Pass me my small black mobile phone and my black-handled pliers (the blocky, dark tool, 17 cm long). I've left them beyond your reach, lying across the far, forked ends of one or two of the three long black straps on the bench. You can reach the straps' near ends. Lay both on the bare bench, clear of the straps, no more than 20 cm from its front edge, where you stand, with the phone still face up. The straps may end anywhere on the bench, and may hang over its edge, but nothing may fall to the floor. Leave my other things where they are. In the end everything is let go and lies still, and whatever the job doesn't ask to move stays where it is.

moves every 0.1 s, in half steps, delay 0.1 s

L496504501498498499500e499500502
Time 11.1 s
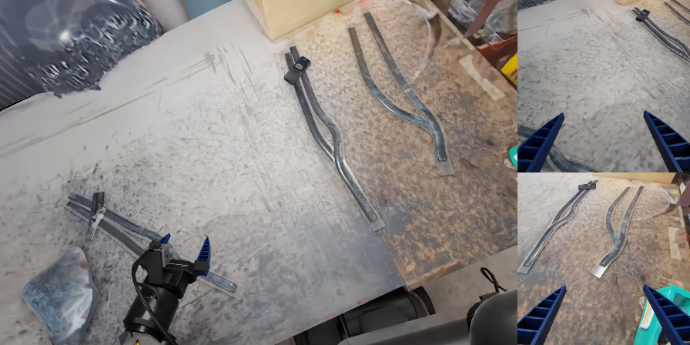C570 R628675296449560562578502563102e652629188 L424678265510558581599496490102e462661168

L487518502493492494500e498502508
L476536503488484490500e497506516
L466550503483476487500e498508522
L460562503480468484500e495510530
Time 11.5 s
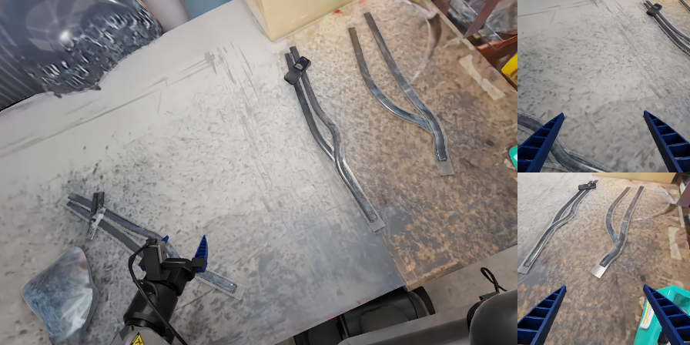C570 R628675296449560562578502563102e652629188 L418685265504564577599489503102e461662171

L455572504476462483500e496510536
L454578501474458482500e493510540
L451580496474456482500e493508544
L452578492473454484500e493508546
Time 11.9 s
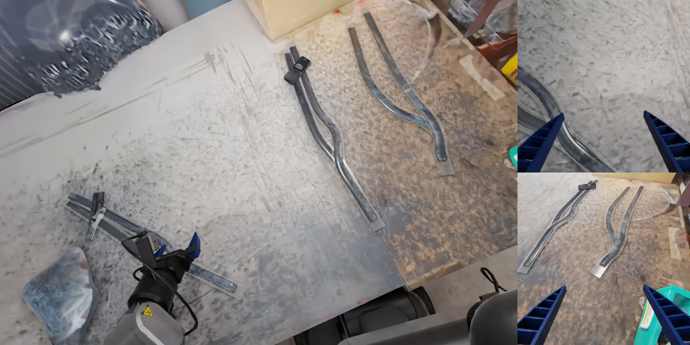C570 R628675296449560562578502563102e652629188 L407702264491578562591481538102e460664178

L453572490474452488500e494506548
L455562489475452493500e494506548
L458554486476452497500e495504546
L462542487479456502500e496502543
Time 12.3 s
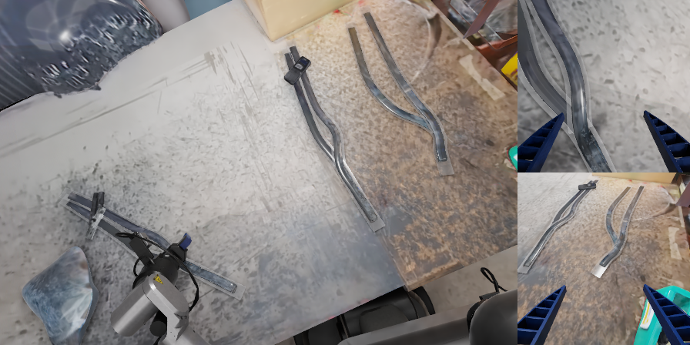C570 R628675296449560562578502563102e652629188 L396715260476589540568487572102e459665188

L468532489482460503500e496500541
L472522490486466504500e498500537
L478514491490474505500e500500529
L483508493492480506500e500498521
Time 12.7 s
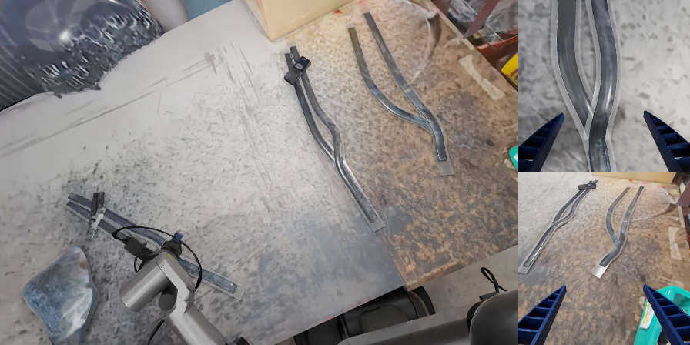C570 R628675296449560562578502563102e652629188 L389720257464591522547497588102e458665194

L492504498495490503500e498498514
Le498500506
hold
hold
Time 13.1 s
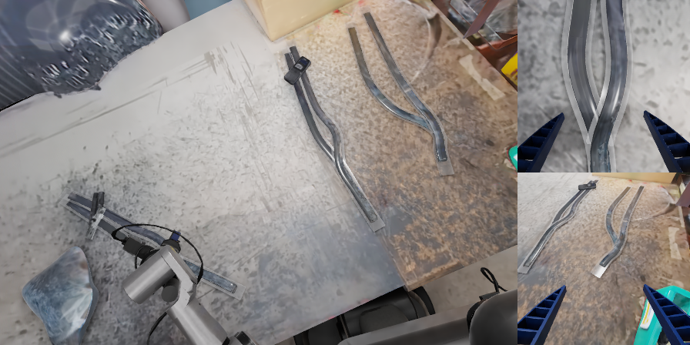C570 R628675296449560562578502563102e652629189 L389721257462591518543500590102e458665197

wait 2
R497500503e499502502
R489498516505502506500e498508506
R476492531511502512500e497518510
R468490545515504519500e495528517
R462488558518506524500e493538523
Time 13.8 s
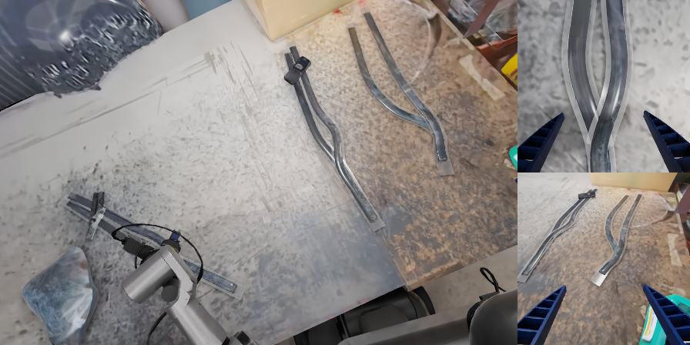C570 R624673302446552567579503561102e651632191 L389721257462591518543500590102e458665197

R455486568521508527500e490544528
R450484577522512531500e486550535
R447486582519514535500e484554541
R443490588519514535500e480556548
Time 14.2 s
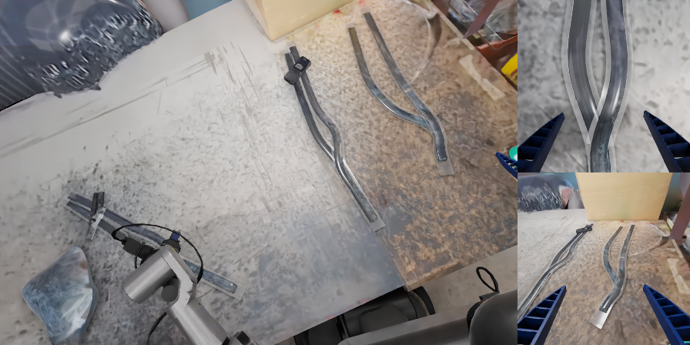C570 R615670318444528578582512555102e648641197 L389721257462591518543500590102e458665197

R438496590517516536500e475556555
R434504589512518537500e470556560
R427516587507518533500e466554565
R417528584499518531500e463550570
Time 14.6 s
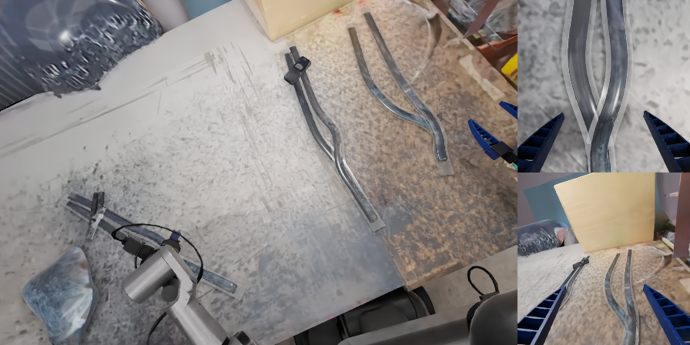C570 R603670337452507587585528545102e642652209 L389721257462591518543500590102e458665197

R402540578494516527500e458546573
R389552567490512520500e452542578
R374564555483508514500e450536579
R365568542481506509500e448528579
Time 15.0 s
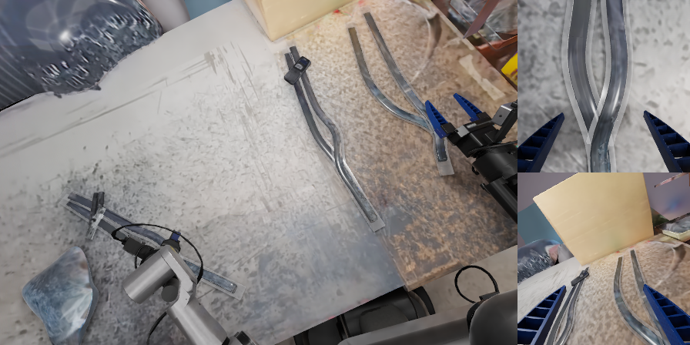C570 R582682351461507592584543532102e633661224 L389721257462591518543500590102e458665197

R355572526479502500500e444522577
R351576511475498493500e443516575
R354572495477494485500e443508573
R364570481479492479500e444502569
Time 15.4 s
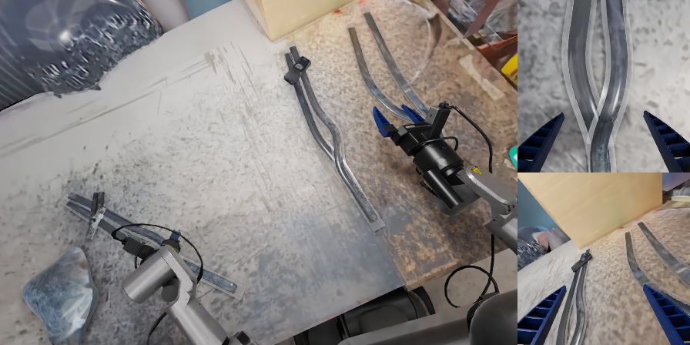C570 R554698354464525590587544523102e622664239 L389721257462591518543500590102e458665197

R377568470480490475500e446498563
R394560465483488472500e448494558
R413552462487486467500e451490552
R432546463491488466500e455488547
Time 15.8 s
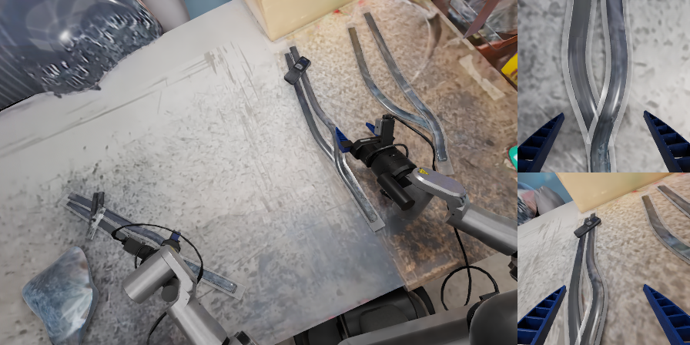C570 R533712347465545582593527525102e612664251 L389721257462591518543500590102e458665197

R447538468492490469500e459486542
R460532472494490469500e463486535
R475520480500490473500e471488529
R484516483500492479500e477490520
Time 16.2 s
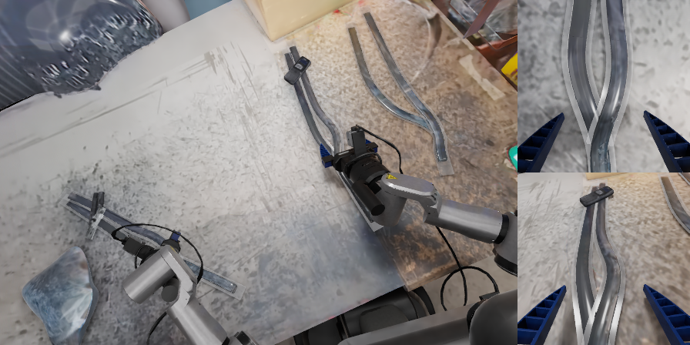C570 R526719341471555578595507530102e605661258 L389721257462591518543500590102e458665197

R491512489499496483500e483492516
R493506494499498489500e488494511
R496500499e496498505
hold
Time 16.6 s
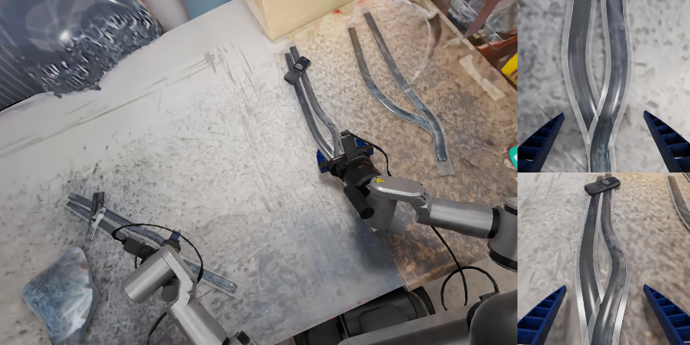C570 R524721339474558577595500532102e602660261 L389721257462591518543500590102e458665197

hold
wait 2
R499504502487500496500 L498504499
R498506501471500492500 L496506499
R497496512472500490494 L494508500500500500494
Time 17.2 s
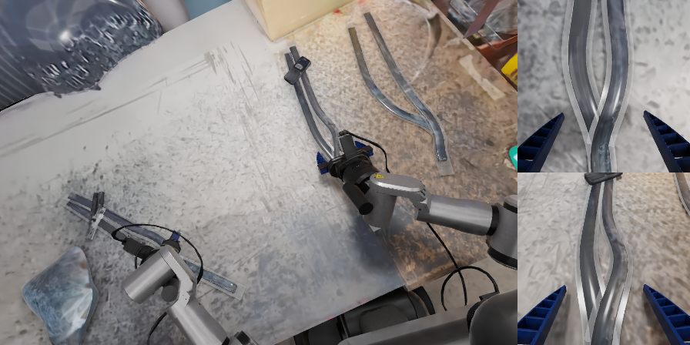C570 R524723338476568570595500532102e600658264 L388722256462591518543500590102e457664196

R498496514472500490494 L495506503500500500494e475484480
R499498510470500489493 L496506501500500500493e469480472
R497496512470500489500 L493510494
R495498511470502489494 L497512497499500502495
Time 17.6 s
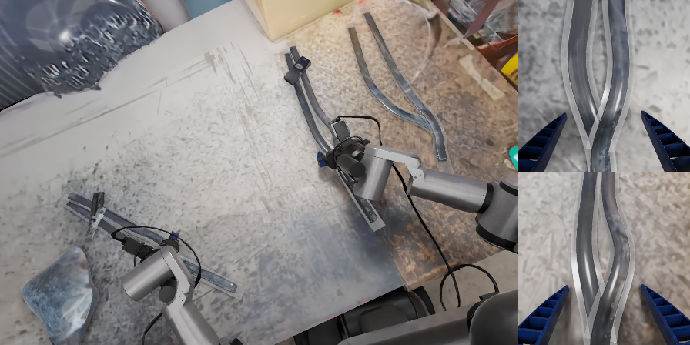C570 R525724338482584551594500533094e594651272 L387723256462591518542500591094e454662194

R497498512470502489500 L498508499
R495502511485502496500 L498512499e479484486
R496506513 L496516501e473480486
R499512504e494490507 L495514496
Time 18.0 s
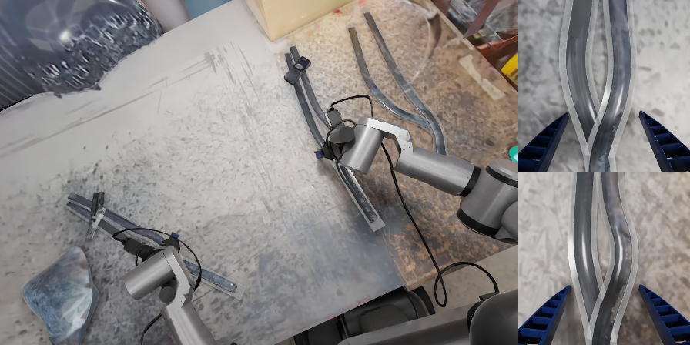C570 R524725340486591540595500532091e586645277 L386725257461590518542500591091e452660193

R499508504e495488509 L498512499
R502502507501498498460 L498506501501500498460
R501500504500500500460 L499500502501502498460
R499500502500500500460 L501500502500500500460
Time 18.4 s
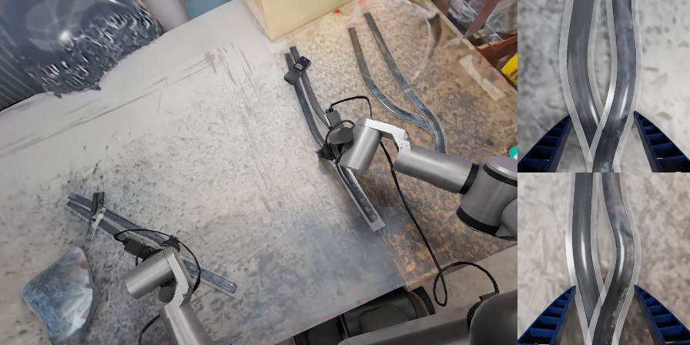C570 R524727341486591540595500532058e585643277 L386726257462591518543500591058e450659192

R499500502500500500460 L502500501500500500460
R500500500500500500460 L501500502500500500460
R500500500500500500460 L501500502500500500460
L502500501500500500460
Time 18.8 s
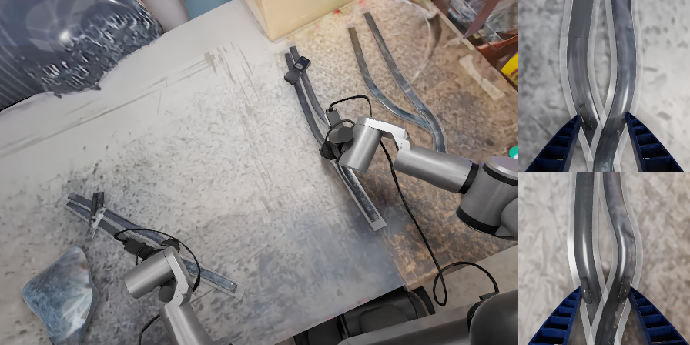C570 R524727341486591540595500532057e585643278 L386726257462591518542500591055e450659192

R500476500 L500476500
R500452500 L500452500
R497462503 L496464501e481484486
R497486503 L498490499e487488488
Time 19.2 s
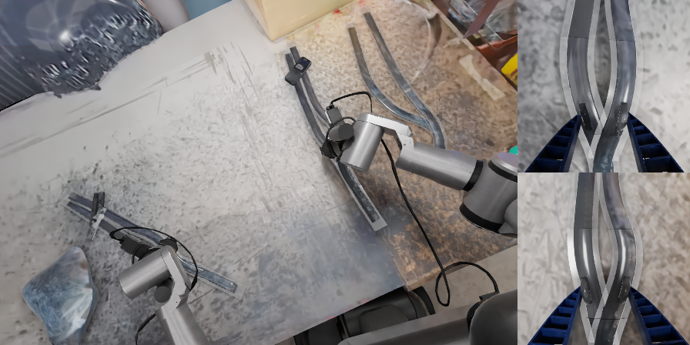C570 R524721341486591540595500532057e587642279 L386720257462591518542500591055e449658192

hold
hold
hold
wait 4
R508500494500498500490 L506500493
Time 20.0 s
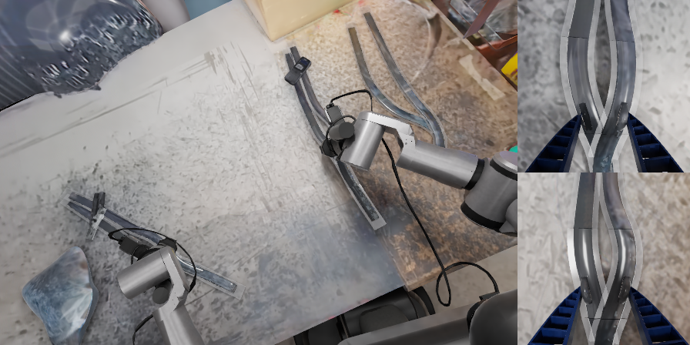C570 R524721341486591540595500532057e588642279 L386721257462591517542500591055e448657190

R518500487500494500490 L512500487500502500490
R526504483500494500490 L516502482
R526506481500494500490 L516502482501504498490e497492468
R526504481500494500490 L518502482e493488467
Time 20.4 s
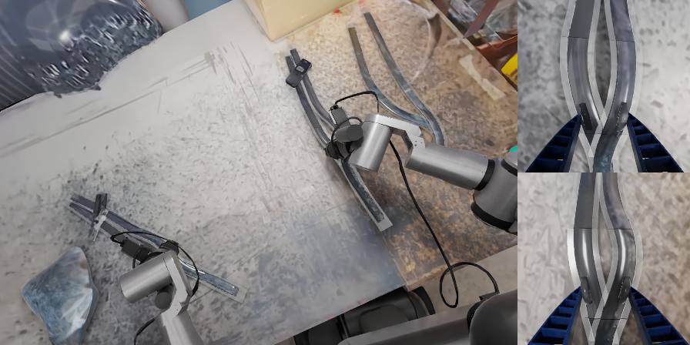C570 R528720338484591539593501536057e594644279 L389720255462591519544499590055e449657186

R526504481501494498490 L514502479
R526504481501492498490 L518504482498504499490
R524504482500492500490 L518504482
R518506489 L512504487
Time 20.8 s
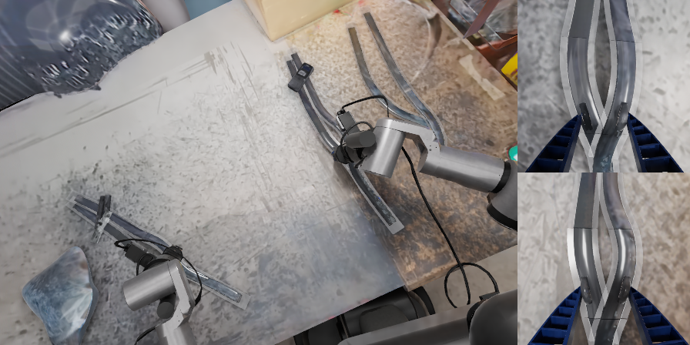C570 R533720335483590539592500540057e601645278 L392720251463591519546500589055e448656181

R517504486498496499490 L510502486e490484476
R520502483498494499490 L513500485500502500490e488480469
R526504483500494500490 L516502480
R526504483500494500490 L518504480
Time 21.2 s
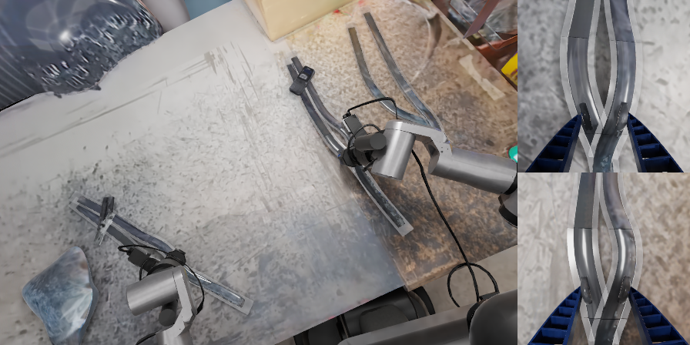C570 R537720332481591538590500543057e607645277 L394720248463591520547500588055e448654176

R526504483 L518504482500502500490
R526504483500494500490 L516502482e499488475
R526504481500494500490 L514500481500502500490e497486474
R526504481501494498490 L516502482
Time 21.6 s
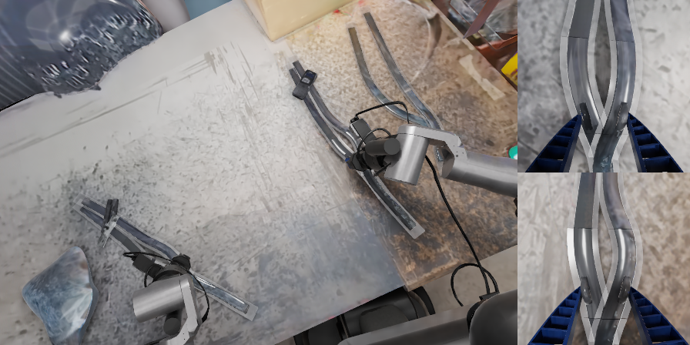C570 R542721329480590538588500547057e613646275 L398721245463591521548500588055e448653171

R515504486 L510502486
R516504488498496499490 L510502488500502500490
R521502485500496500490 L513500485
R527502485500496500490 L516502482498502499490
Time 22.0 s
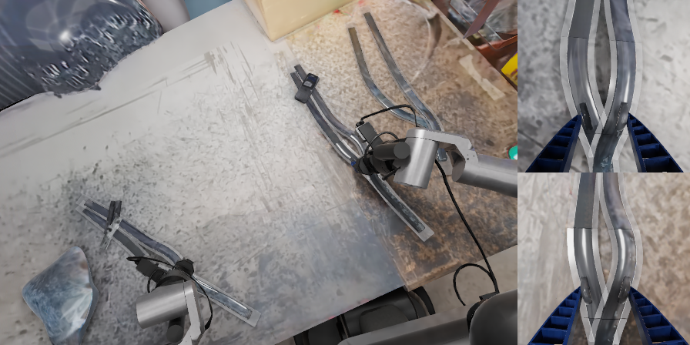C570 R546721326479591537587500549057e618645274 L400721242463591521550500587055e450652168

R524504482500494500490 L514502481
R526504483 L516502482500502500490
R525502480500494500490 L516502482
R526502483 L514500481
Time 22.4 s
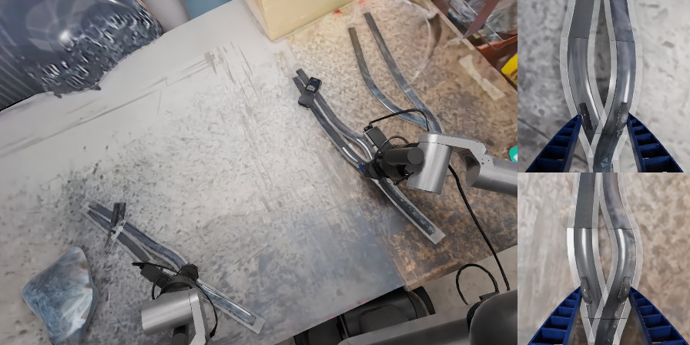C570 R550721322478591536585500552057e624645272 L404721239464591522551500586054e452652164

R526502483500496500490 L513500483500502500490
R516504488 L510500488
R516504488498496499490 L510502488
R519502485 L513500485
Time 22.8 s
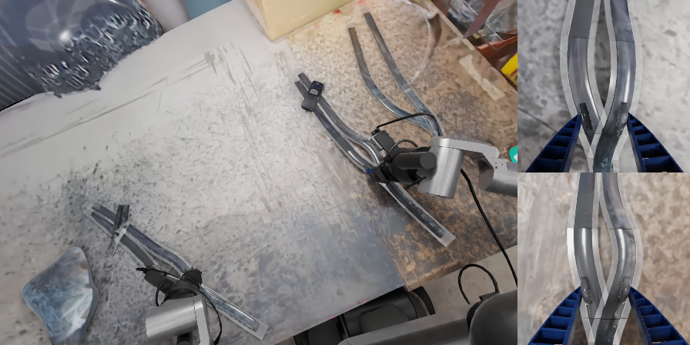C570 R554721320477591535584500555057e630643270 L406721237464591522552500586054e453651160

R525502484500496500490 L514500481500502500490
R524502482500494500490 L513500483
R526502481 L516502482
R526502483500496500490 L516502482500502500490
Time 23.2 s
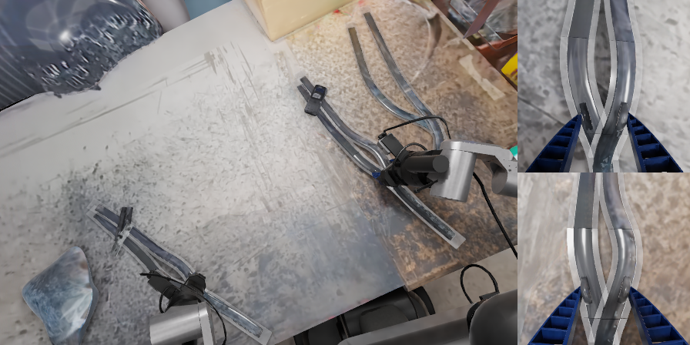C570 R559721316476591535582500557057e635642268 L410721233464591523553500585054e456650157

R526502483 L516502482
R526504483500496500490 L513500483
R516502488 L508500488
R518502489500496500490 L508500488499502502490
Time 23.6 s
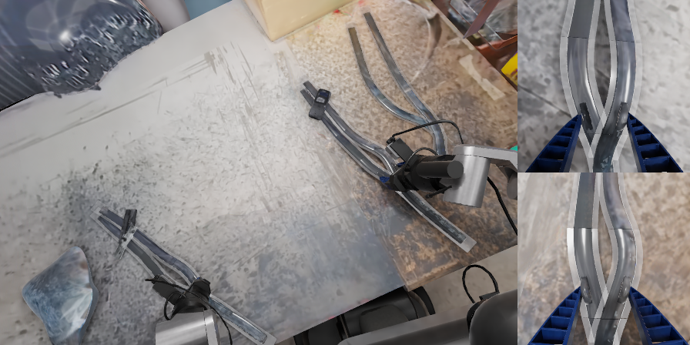C570 R564721314475591534581500559057e640639265 L412721230465591523554499584054e458649153

R519502485 L513500485
R526504481499496498490 L518502482
R524502482 L518502482
R524502482500496500490 L516502482499502498490
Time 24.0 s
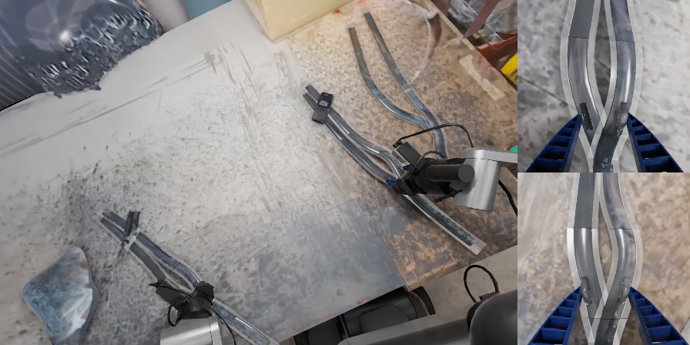C570 R568721311475591533579500561057e644637263 L415721227464590523555500584054e461648150

R526502481 L516502482
R528502483500496500490 L513500483
R526502483 L513502483499502502490
R518502489 L510502488
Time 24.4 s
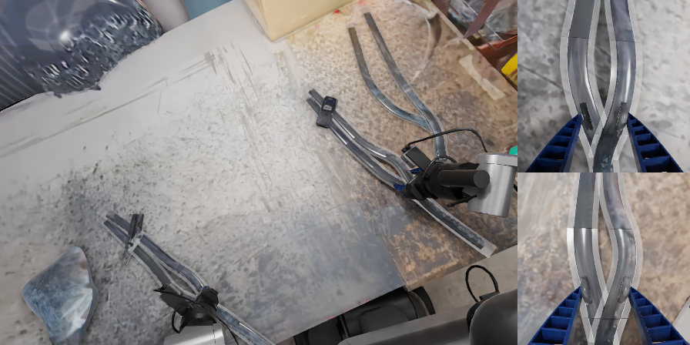C570 R573721307473591533578500563057e648634260 L418721224465591524556500583054e463647147

R516502488500498500490 L512502487
R519502485500496500490 L515500486
R526504483 L516502482
R526502483500496500490 L516502482500502500490
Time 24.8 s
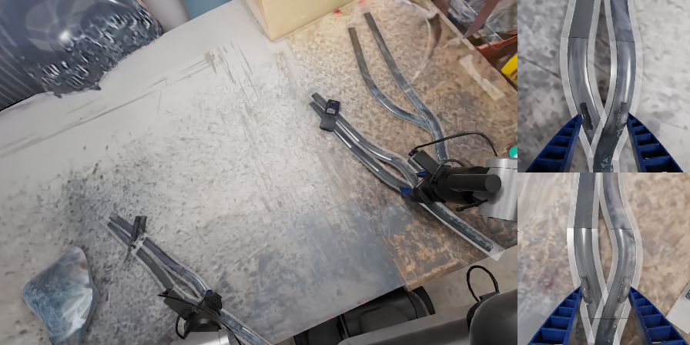C570 R577722304473591532577500564057e651631258 L421721221465591524556500583054e466646145

R526502483 L516502482
R528502481501496498490 L518502480e525498484
R526502483 L518502482
R526502483 L515502484
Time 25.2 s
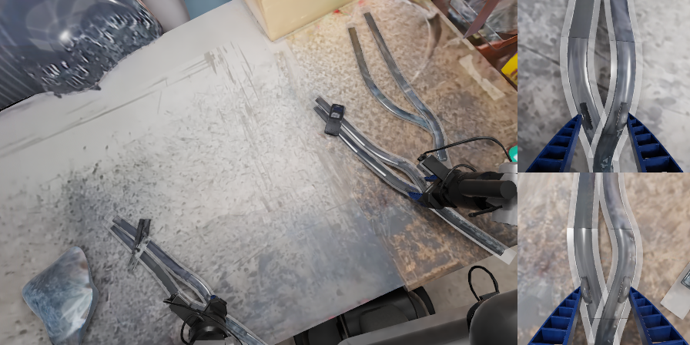C570 R582722301472591532575500566057e655627255 L424722218465591524557500582054e470644142

R518502489 L510502488500502500490
R518502489500498500490 L510502486
R521502485500496500490 L513500483
R526504481 L516502482
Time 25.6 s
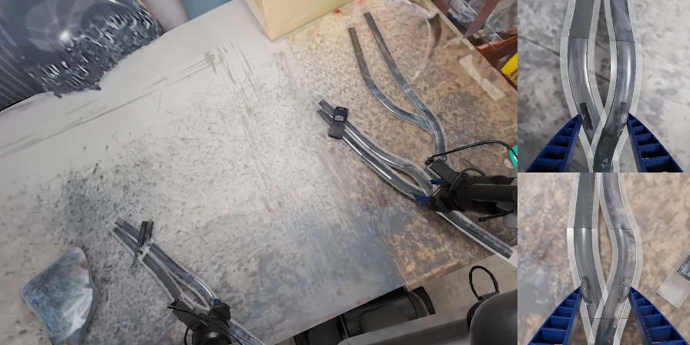C570 R586722298472591531574500567057e658624253 L427722215465591525558500582054e473643139

R526502483500496500490 L518502482
R526502483 L518502482498502499490
R528502483 L516502482
R525502480498498499490 L516502482
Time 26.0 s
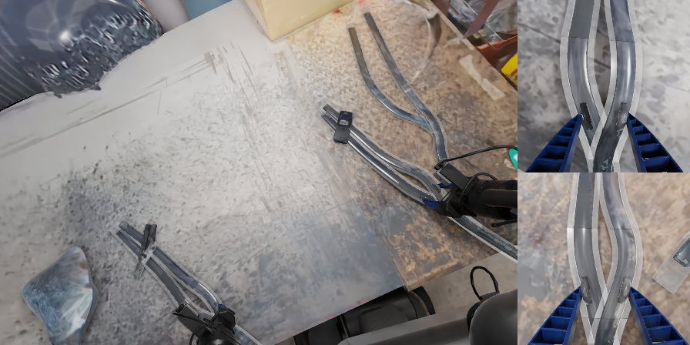C570 R591722295471590531573500568057e660619251 L430722212466591525558500581054e476641137

R526502481500496500490 L518502482500502500490
R518502487 L512502489
R518504487 L510502486e524500495
R518502487500498500490 L513500485e529498492
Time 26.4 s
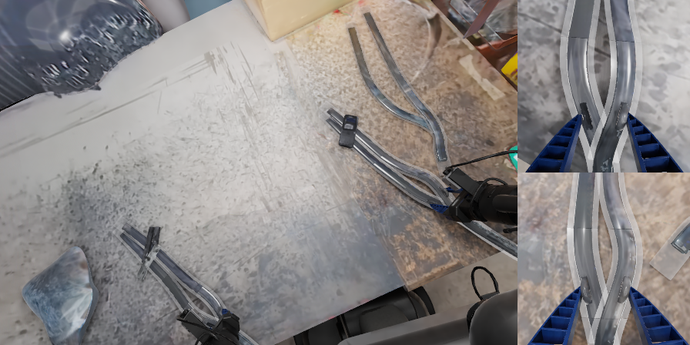C570 R595722292470590531572500570057e662615249 L433722210466591525560500580054e480639134

R526502481 L513500483
R526502481499498498490 L513500483
R526502481499496498490 L518502482500502500490
R526502483 L518502480
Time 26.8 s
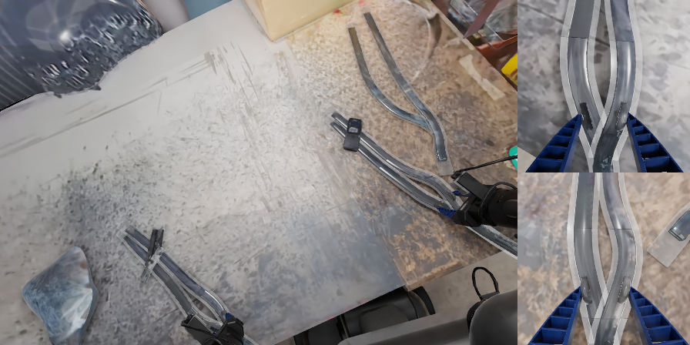C570 R599722289470591530571500571057e663611247 L436722207466590526560500580054e485637133

R526502481 L516502480
R526502481500498500490 L516502482
R517502486 L510502488e528502498
R520504487 L512502487e530502498
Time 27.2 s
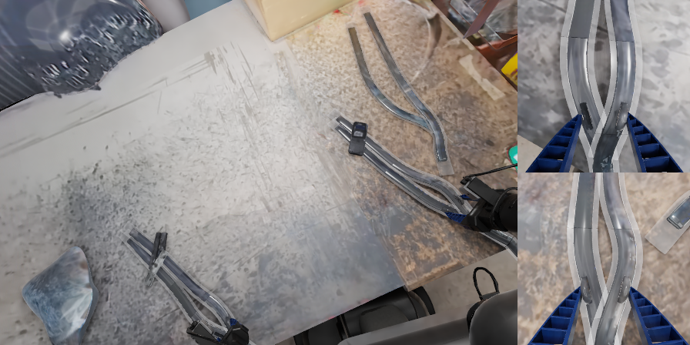C570 R604722286470591529570500572057e664607245 L439722203466591526560500580054e489634131

R525502486 L513500485500500500490
R530504482499498498490 L516500482
R530504482 L516502482
R530502484500498500490 L516502482
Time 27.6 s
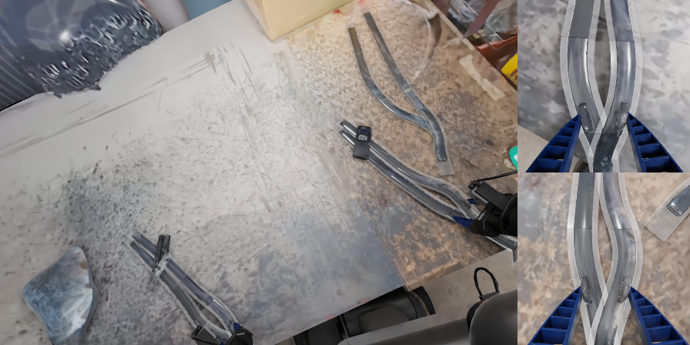C570 R608722283469591529569500573057e665604244 L442722201466590526560500580054e493632130

R530504484 L516502482498502499490
R532504482501498498490 L516502482
R530504482 L516502482e530488496
R523504486 L512502487e525494499
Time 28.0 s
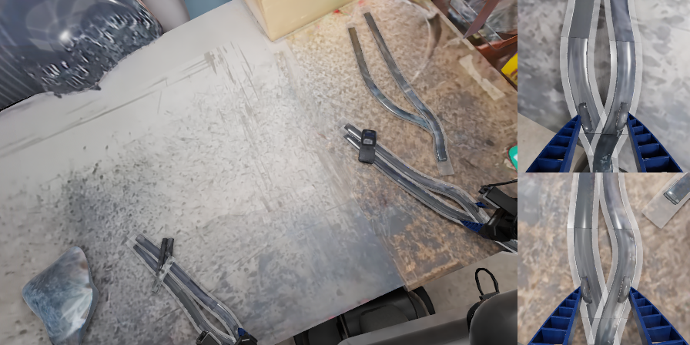C570 R613722280468590529568500574057e666601243 L445723197467591526562500579054e497630129

R512504493499500498518 L506500493500500500519
R504502499500498500518 L501500498500500500519
R502500501500498500515 L501500498500500500515
R504500501
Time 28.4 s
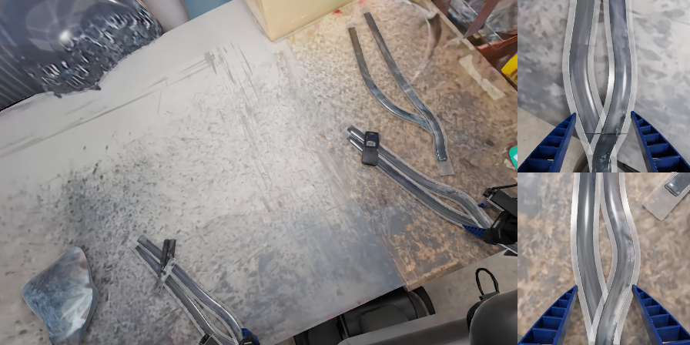C570 R614723279468591528567500574073e666600242 L446723197467591526561500579071e499629129

hold
hold
hold
R494494507498504499508 L493496504500502500500
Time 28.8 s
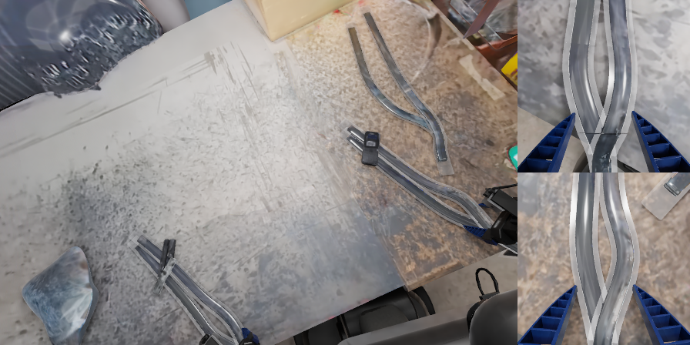C570 R614723279469591528567500574073e665599243 L446723196467591526561500579072e498629129

R487488515496508499508 L487490509
R478482519496508499505 L482486513500504500500
R476482518496508499500 L483486514500506500500
R476482518498508499500 L482486513499506502500
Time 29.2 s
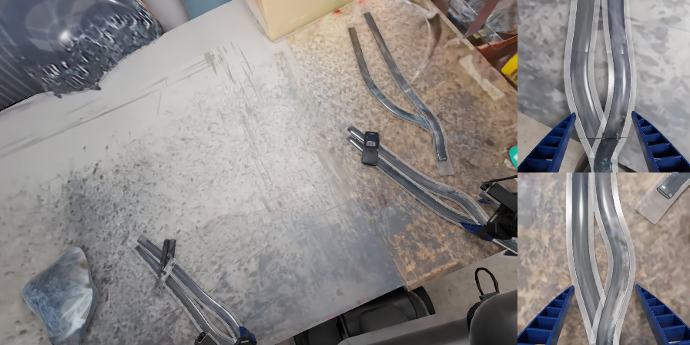C570 R612720282472592527572502569081e665599245 L443721198468591527563500577072e494629128

R478482519498508499500 L483488514
R478482519496510501500 L483486514500504500500
R482486513498506499500 L488490511
R483486514498504499500 L486490511500504500500e489504501
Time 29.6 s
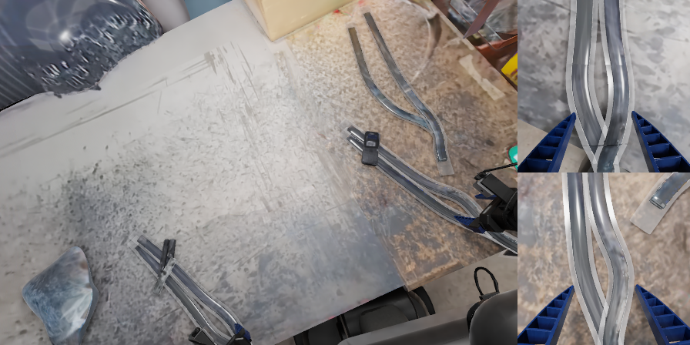C570 R609717285475593527577502564081e664599247 L440718200469591527565500576072e490629128

R479484515496508501500 L486488513500504500500e487504502
R477482520498508499500 L481486515501504502500
R474482519498508499500 L483486514502506501500
R474482517498510501500 L484486512
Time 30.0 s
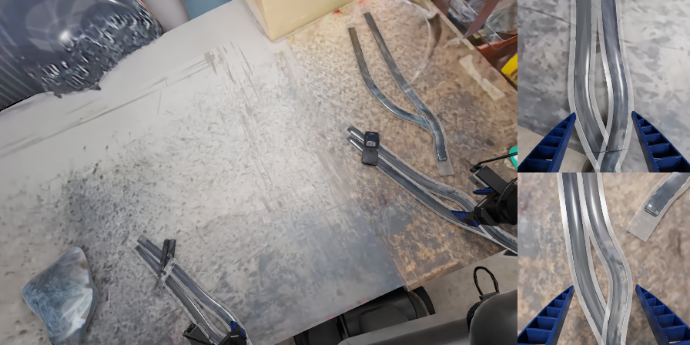C570 R606714288478594525581503559081e663600249 L438716203470591529568499573072e486629129

R474482519498510501500 L480486511499504502500
R476482518496508501500 L482488513499506502500
R479484515498506501500 L486490511
R482486518500506500500 L487490509500504500505
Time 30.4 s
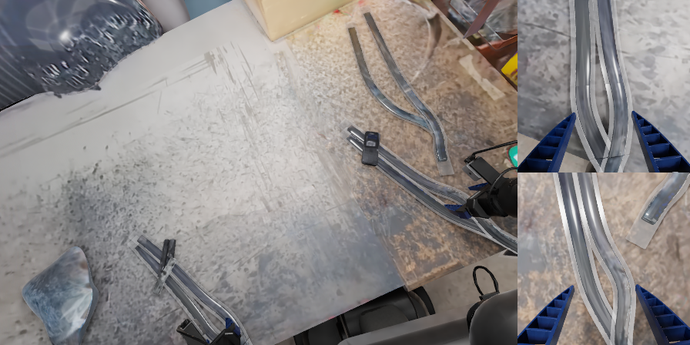C570 R602711291480595524584504553081e662603251 L435714205470591529570500571072e481627129

R479486515498508499500 L485490510500504500505
R474482517498508501500 L482488511
R474480519496508501500 L482488511500504500500
R477482520496510499500 L482486513
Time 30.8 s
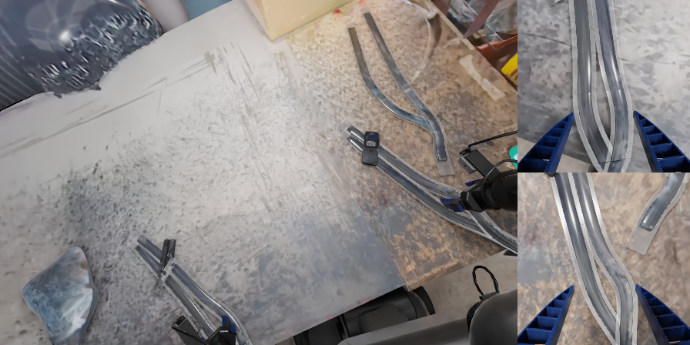C570 R599708294482596522588505548081e661606254 L432711207472591530572499569076e477627130

R478482525498510499500 L480486513499504502500
R477482520498510499500 L484488512499506502500
R482486518500506500500 L487492509
R481486515498506501500 L485490508500502500500
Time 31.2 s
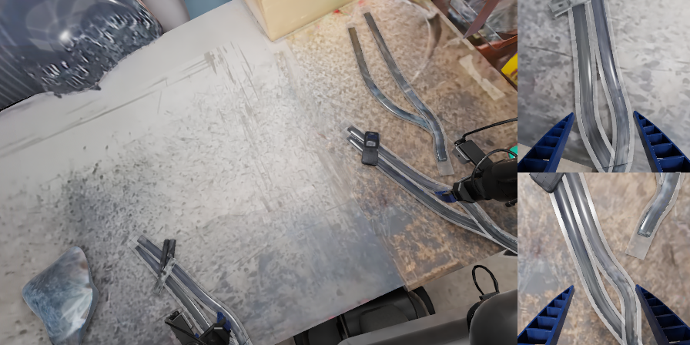C570 R595705297485596522591505542081e659610257 L429709209472591531574500567076e472625131

R484486518496510499500 L485488510500504500500
R479482523498510499500 L482488511
R477482520498510501500 L482488513500504500500
R477482520498510501500 L482486513500506500500
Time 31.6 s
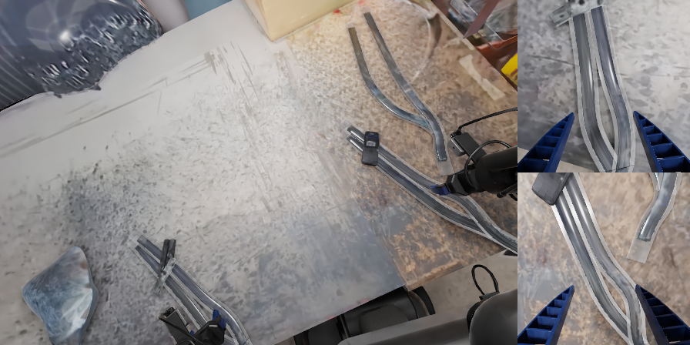C570 R592702300487597519593505535081e656613261 L426707212474591532576500565076e468624132

R479482521496508499500 L480486511
R477482520496508499500 L482488511500504500500
R483486516500508500500 L487490509
R483488514498508499500 L485490510499504502500
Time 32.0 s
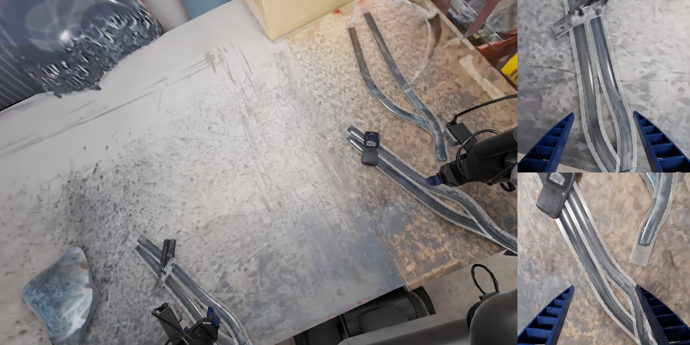C570 R588699304489598518596505529081e653616265 L423705214475591532578500563076e464622133

R483486516496508499500 L484488512
R477484520498510501500 L482486511500504500500
R480484519496510499500 L482488511
R478484517496510499500 L482488513499504502500
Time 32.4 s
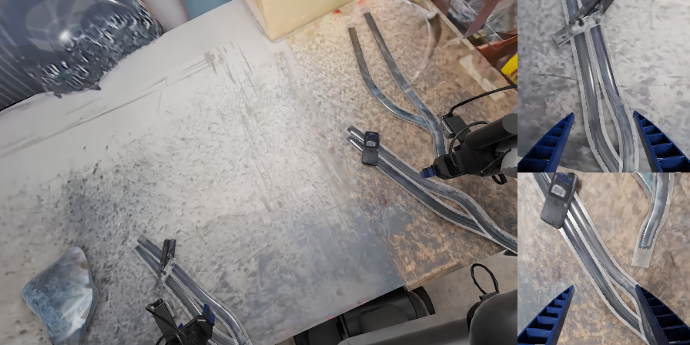C570 R585696307492598515597505522081e649618269 L420702216476591533580500561076e460620135

R478482519496510501500 L483486514499506502500
R480484517496508501500 L482486511
R485488516498506499500 L485490508500502500500
R483488514498508499500 L487490509500504500505
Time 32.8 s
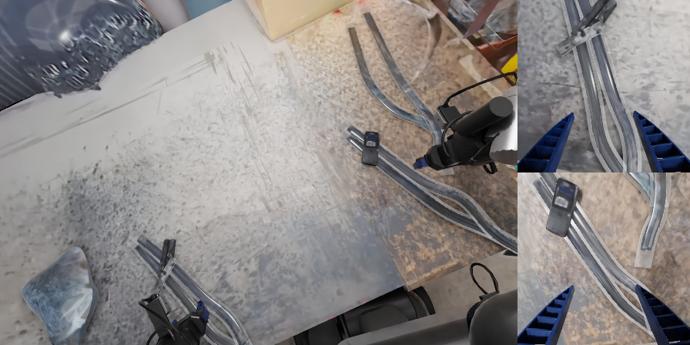C570 R582693310493599513598505517081e644619273 L418700218476591533581500558076e457619136

R482486513496510499500 L484488512500504500505
R478484517496510499500 L482486513502504501500
R478484519496510499500 L482486513501504502500
R478484517496508499500 L482488513499504502500
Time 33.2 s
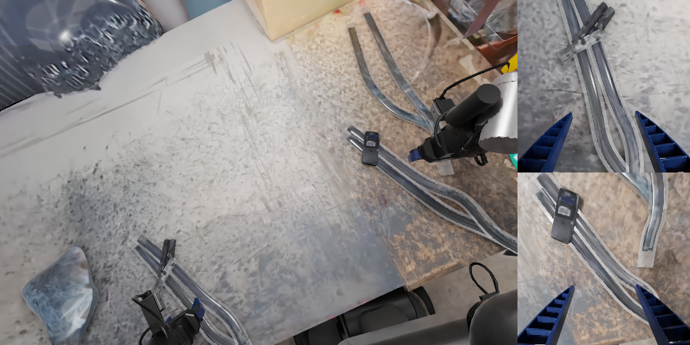C570 R578690313495599511600504509081e639620277 L415698220477591534583500556081e454617138

R480484517496508499500 L483488514500506500500
R481484515496510499500e477480520 L482486511
R484488512498508501500e484476518 L485488508
R489488516498506499500 L487490509500504500500
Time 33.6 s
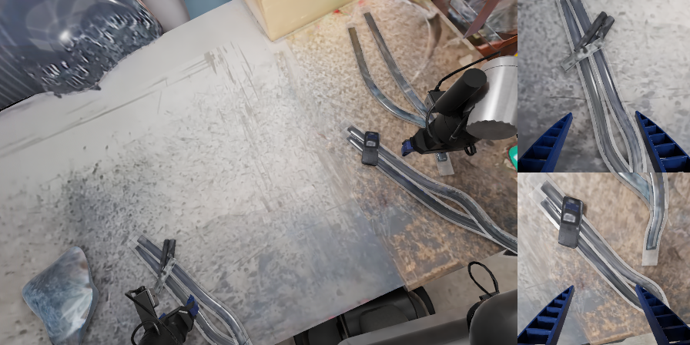C570 R574688316496600508600504503081e634618281 L412695222478591535585500553081e451616140

R490488514499508498500 L489492509
R486488511498506499500 L487490509e491504508
R489492509498504499500 L490492507499502502500
R489492509498506499500e486480513 L490492507
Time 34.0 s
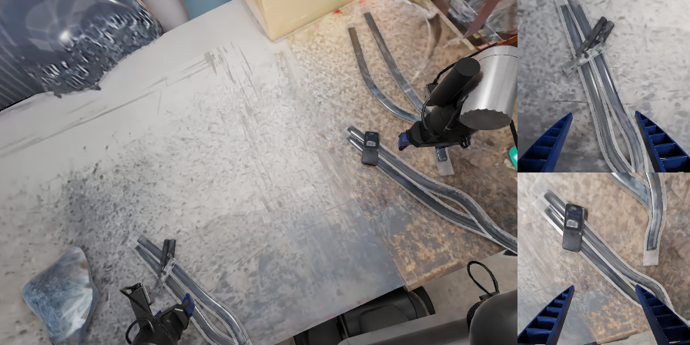C570 R573685318497600507600503499081e631616284 L410694224479591535586500551081e449616141

R490492507e488476511 L491492508500502500500
R495492511499504498500 L492494506
R493494508 L490494505500502500500
R492494506498504499500 L493494504
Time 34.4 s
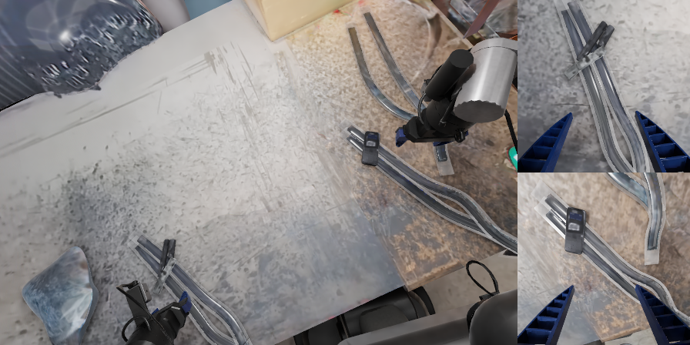C570 R571684320498600506600502496081e628614286 L409693225480592535586500550081e448615142

R494494505 L493494504
R493496504498504501500e494482505 L494496505499502502500
R493496502e496478505 L494496505
R500496508 L494496505
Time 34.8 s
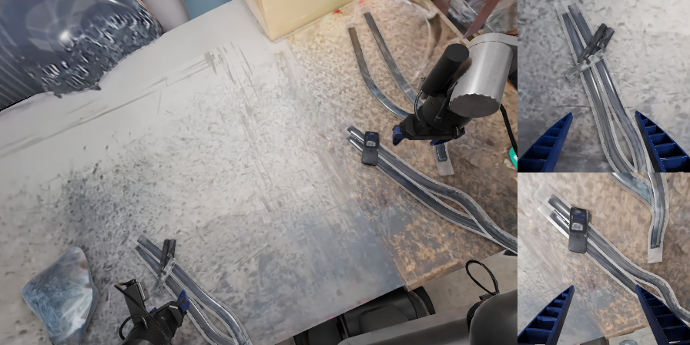C570 R570683321498600504600503494081e627612287 L408692226480591535587500549081e447615142

R496496505501504498500 L493496504
R494496505 L493496504500502500500
R494496505 L495496503
R496496505498502499500 L494494505
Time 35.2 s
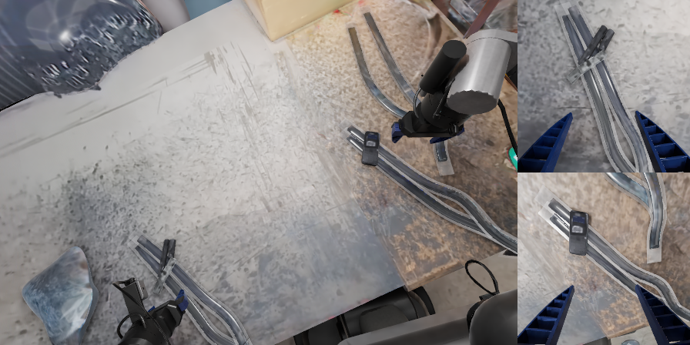C570 R569682322499600504600502492081e625610287 L407692226480592535587500549081e447615143

R494496505e493484504 L494496505
R493496504500502500500e494482505 L494496505
R498496506500504500500 L495496503500502500500
R499496504 L495496503
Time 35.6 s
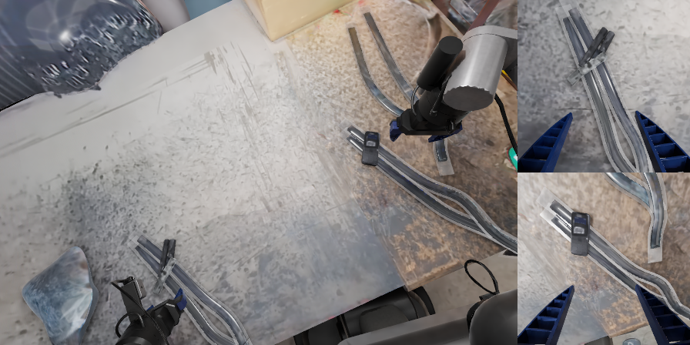C570 R568682322499600503599502490081e624609288 L407691227481592535588500548081e446614144

R499498504 L495496503
L498498501
hold
hold
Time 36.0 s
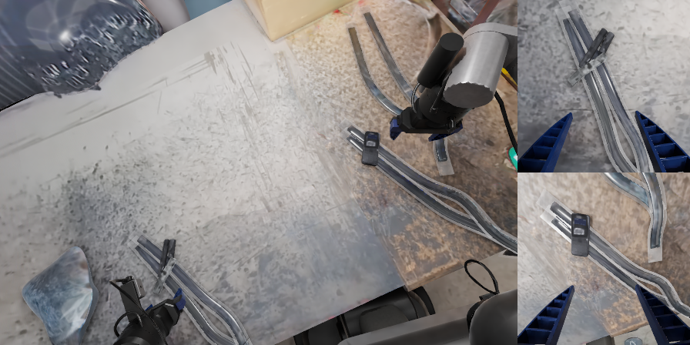C570 R568681323498600503599502489081e624608288 L406691227481592535588500548081e445615144

L495502503e498504501
L492512506500504500500e493512508
L487526509497510497500e486522519
L483538516495514494500e479532529
L479546523495518494500e474538540
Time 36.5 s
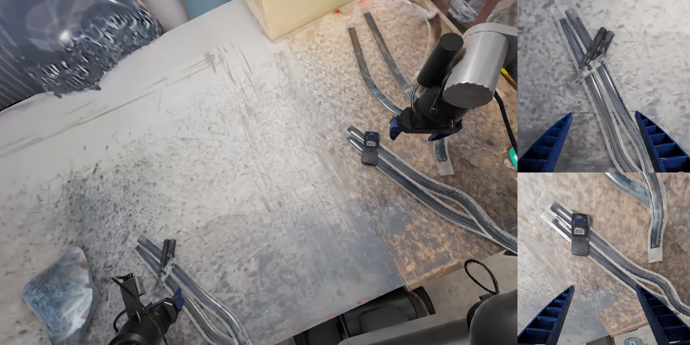C570 R568681323498600503599502489081e624608288 L403696228485593535591500542081e443619148

L479554529493522494500e471540548
L480558534493526494500e470540560
L481556538493530496500e470538566
L481554538491530495500e470532573
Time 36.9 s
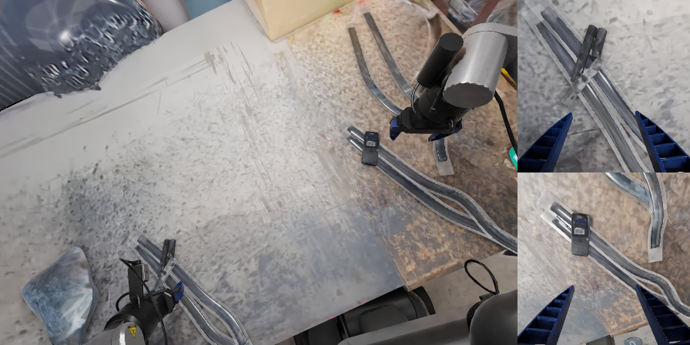C570 R568681323498600503599502489081e624608288 L399708234494595531597498522081e437626159

L479546542492532498500e471526577
L478538541492534500500e473518580
L477528537492534500500e475510578
L473516536494530500500e480504575
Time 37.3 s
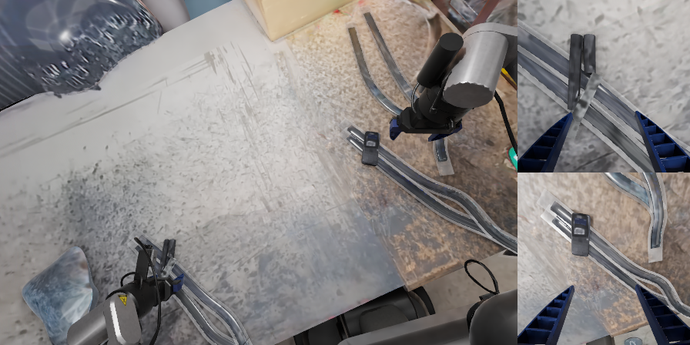C570 R568681323498600503599502489081e624608288 L394716241503597525600498497081e432630174

L472506531493526502500e484498568
L474500526495524503500e487494559
L477496520497520503500e491492545
L482494513497514503500e494492534
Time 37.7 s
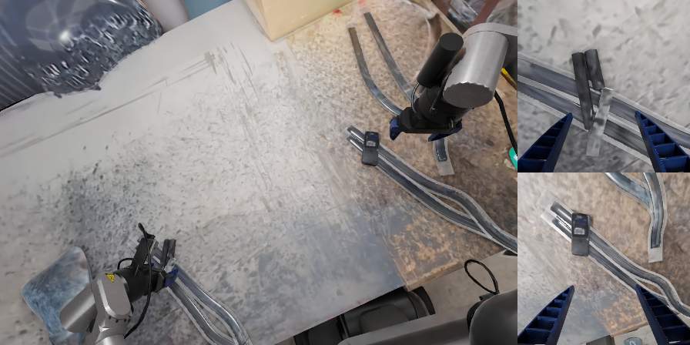C570 R568681323498600503599502489081e624608288 L389717246505598521598499479081e429630186

L490494507498508501500e496494520
L495498503e498498508
hold
hold
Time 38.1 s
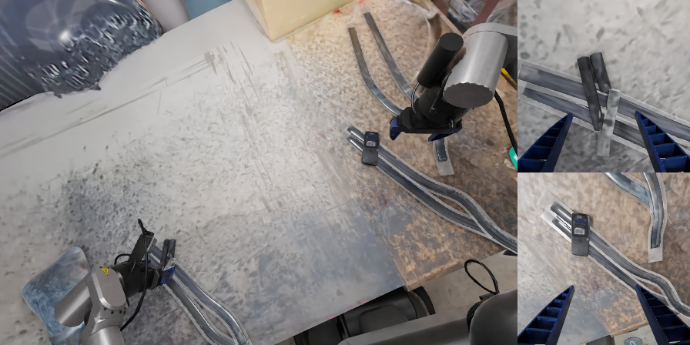C570 R568681323498600503599502489081e623609289 L387716247505598520597500475081e428629190

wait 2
R489522509502502499500e486510504
R462576531507508498500e455534510
R438634547514512496500e423558513
R434660547519508493500e407570506
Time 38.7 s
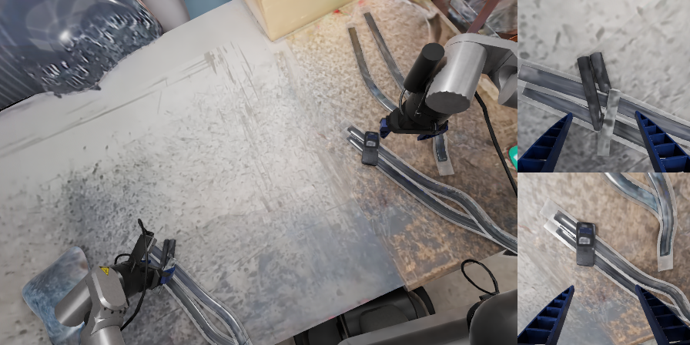C570 R560695330499599510599502484081e616614289 L387716247505598520597500475081e428629190

R446646534519502491500e413566498
R468598516514500494500e442544493
R489542503e478518496
R502510501
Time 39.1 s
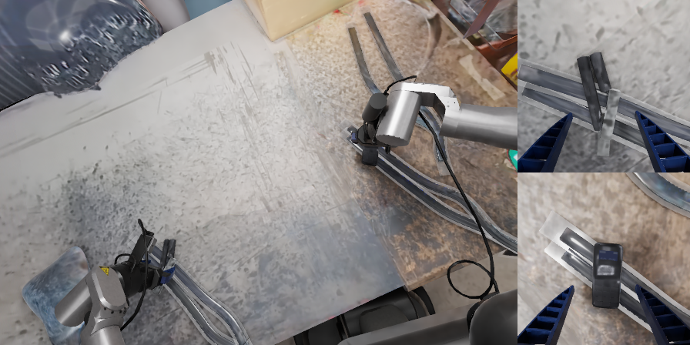C570 R552716335503598521599500484081e603624290 L387716247505598520597500475081e428629190

R504502501
R504502501
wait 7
R501512502498504499495 L499512502500498500500
R503524505500506500495 L499522502
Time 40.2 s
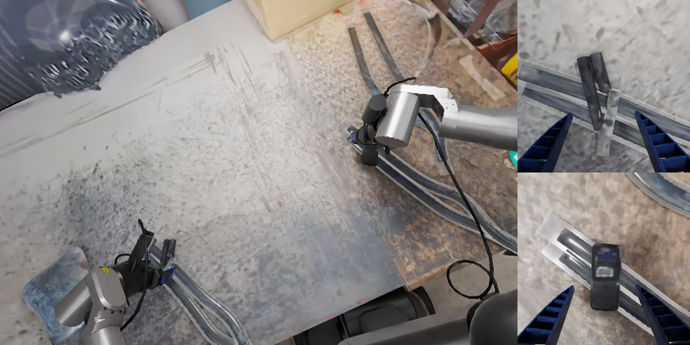C570 R553717336504598521598500482080e602624289 L387717247505598520597499476081e429630190

R501526502500506500500 L499522504500496500500
R501522502498506499494 L497520503501496502492
R501520504498506499495 L497520503501498502492
R501520502500506500500 L500520500500498500495
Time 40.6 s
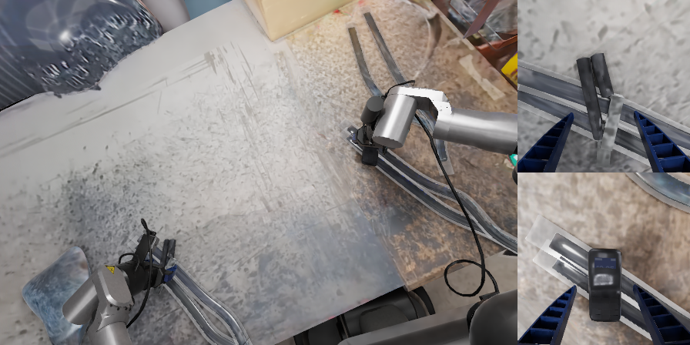C570 R553721337505598520598500478073e600627289 L387722248505598520597500478074e430632192

R501518502500506500500 L499516502
R502514501 L499512504
R499510502 L497510503
R498506499500498500460 L497504503500498500460
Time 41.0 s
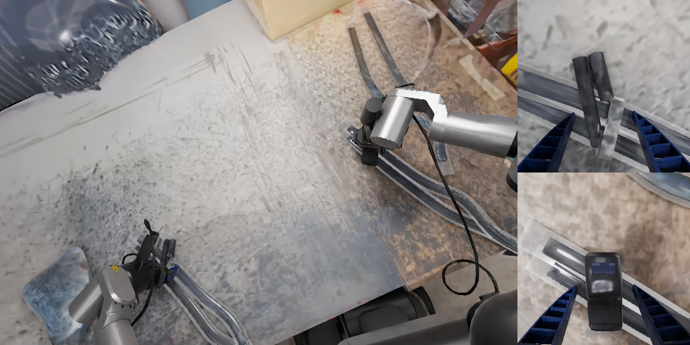C570 R554724338505598520597500475073e598628288 L388725248505598520598500478073e430634193

R498504499500498500460 L498500501500498500460
R499502498500500500460 L498500499500500500460
R499500498500500500460 L498500499499500502461
R499500498500498500460 L500500500500500500461
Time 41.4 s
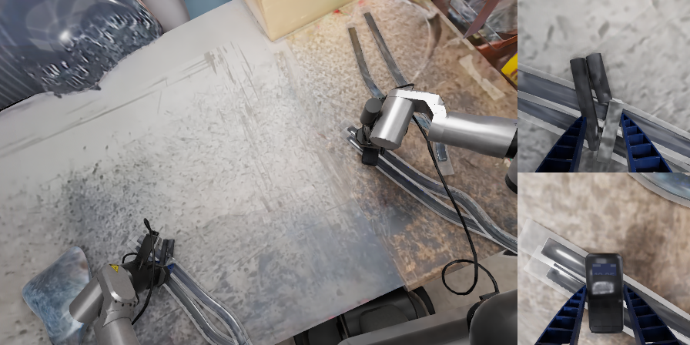C570 R553724338505598521597500475047e598628288 L387725249505598520598500479040e430634194

R499500498498500499460 L501500498500500500461
R500472500 L498472499
R500444500 L498444499
R494454507 L495456503
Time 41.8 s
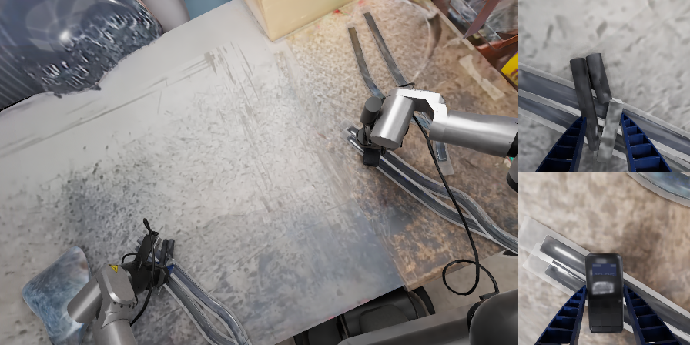C570 R554720337506598519597498475047e599627289 L387719248505598520598499479040e430632192

R493482504 L499486502
R496496499
R498498501
hold
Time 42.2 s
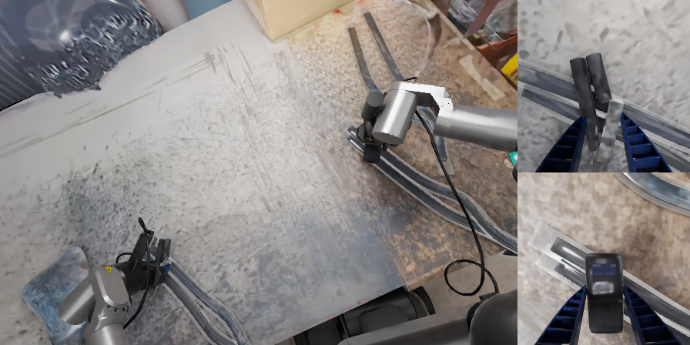C570 R554718337506598520597499475047e600625289 L387718248505598520598500479040e429630190

hold
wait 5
R501494490499504502490 L509494498500504500490
R503488482499508502490 L520488497500506500490
R507486477500510500490 L524484495500508500490
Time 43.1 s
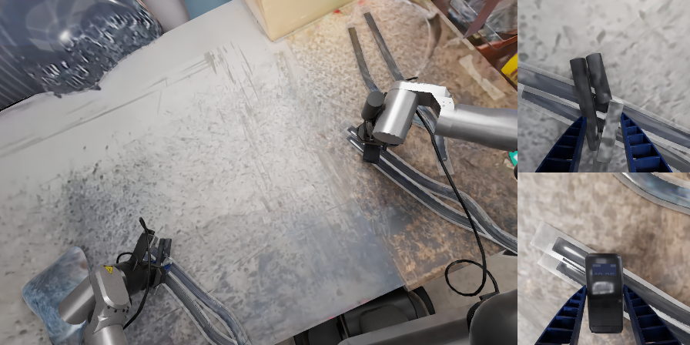C570 R553716336505598520596500472047e601624289 L389716248505598520597500477040e429629189

R507488477501510498490 L523486494500508500490
R505488476501510498490 L523486494500508500490
R505488476500510500490 L524486495500508500490
R507486477500508500490 L522486496499506502490
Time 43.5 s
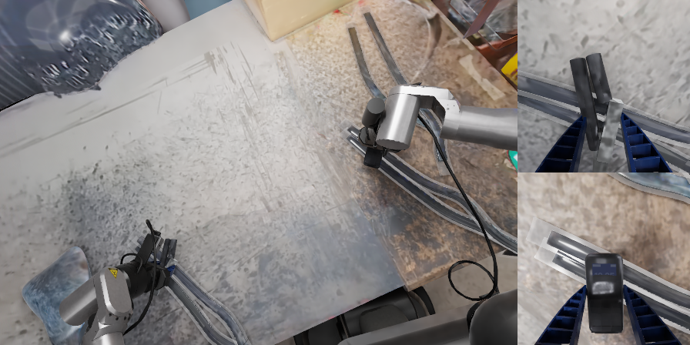C570 R554713331507598519593500464047e604623290 L395713247507598520596500471040e428627184

R509488478500510500490 L522486496499506502490
R507488477500510500490 L522484496500508500490
R507488477500510500490 L522484496500508500490
R507488477500510500490 L522486496500508500490e496474486
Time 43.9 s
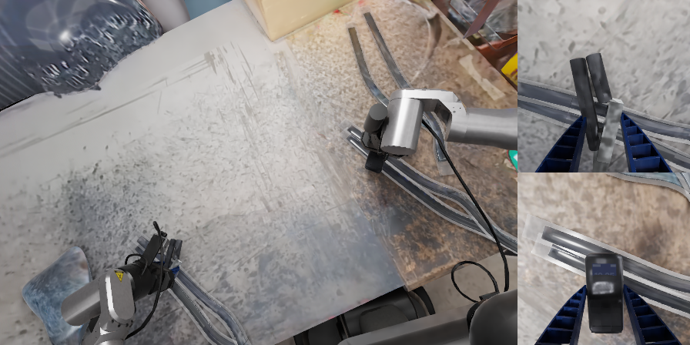C570 R555710326508598519590500457047e607622290 L399710247507598519594500466040e428623180

R507488477501510498490 L522486496500508500490e495474488
R507486477501510498490 L523486494499508502490
R504486478500508500490 L522486496500506500490
R506486481500508500490 L522486496500506500490
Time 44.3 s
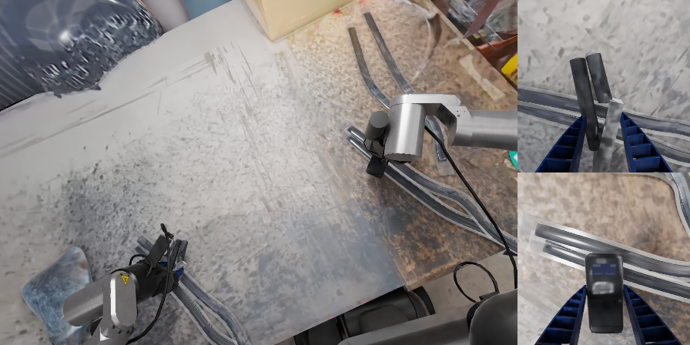C570 R556707322510598518587500451047e609621290 L404707246508598519592500461040e427619177

R507488477500510500490 L522486496500508500490
R505488476500510500490 L524486497500508500490
R505486474500510500490 L522484496500508500490
R505486474498510499490 L524484497500508500490
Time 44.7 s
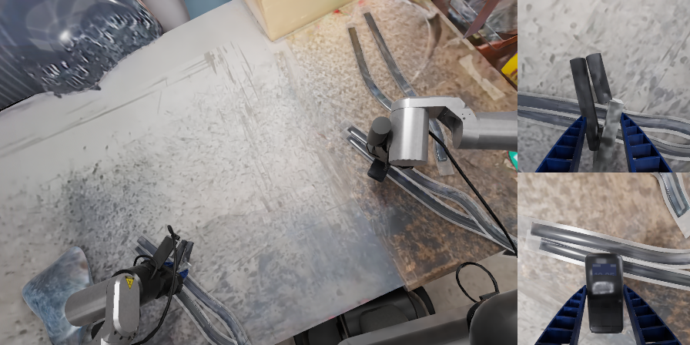C570 R556704318511598518583501444047e610620290 L409704245509598518590500456040e427616175

R507488477498510499490 L522486496500508500490
R506488479500510500490 L522486496500506500490
R507486477500510500490 L522486496500506500490
R505488474500510500490 L523486498502508501490
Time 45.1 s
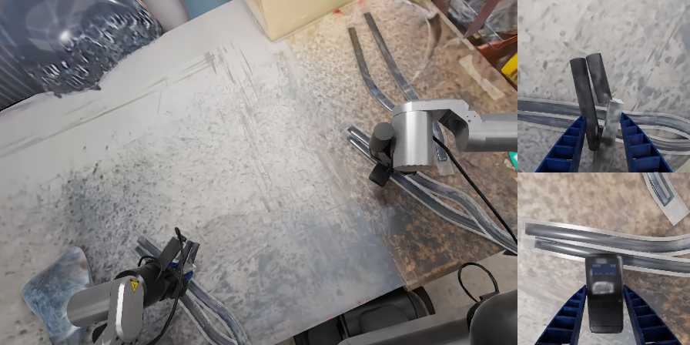C570 R557701313513598516578500437047e612619290 L414700245510598518588499452040e427613173

R505488476500510500490 L524486497500508500490
R507488475500510500490 L522484496500506500490
R507486477500510500490e503480505 L522484496500506500490
R507488475498510499490e500476506 L524486497500508500490
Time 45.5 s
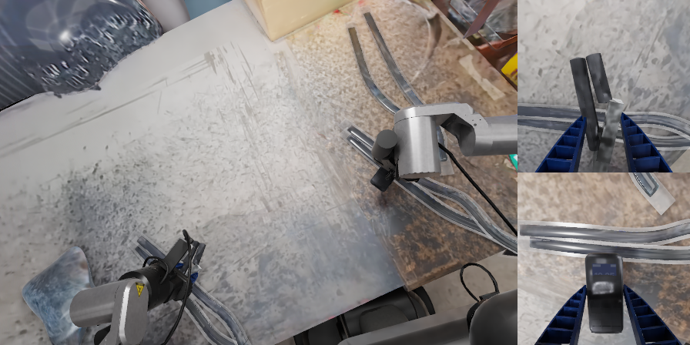C570 R558699308514598515573500431047e613618290 L419697244511598517585500447040e428611171

R506484481501510498490 L524486497500508500490
R506494481501508498490 L524494497500508500490
R504504480500508500490 L524504495500508500490
R506508479500508500490 L526510495499508502490
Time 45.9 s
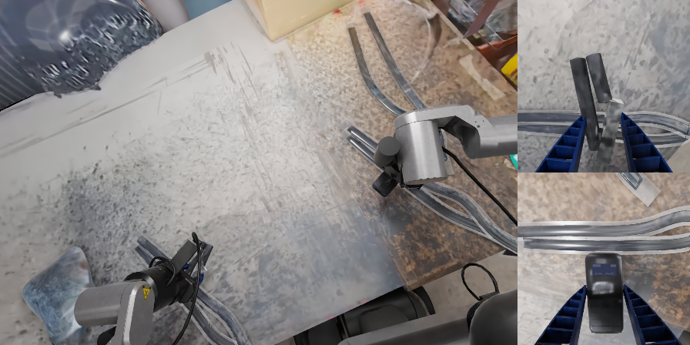C570 R558697304515598514567500426047e613616290 L424696243512598516581499442040e428610170

R507510477501508498490e499492502 L526510497502506501490
R506510479501506498490e497488503 L526508497500506500490
R507506483501506498490 L524508497500508500490
R508506481500508500490 L526508497500510500490
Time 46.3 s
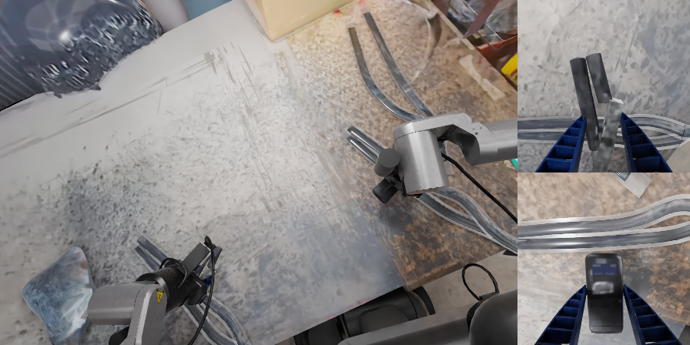C570 R559699300516598513563500422047e613615291 L430697242513598516578500438040e428610169

R506506479500508500490 L528508496500508500490
R507508477500508500490 L528508496500506500490
R506508479498506499490 L526508495500506500490
R506508479499506498490e497490503 L526508495500508500490
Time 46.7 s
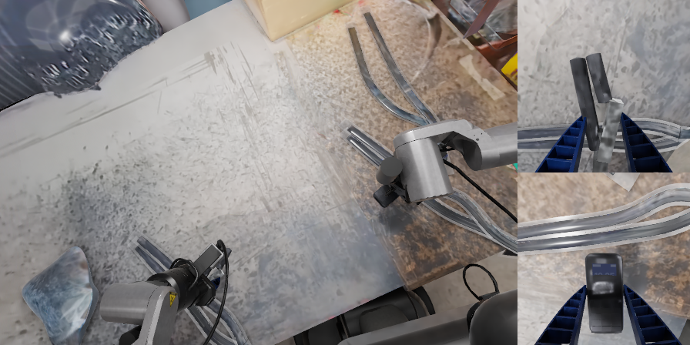C570 R560700296516598512558500419047e613616290 L435699241513598515575500434040e429610169

R507508477501508498490e495488503 L528508496502508501490
R506506481500506500490 L528508498502508499490
R506506481500506500490 L528510496501508498490
R506506479500508500490 L526508497500508500490
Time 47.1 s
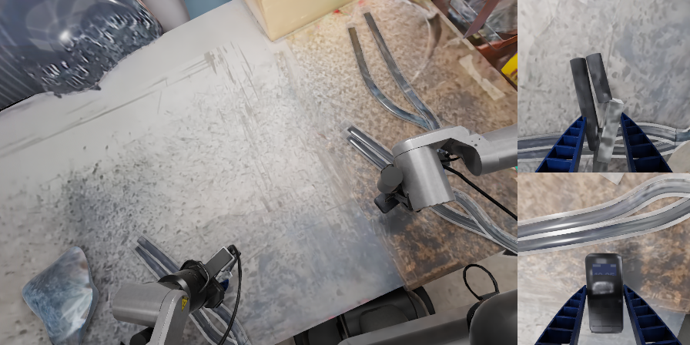C570 R560701292517598511553500415047e612615291 L441700240515598514571500430040e429611169

R507508477501508498490 L526508497500508500490
R507510477499508498490 L526508497500508500490
R505512476498506499490e498496501 L528508498500508500490
R507510477500508500490e498494501 L527508500502508501490
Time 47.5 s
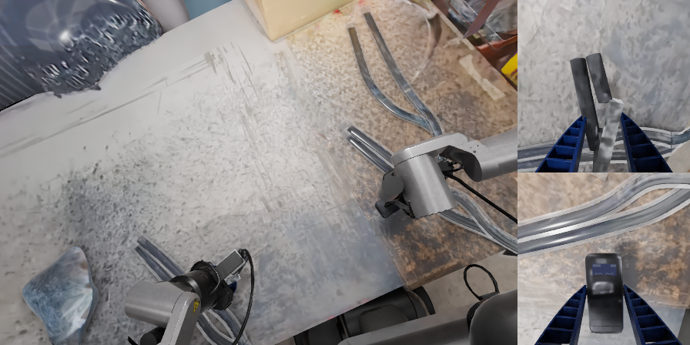C570 R561703288518598510548500412047e612616291 L447702239515598513567499426040e429612169

R508506481500506500490 L525508499502508501490
R505508483500506500490 L528510498500506500490
R506512481501508498490 L527510500501508498490
R507514477499508498490 L528510498501508498490
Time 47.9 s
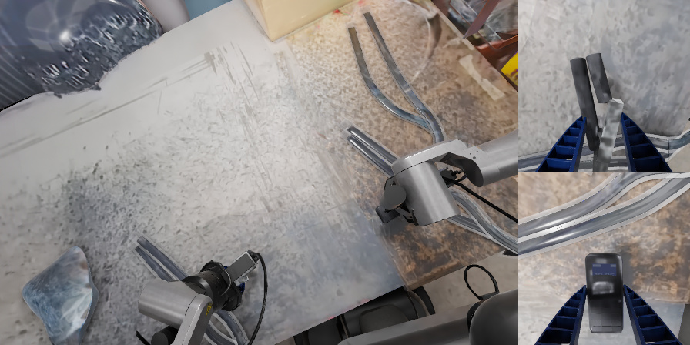C570 R561704285519598509542500409047e612616291 L452704239516598513563500422040e428613170

R506512479498508499490 L528512498500508500490
R506510481500506500490 L528510498500508500490
R506512481500506500490 L525510499500508500490
R506514479500508500490e496500501 L526512497502508501490
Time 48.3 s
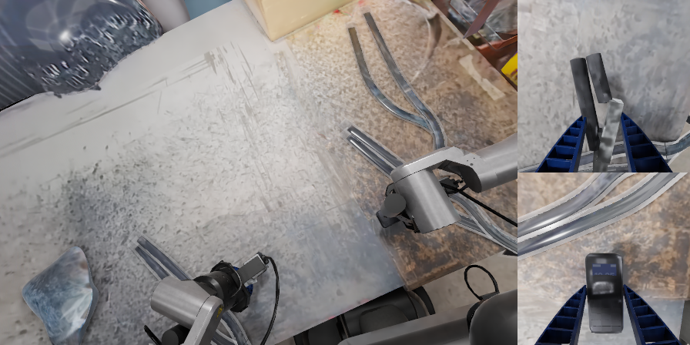C570 R562706281519598508537500407047e611618290 L457706238516598511558500419040e428616171

R506516479500508500490e494500500 L528514498502508499490
R503514482501506498490 L528514498501508498490
R503512482498506499490 L525512499500508500490
R506514481498508499490 L525514499500508500490
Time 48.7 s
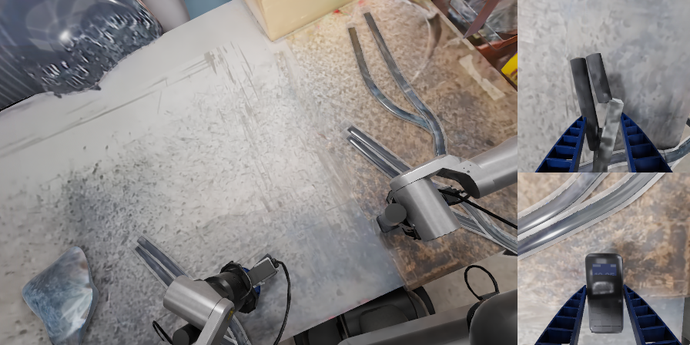C570 R562709278519598507532500405047e610619290 L462708237517598511554500416040e429619172

R507516483500510500490 L525516499501508498490
R506516481500508500490 L526516497501508498490
R506516479498506499490 L526516497500508500490
R504516480498506499490 L526514497500508500490
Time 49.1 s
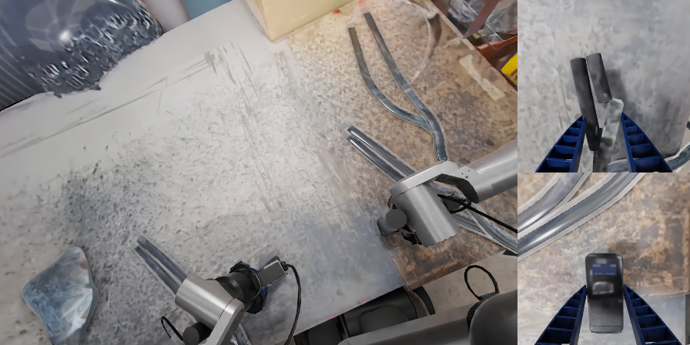C570 R563712275520598505526500403047e610621289 L467712237518598510549500413040e430624173

R503516482500508500490 L525514499500508500490
R505516483500508500490 L525518499500508500490
R506518481498508499490 L527518500502508499490
R504518480498508499490 L526518497501508498490e501512511
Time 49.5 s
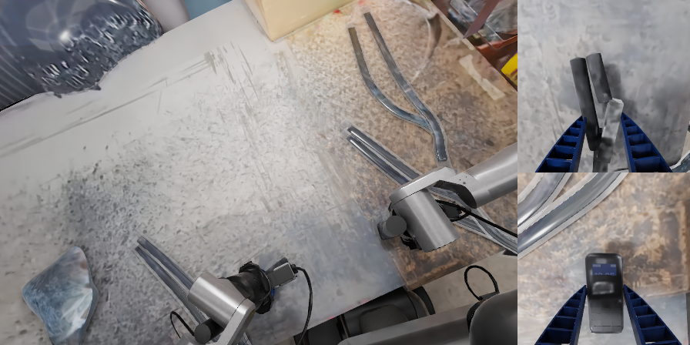C570 R564714272520598504520500402047e610624289 L471715236518598509544500410040e431628174

R505516483501508498490 L524516497500508500490e500510515
R505516483501508498490 L521516500500508500490
R505518483498508499490 L525518499501508498490
R506518485498508499490 L523520498500508500490
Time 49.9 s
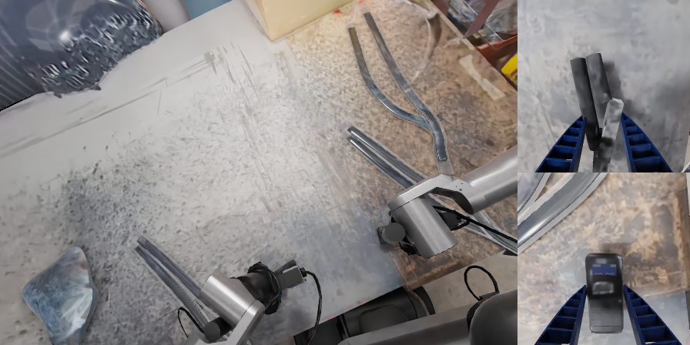C570 R564718269520598503514500401047e609627288 L476718236519598508539500408040e432632176

R506518485500508500490 L524520497500508500490
R505518483500508500490 L523516498500508500490
R506520487 L515520500e500508513
R508524494 L508524502e499506510
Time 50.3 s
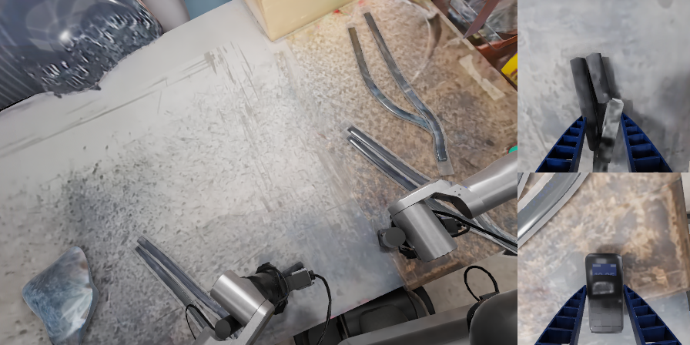C570 R564721267520598502509500400047e610629287 L480722235519598507535499406040e433636177

R509520498 L501518502
R507514498 L504512501
R502508499500500500522 L503506503502500499523
R503504497500500500522 L503504503502500499523
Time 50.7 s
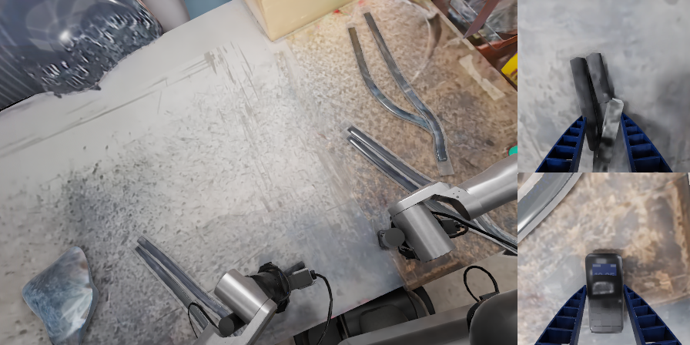C570 R565724267520598502509500400050e610631286 L481725235519598507535500406043e433637178

R503502497499500498518 L500502500500502500519
R503502497
hold
hold
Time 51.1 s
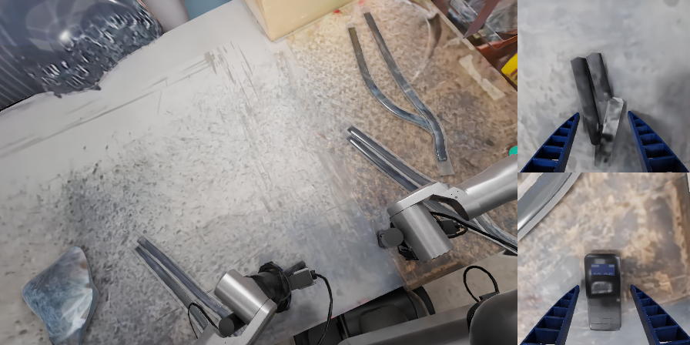C570 R565724266521598502509500400068e610631286 L481725235520598507535500406062e433636178

hold
R496476499500500500514 L496476499500500500520
R490450497500500500514 L490450497500500500520
R489430501501500502507 L492432500502500501511
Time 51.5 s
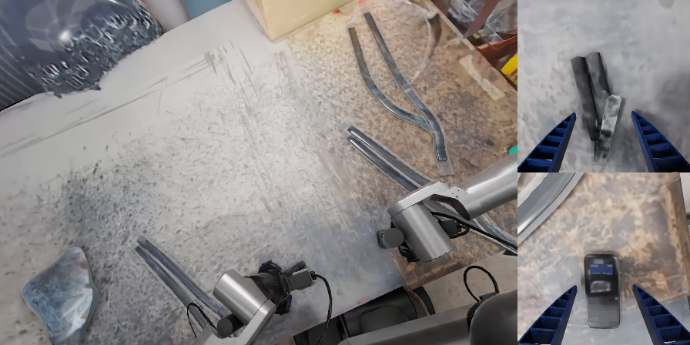C570 R565719266522598501509499400080e610628287 L480720235520598507535499406080e432633179

R495424503 L498426499
R499422504e498442520 L501422502e474436519
R499422504e496436520 L501422504e474430524
R498452508 L500454506
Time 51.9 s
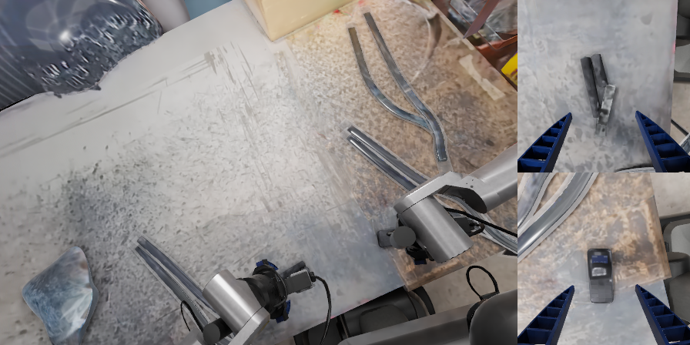C570 R565703266521598501508499400081e610621290 L480704234520598507535499406082e428623180

R496486507 L501486504
hold
hold
hold
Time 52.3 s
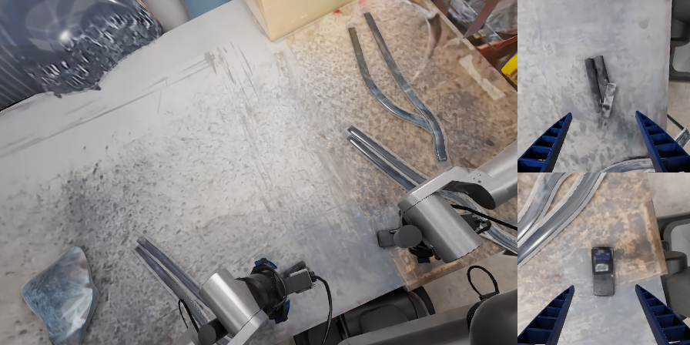C570 R565702266520598502509500400081e610617291 L480703235520598507535500406082e426619181

hold
hold
hold
hold
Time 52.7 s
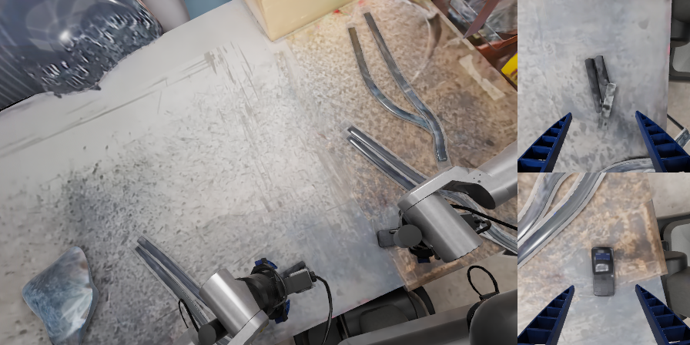C570 R565702266521598502509500400081e610617291 L480703235519598507535500406082e426619181

hold
hold
hold
hold
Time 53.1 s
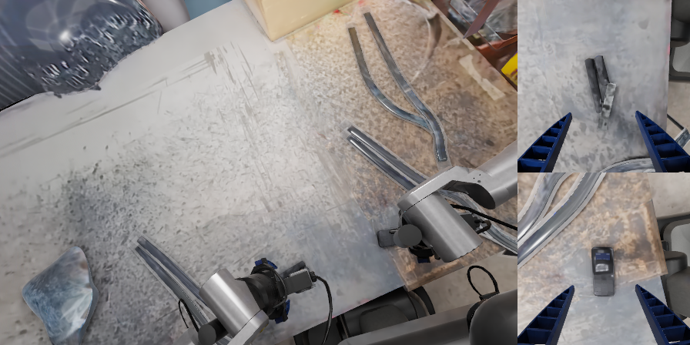C570 R565702266521598502509500400081e610617291 L480703235520598507535500406082e426619181

hold
hold
hold
hold
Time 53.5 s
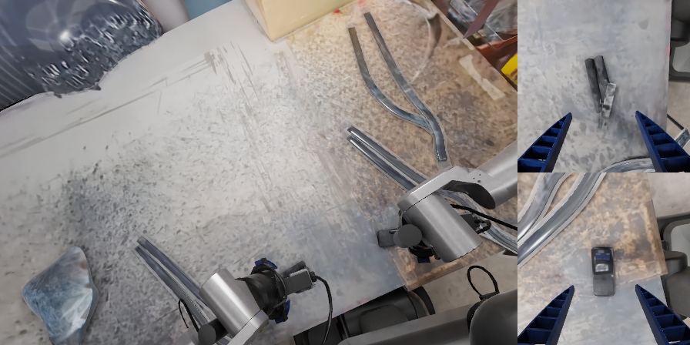C570 R565702266521598502509500400081e610617291 L480703235520598507535500406082e426619181

done
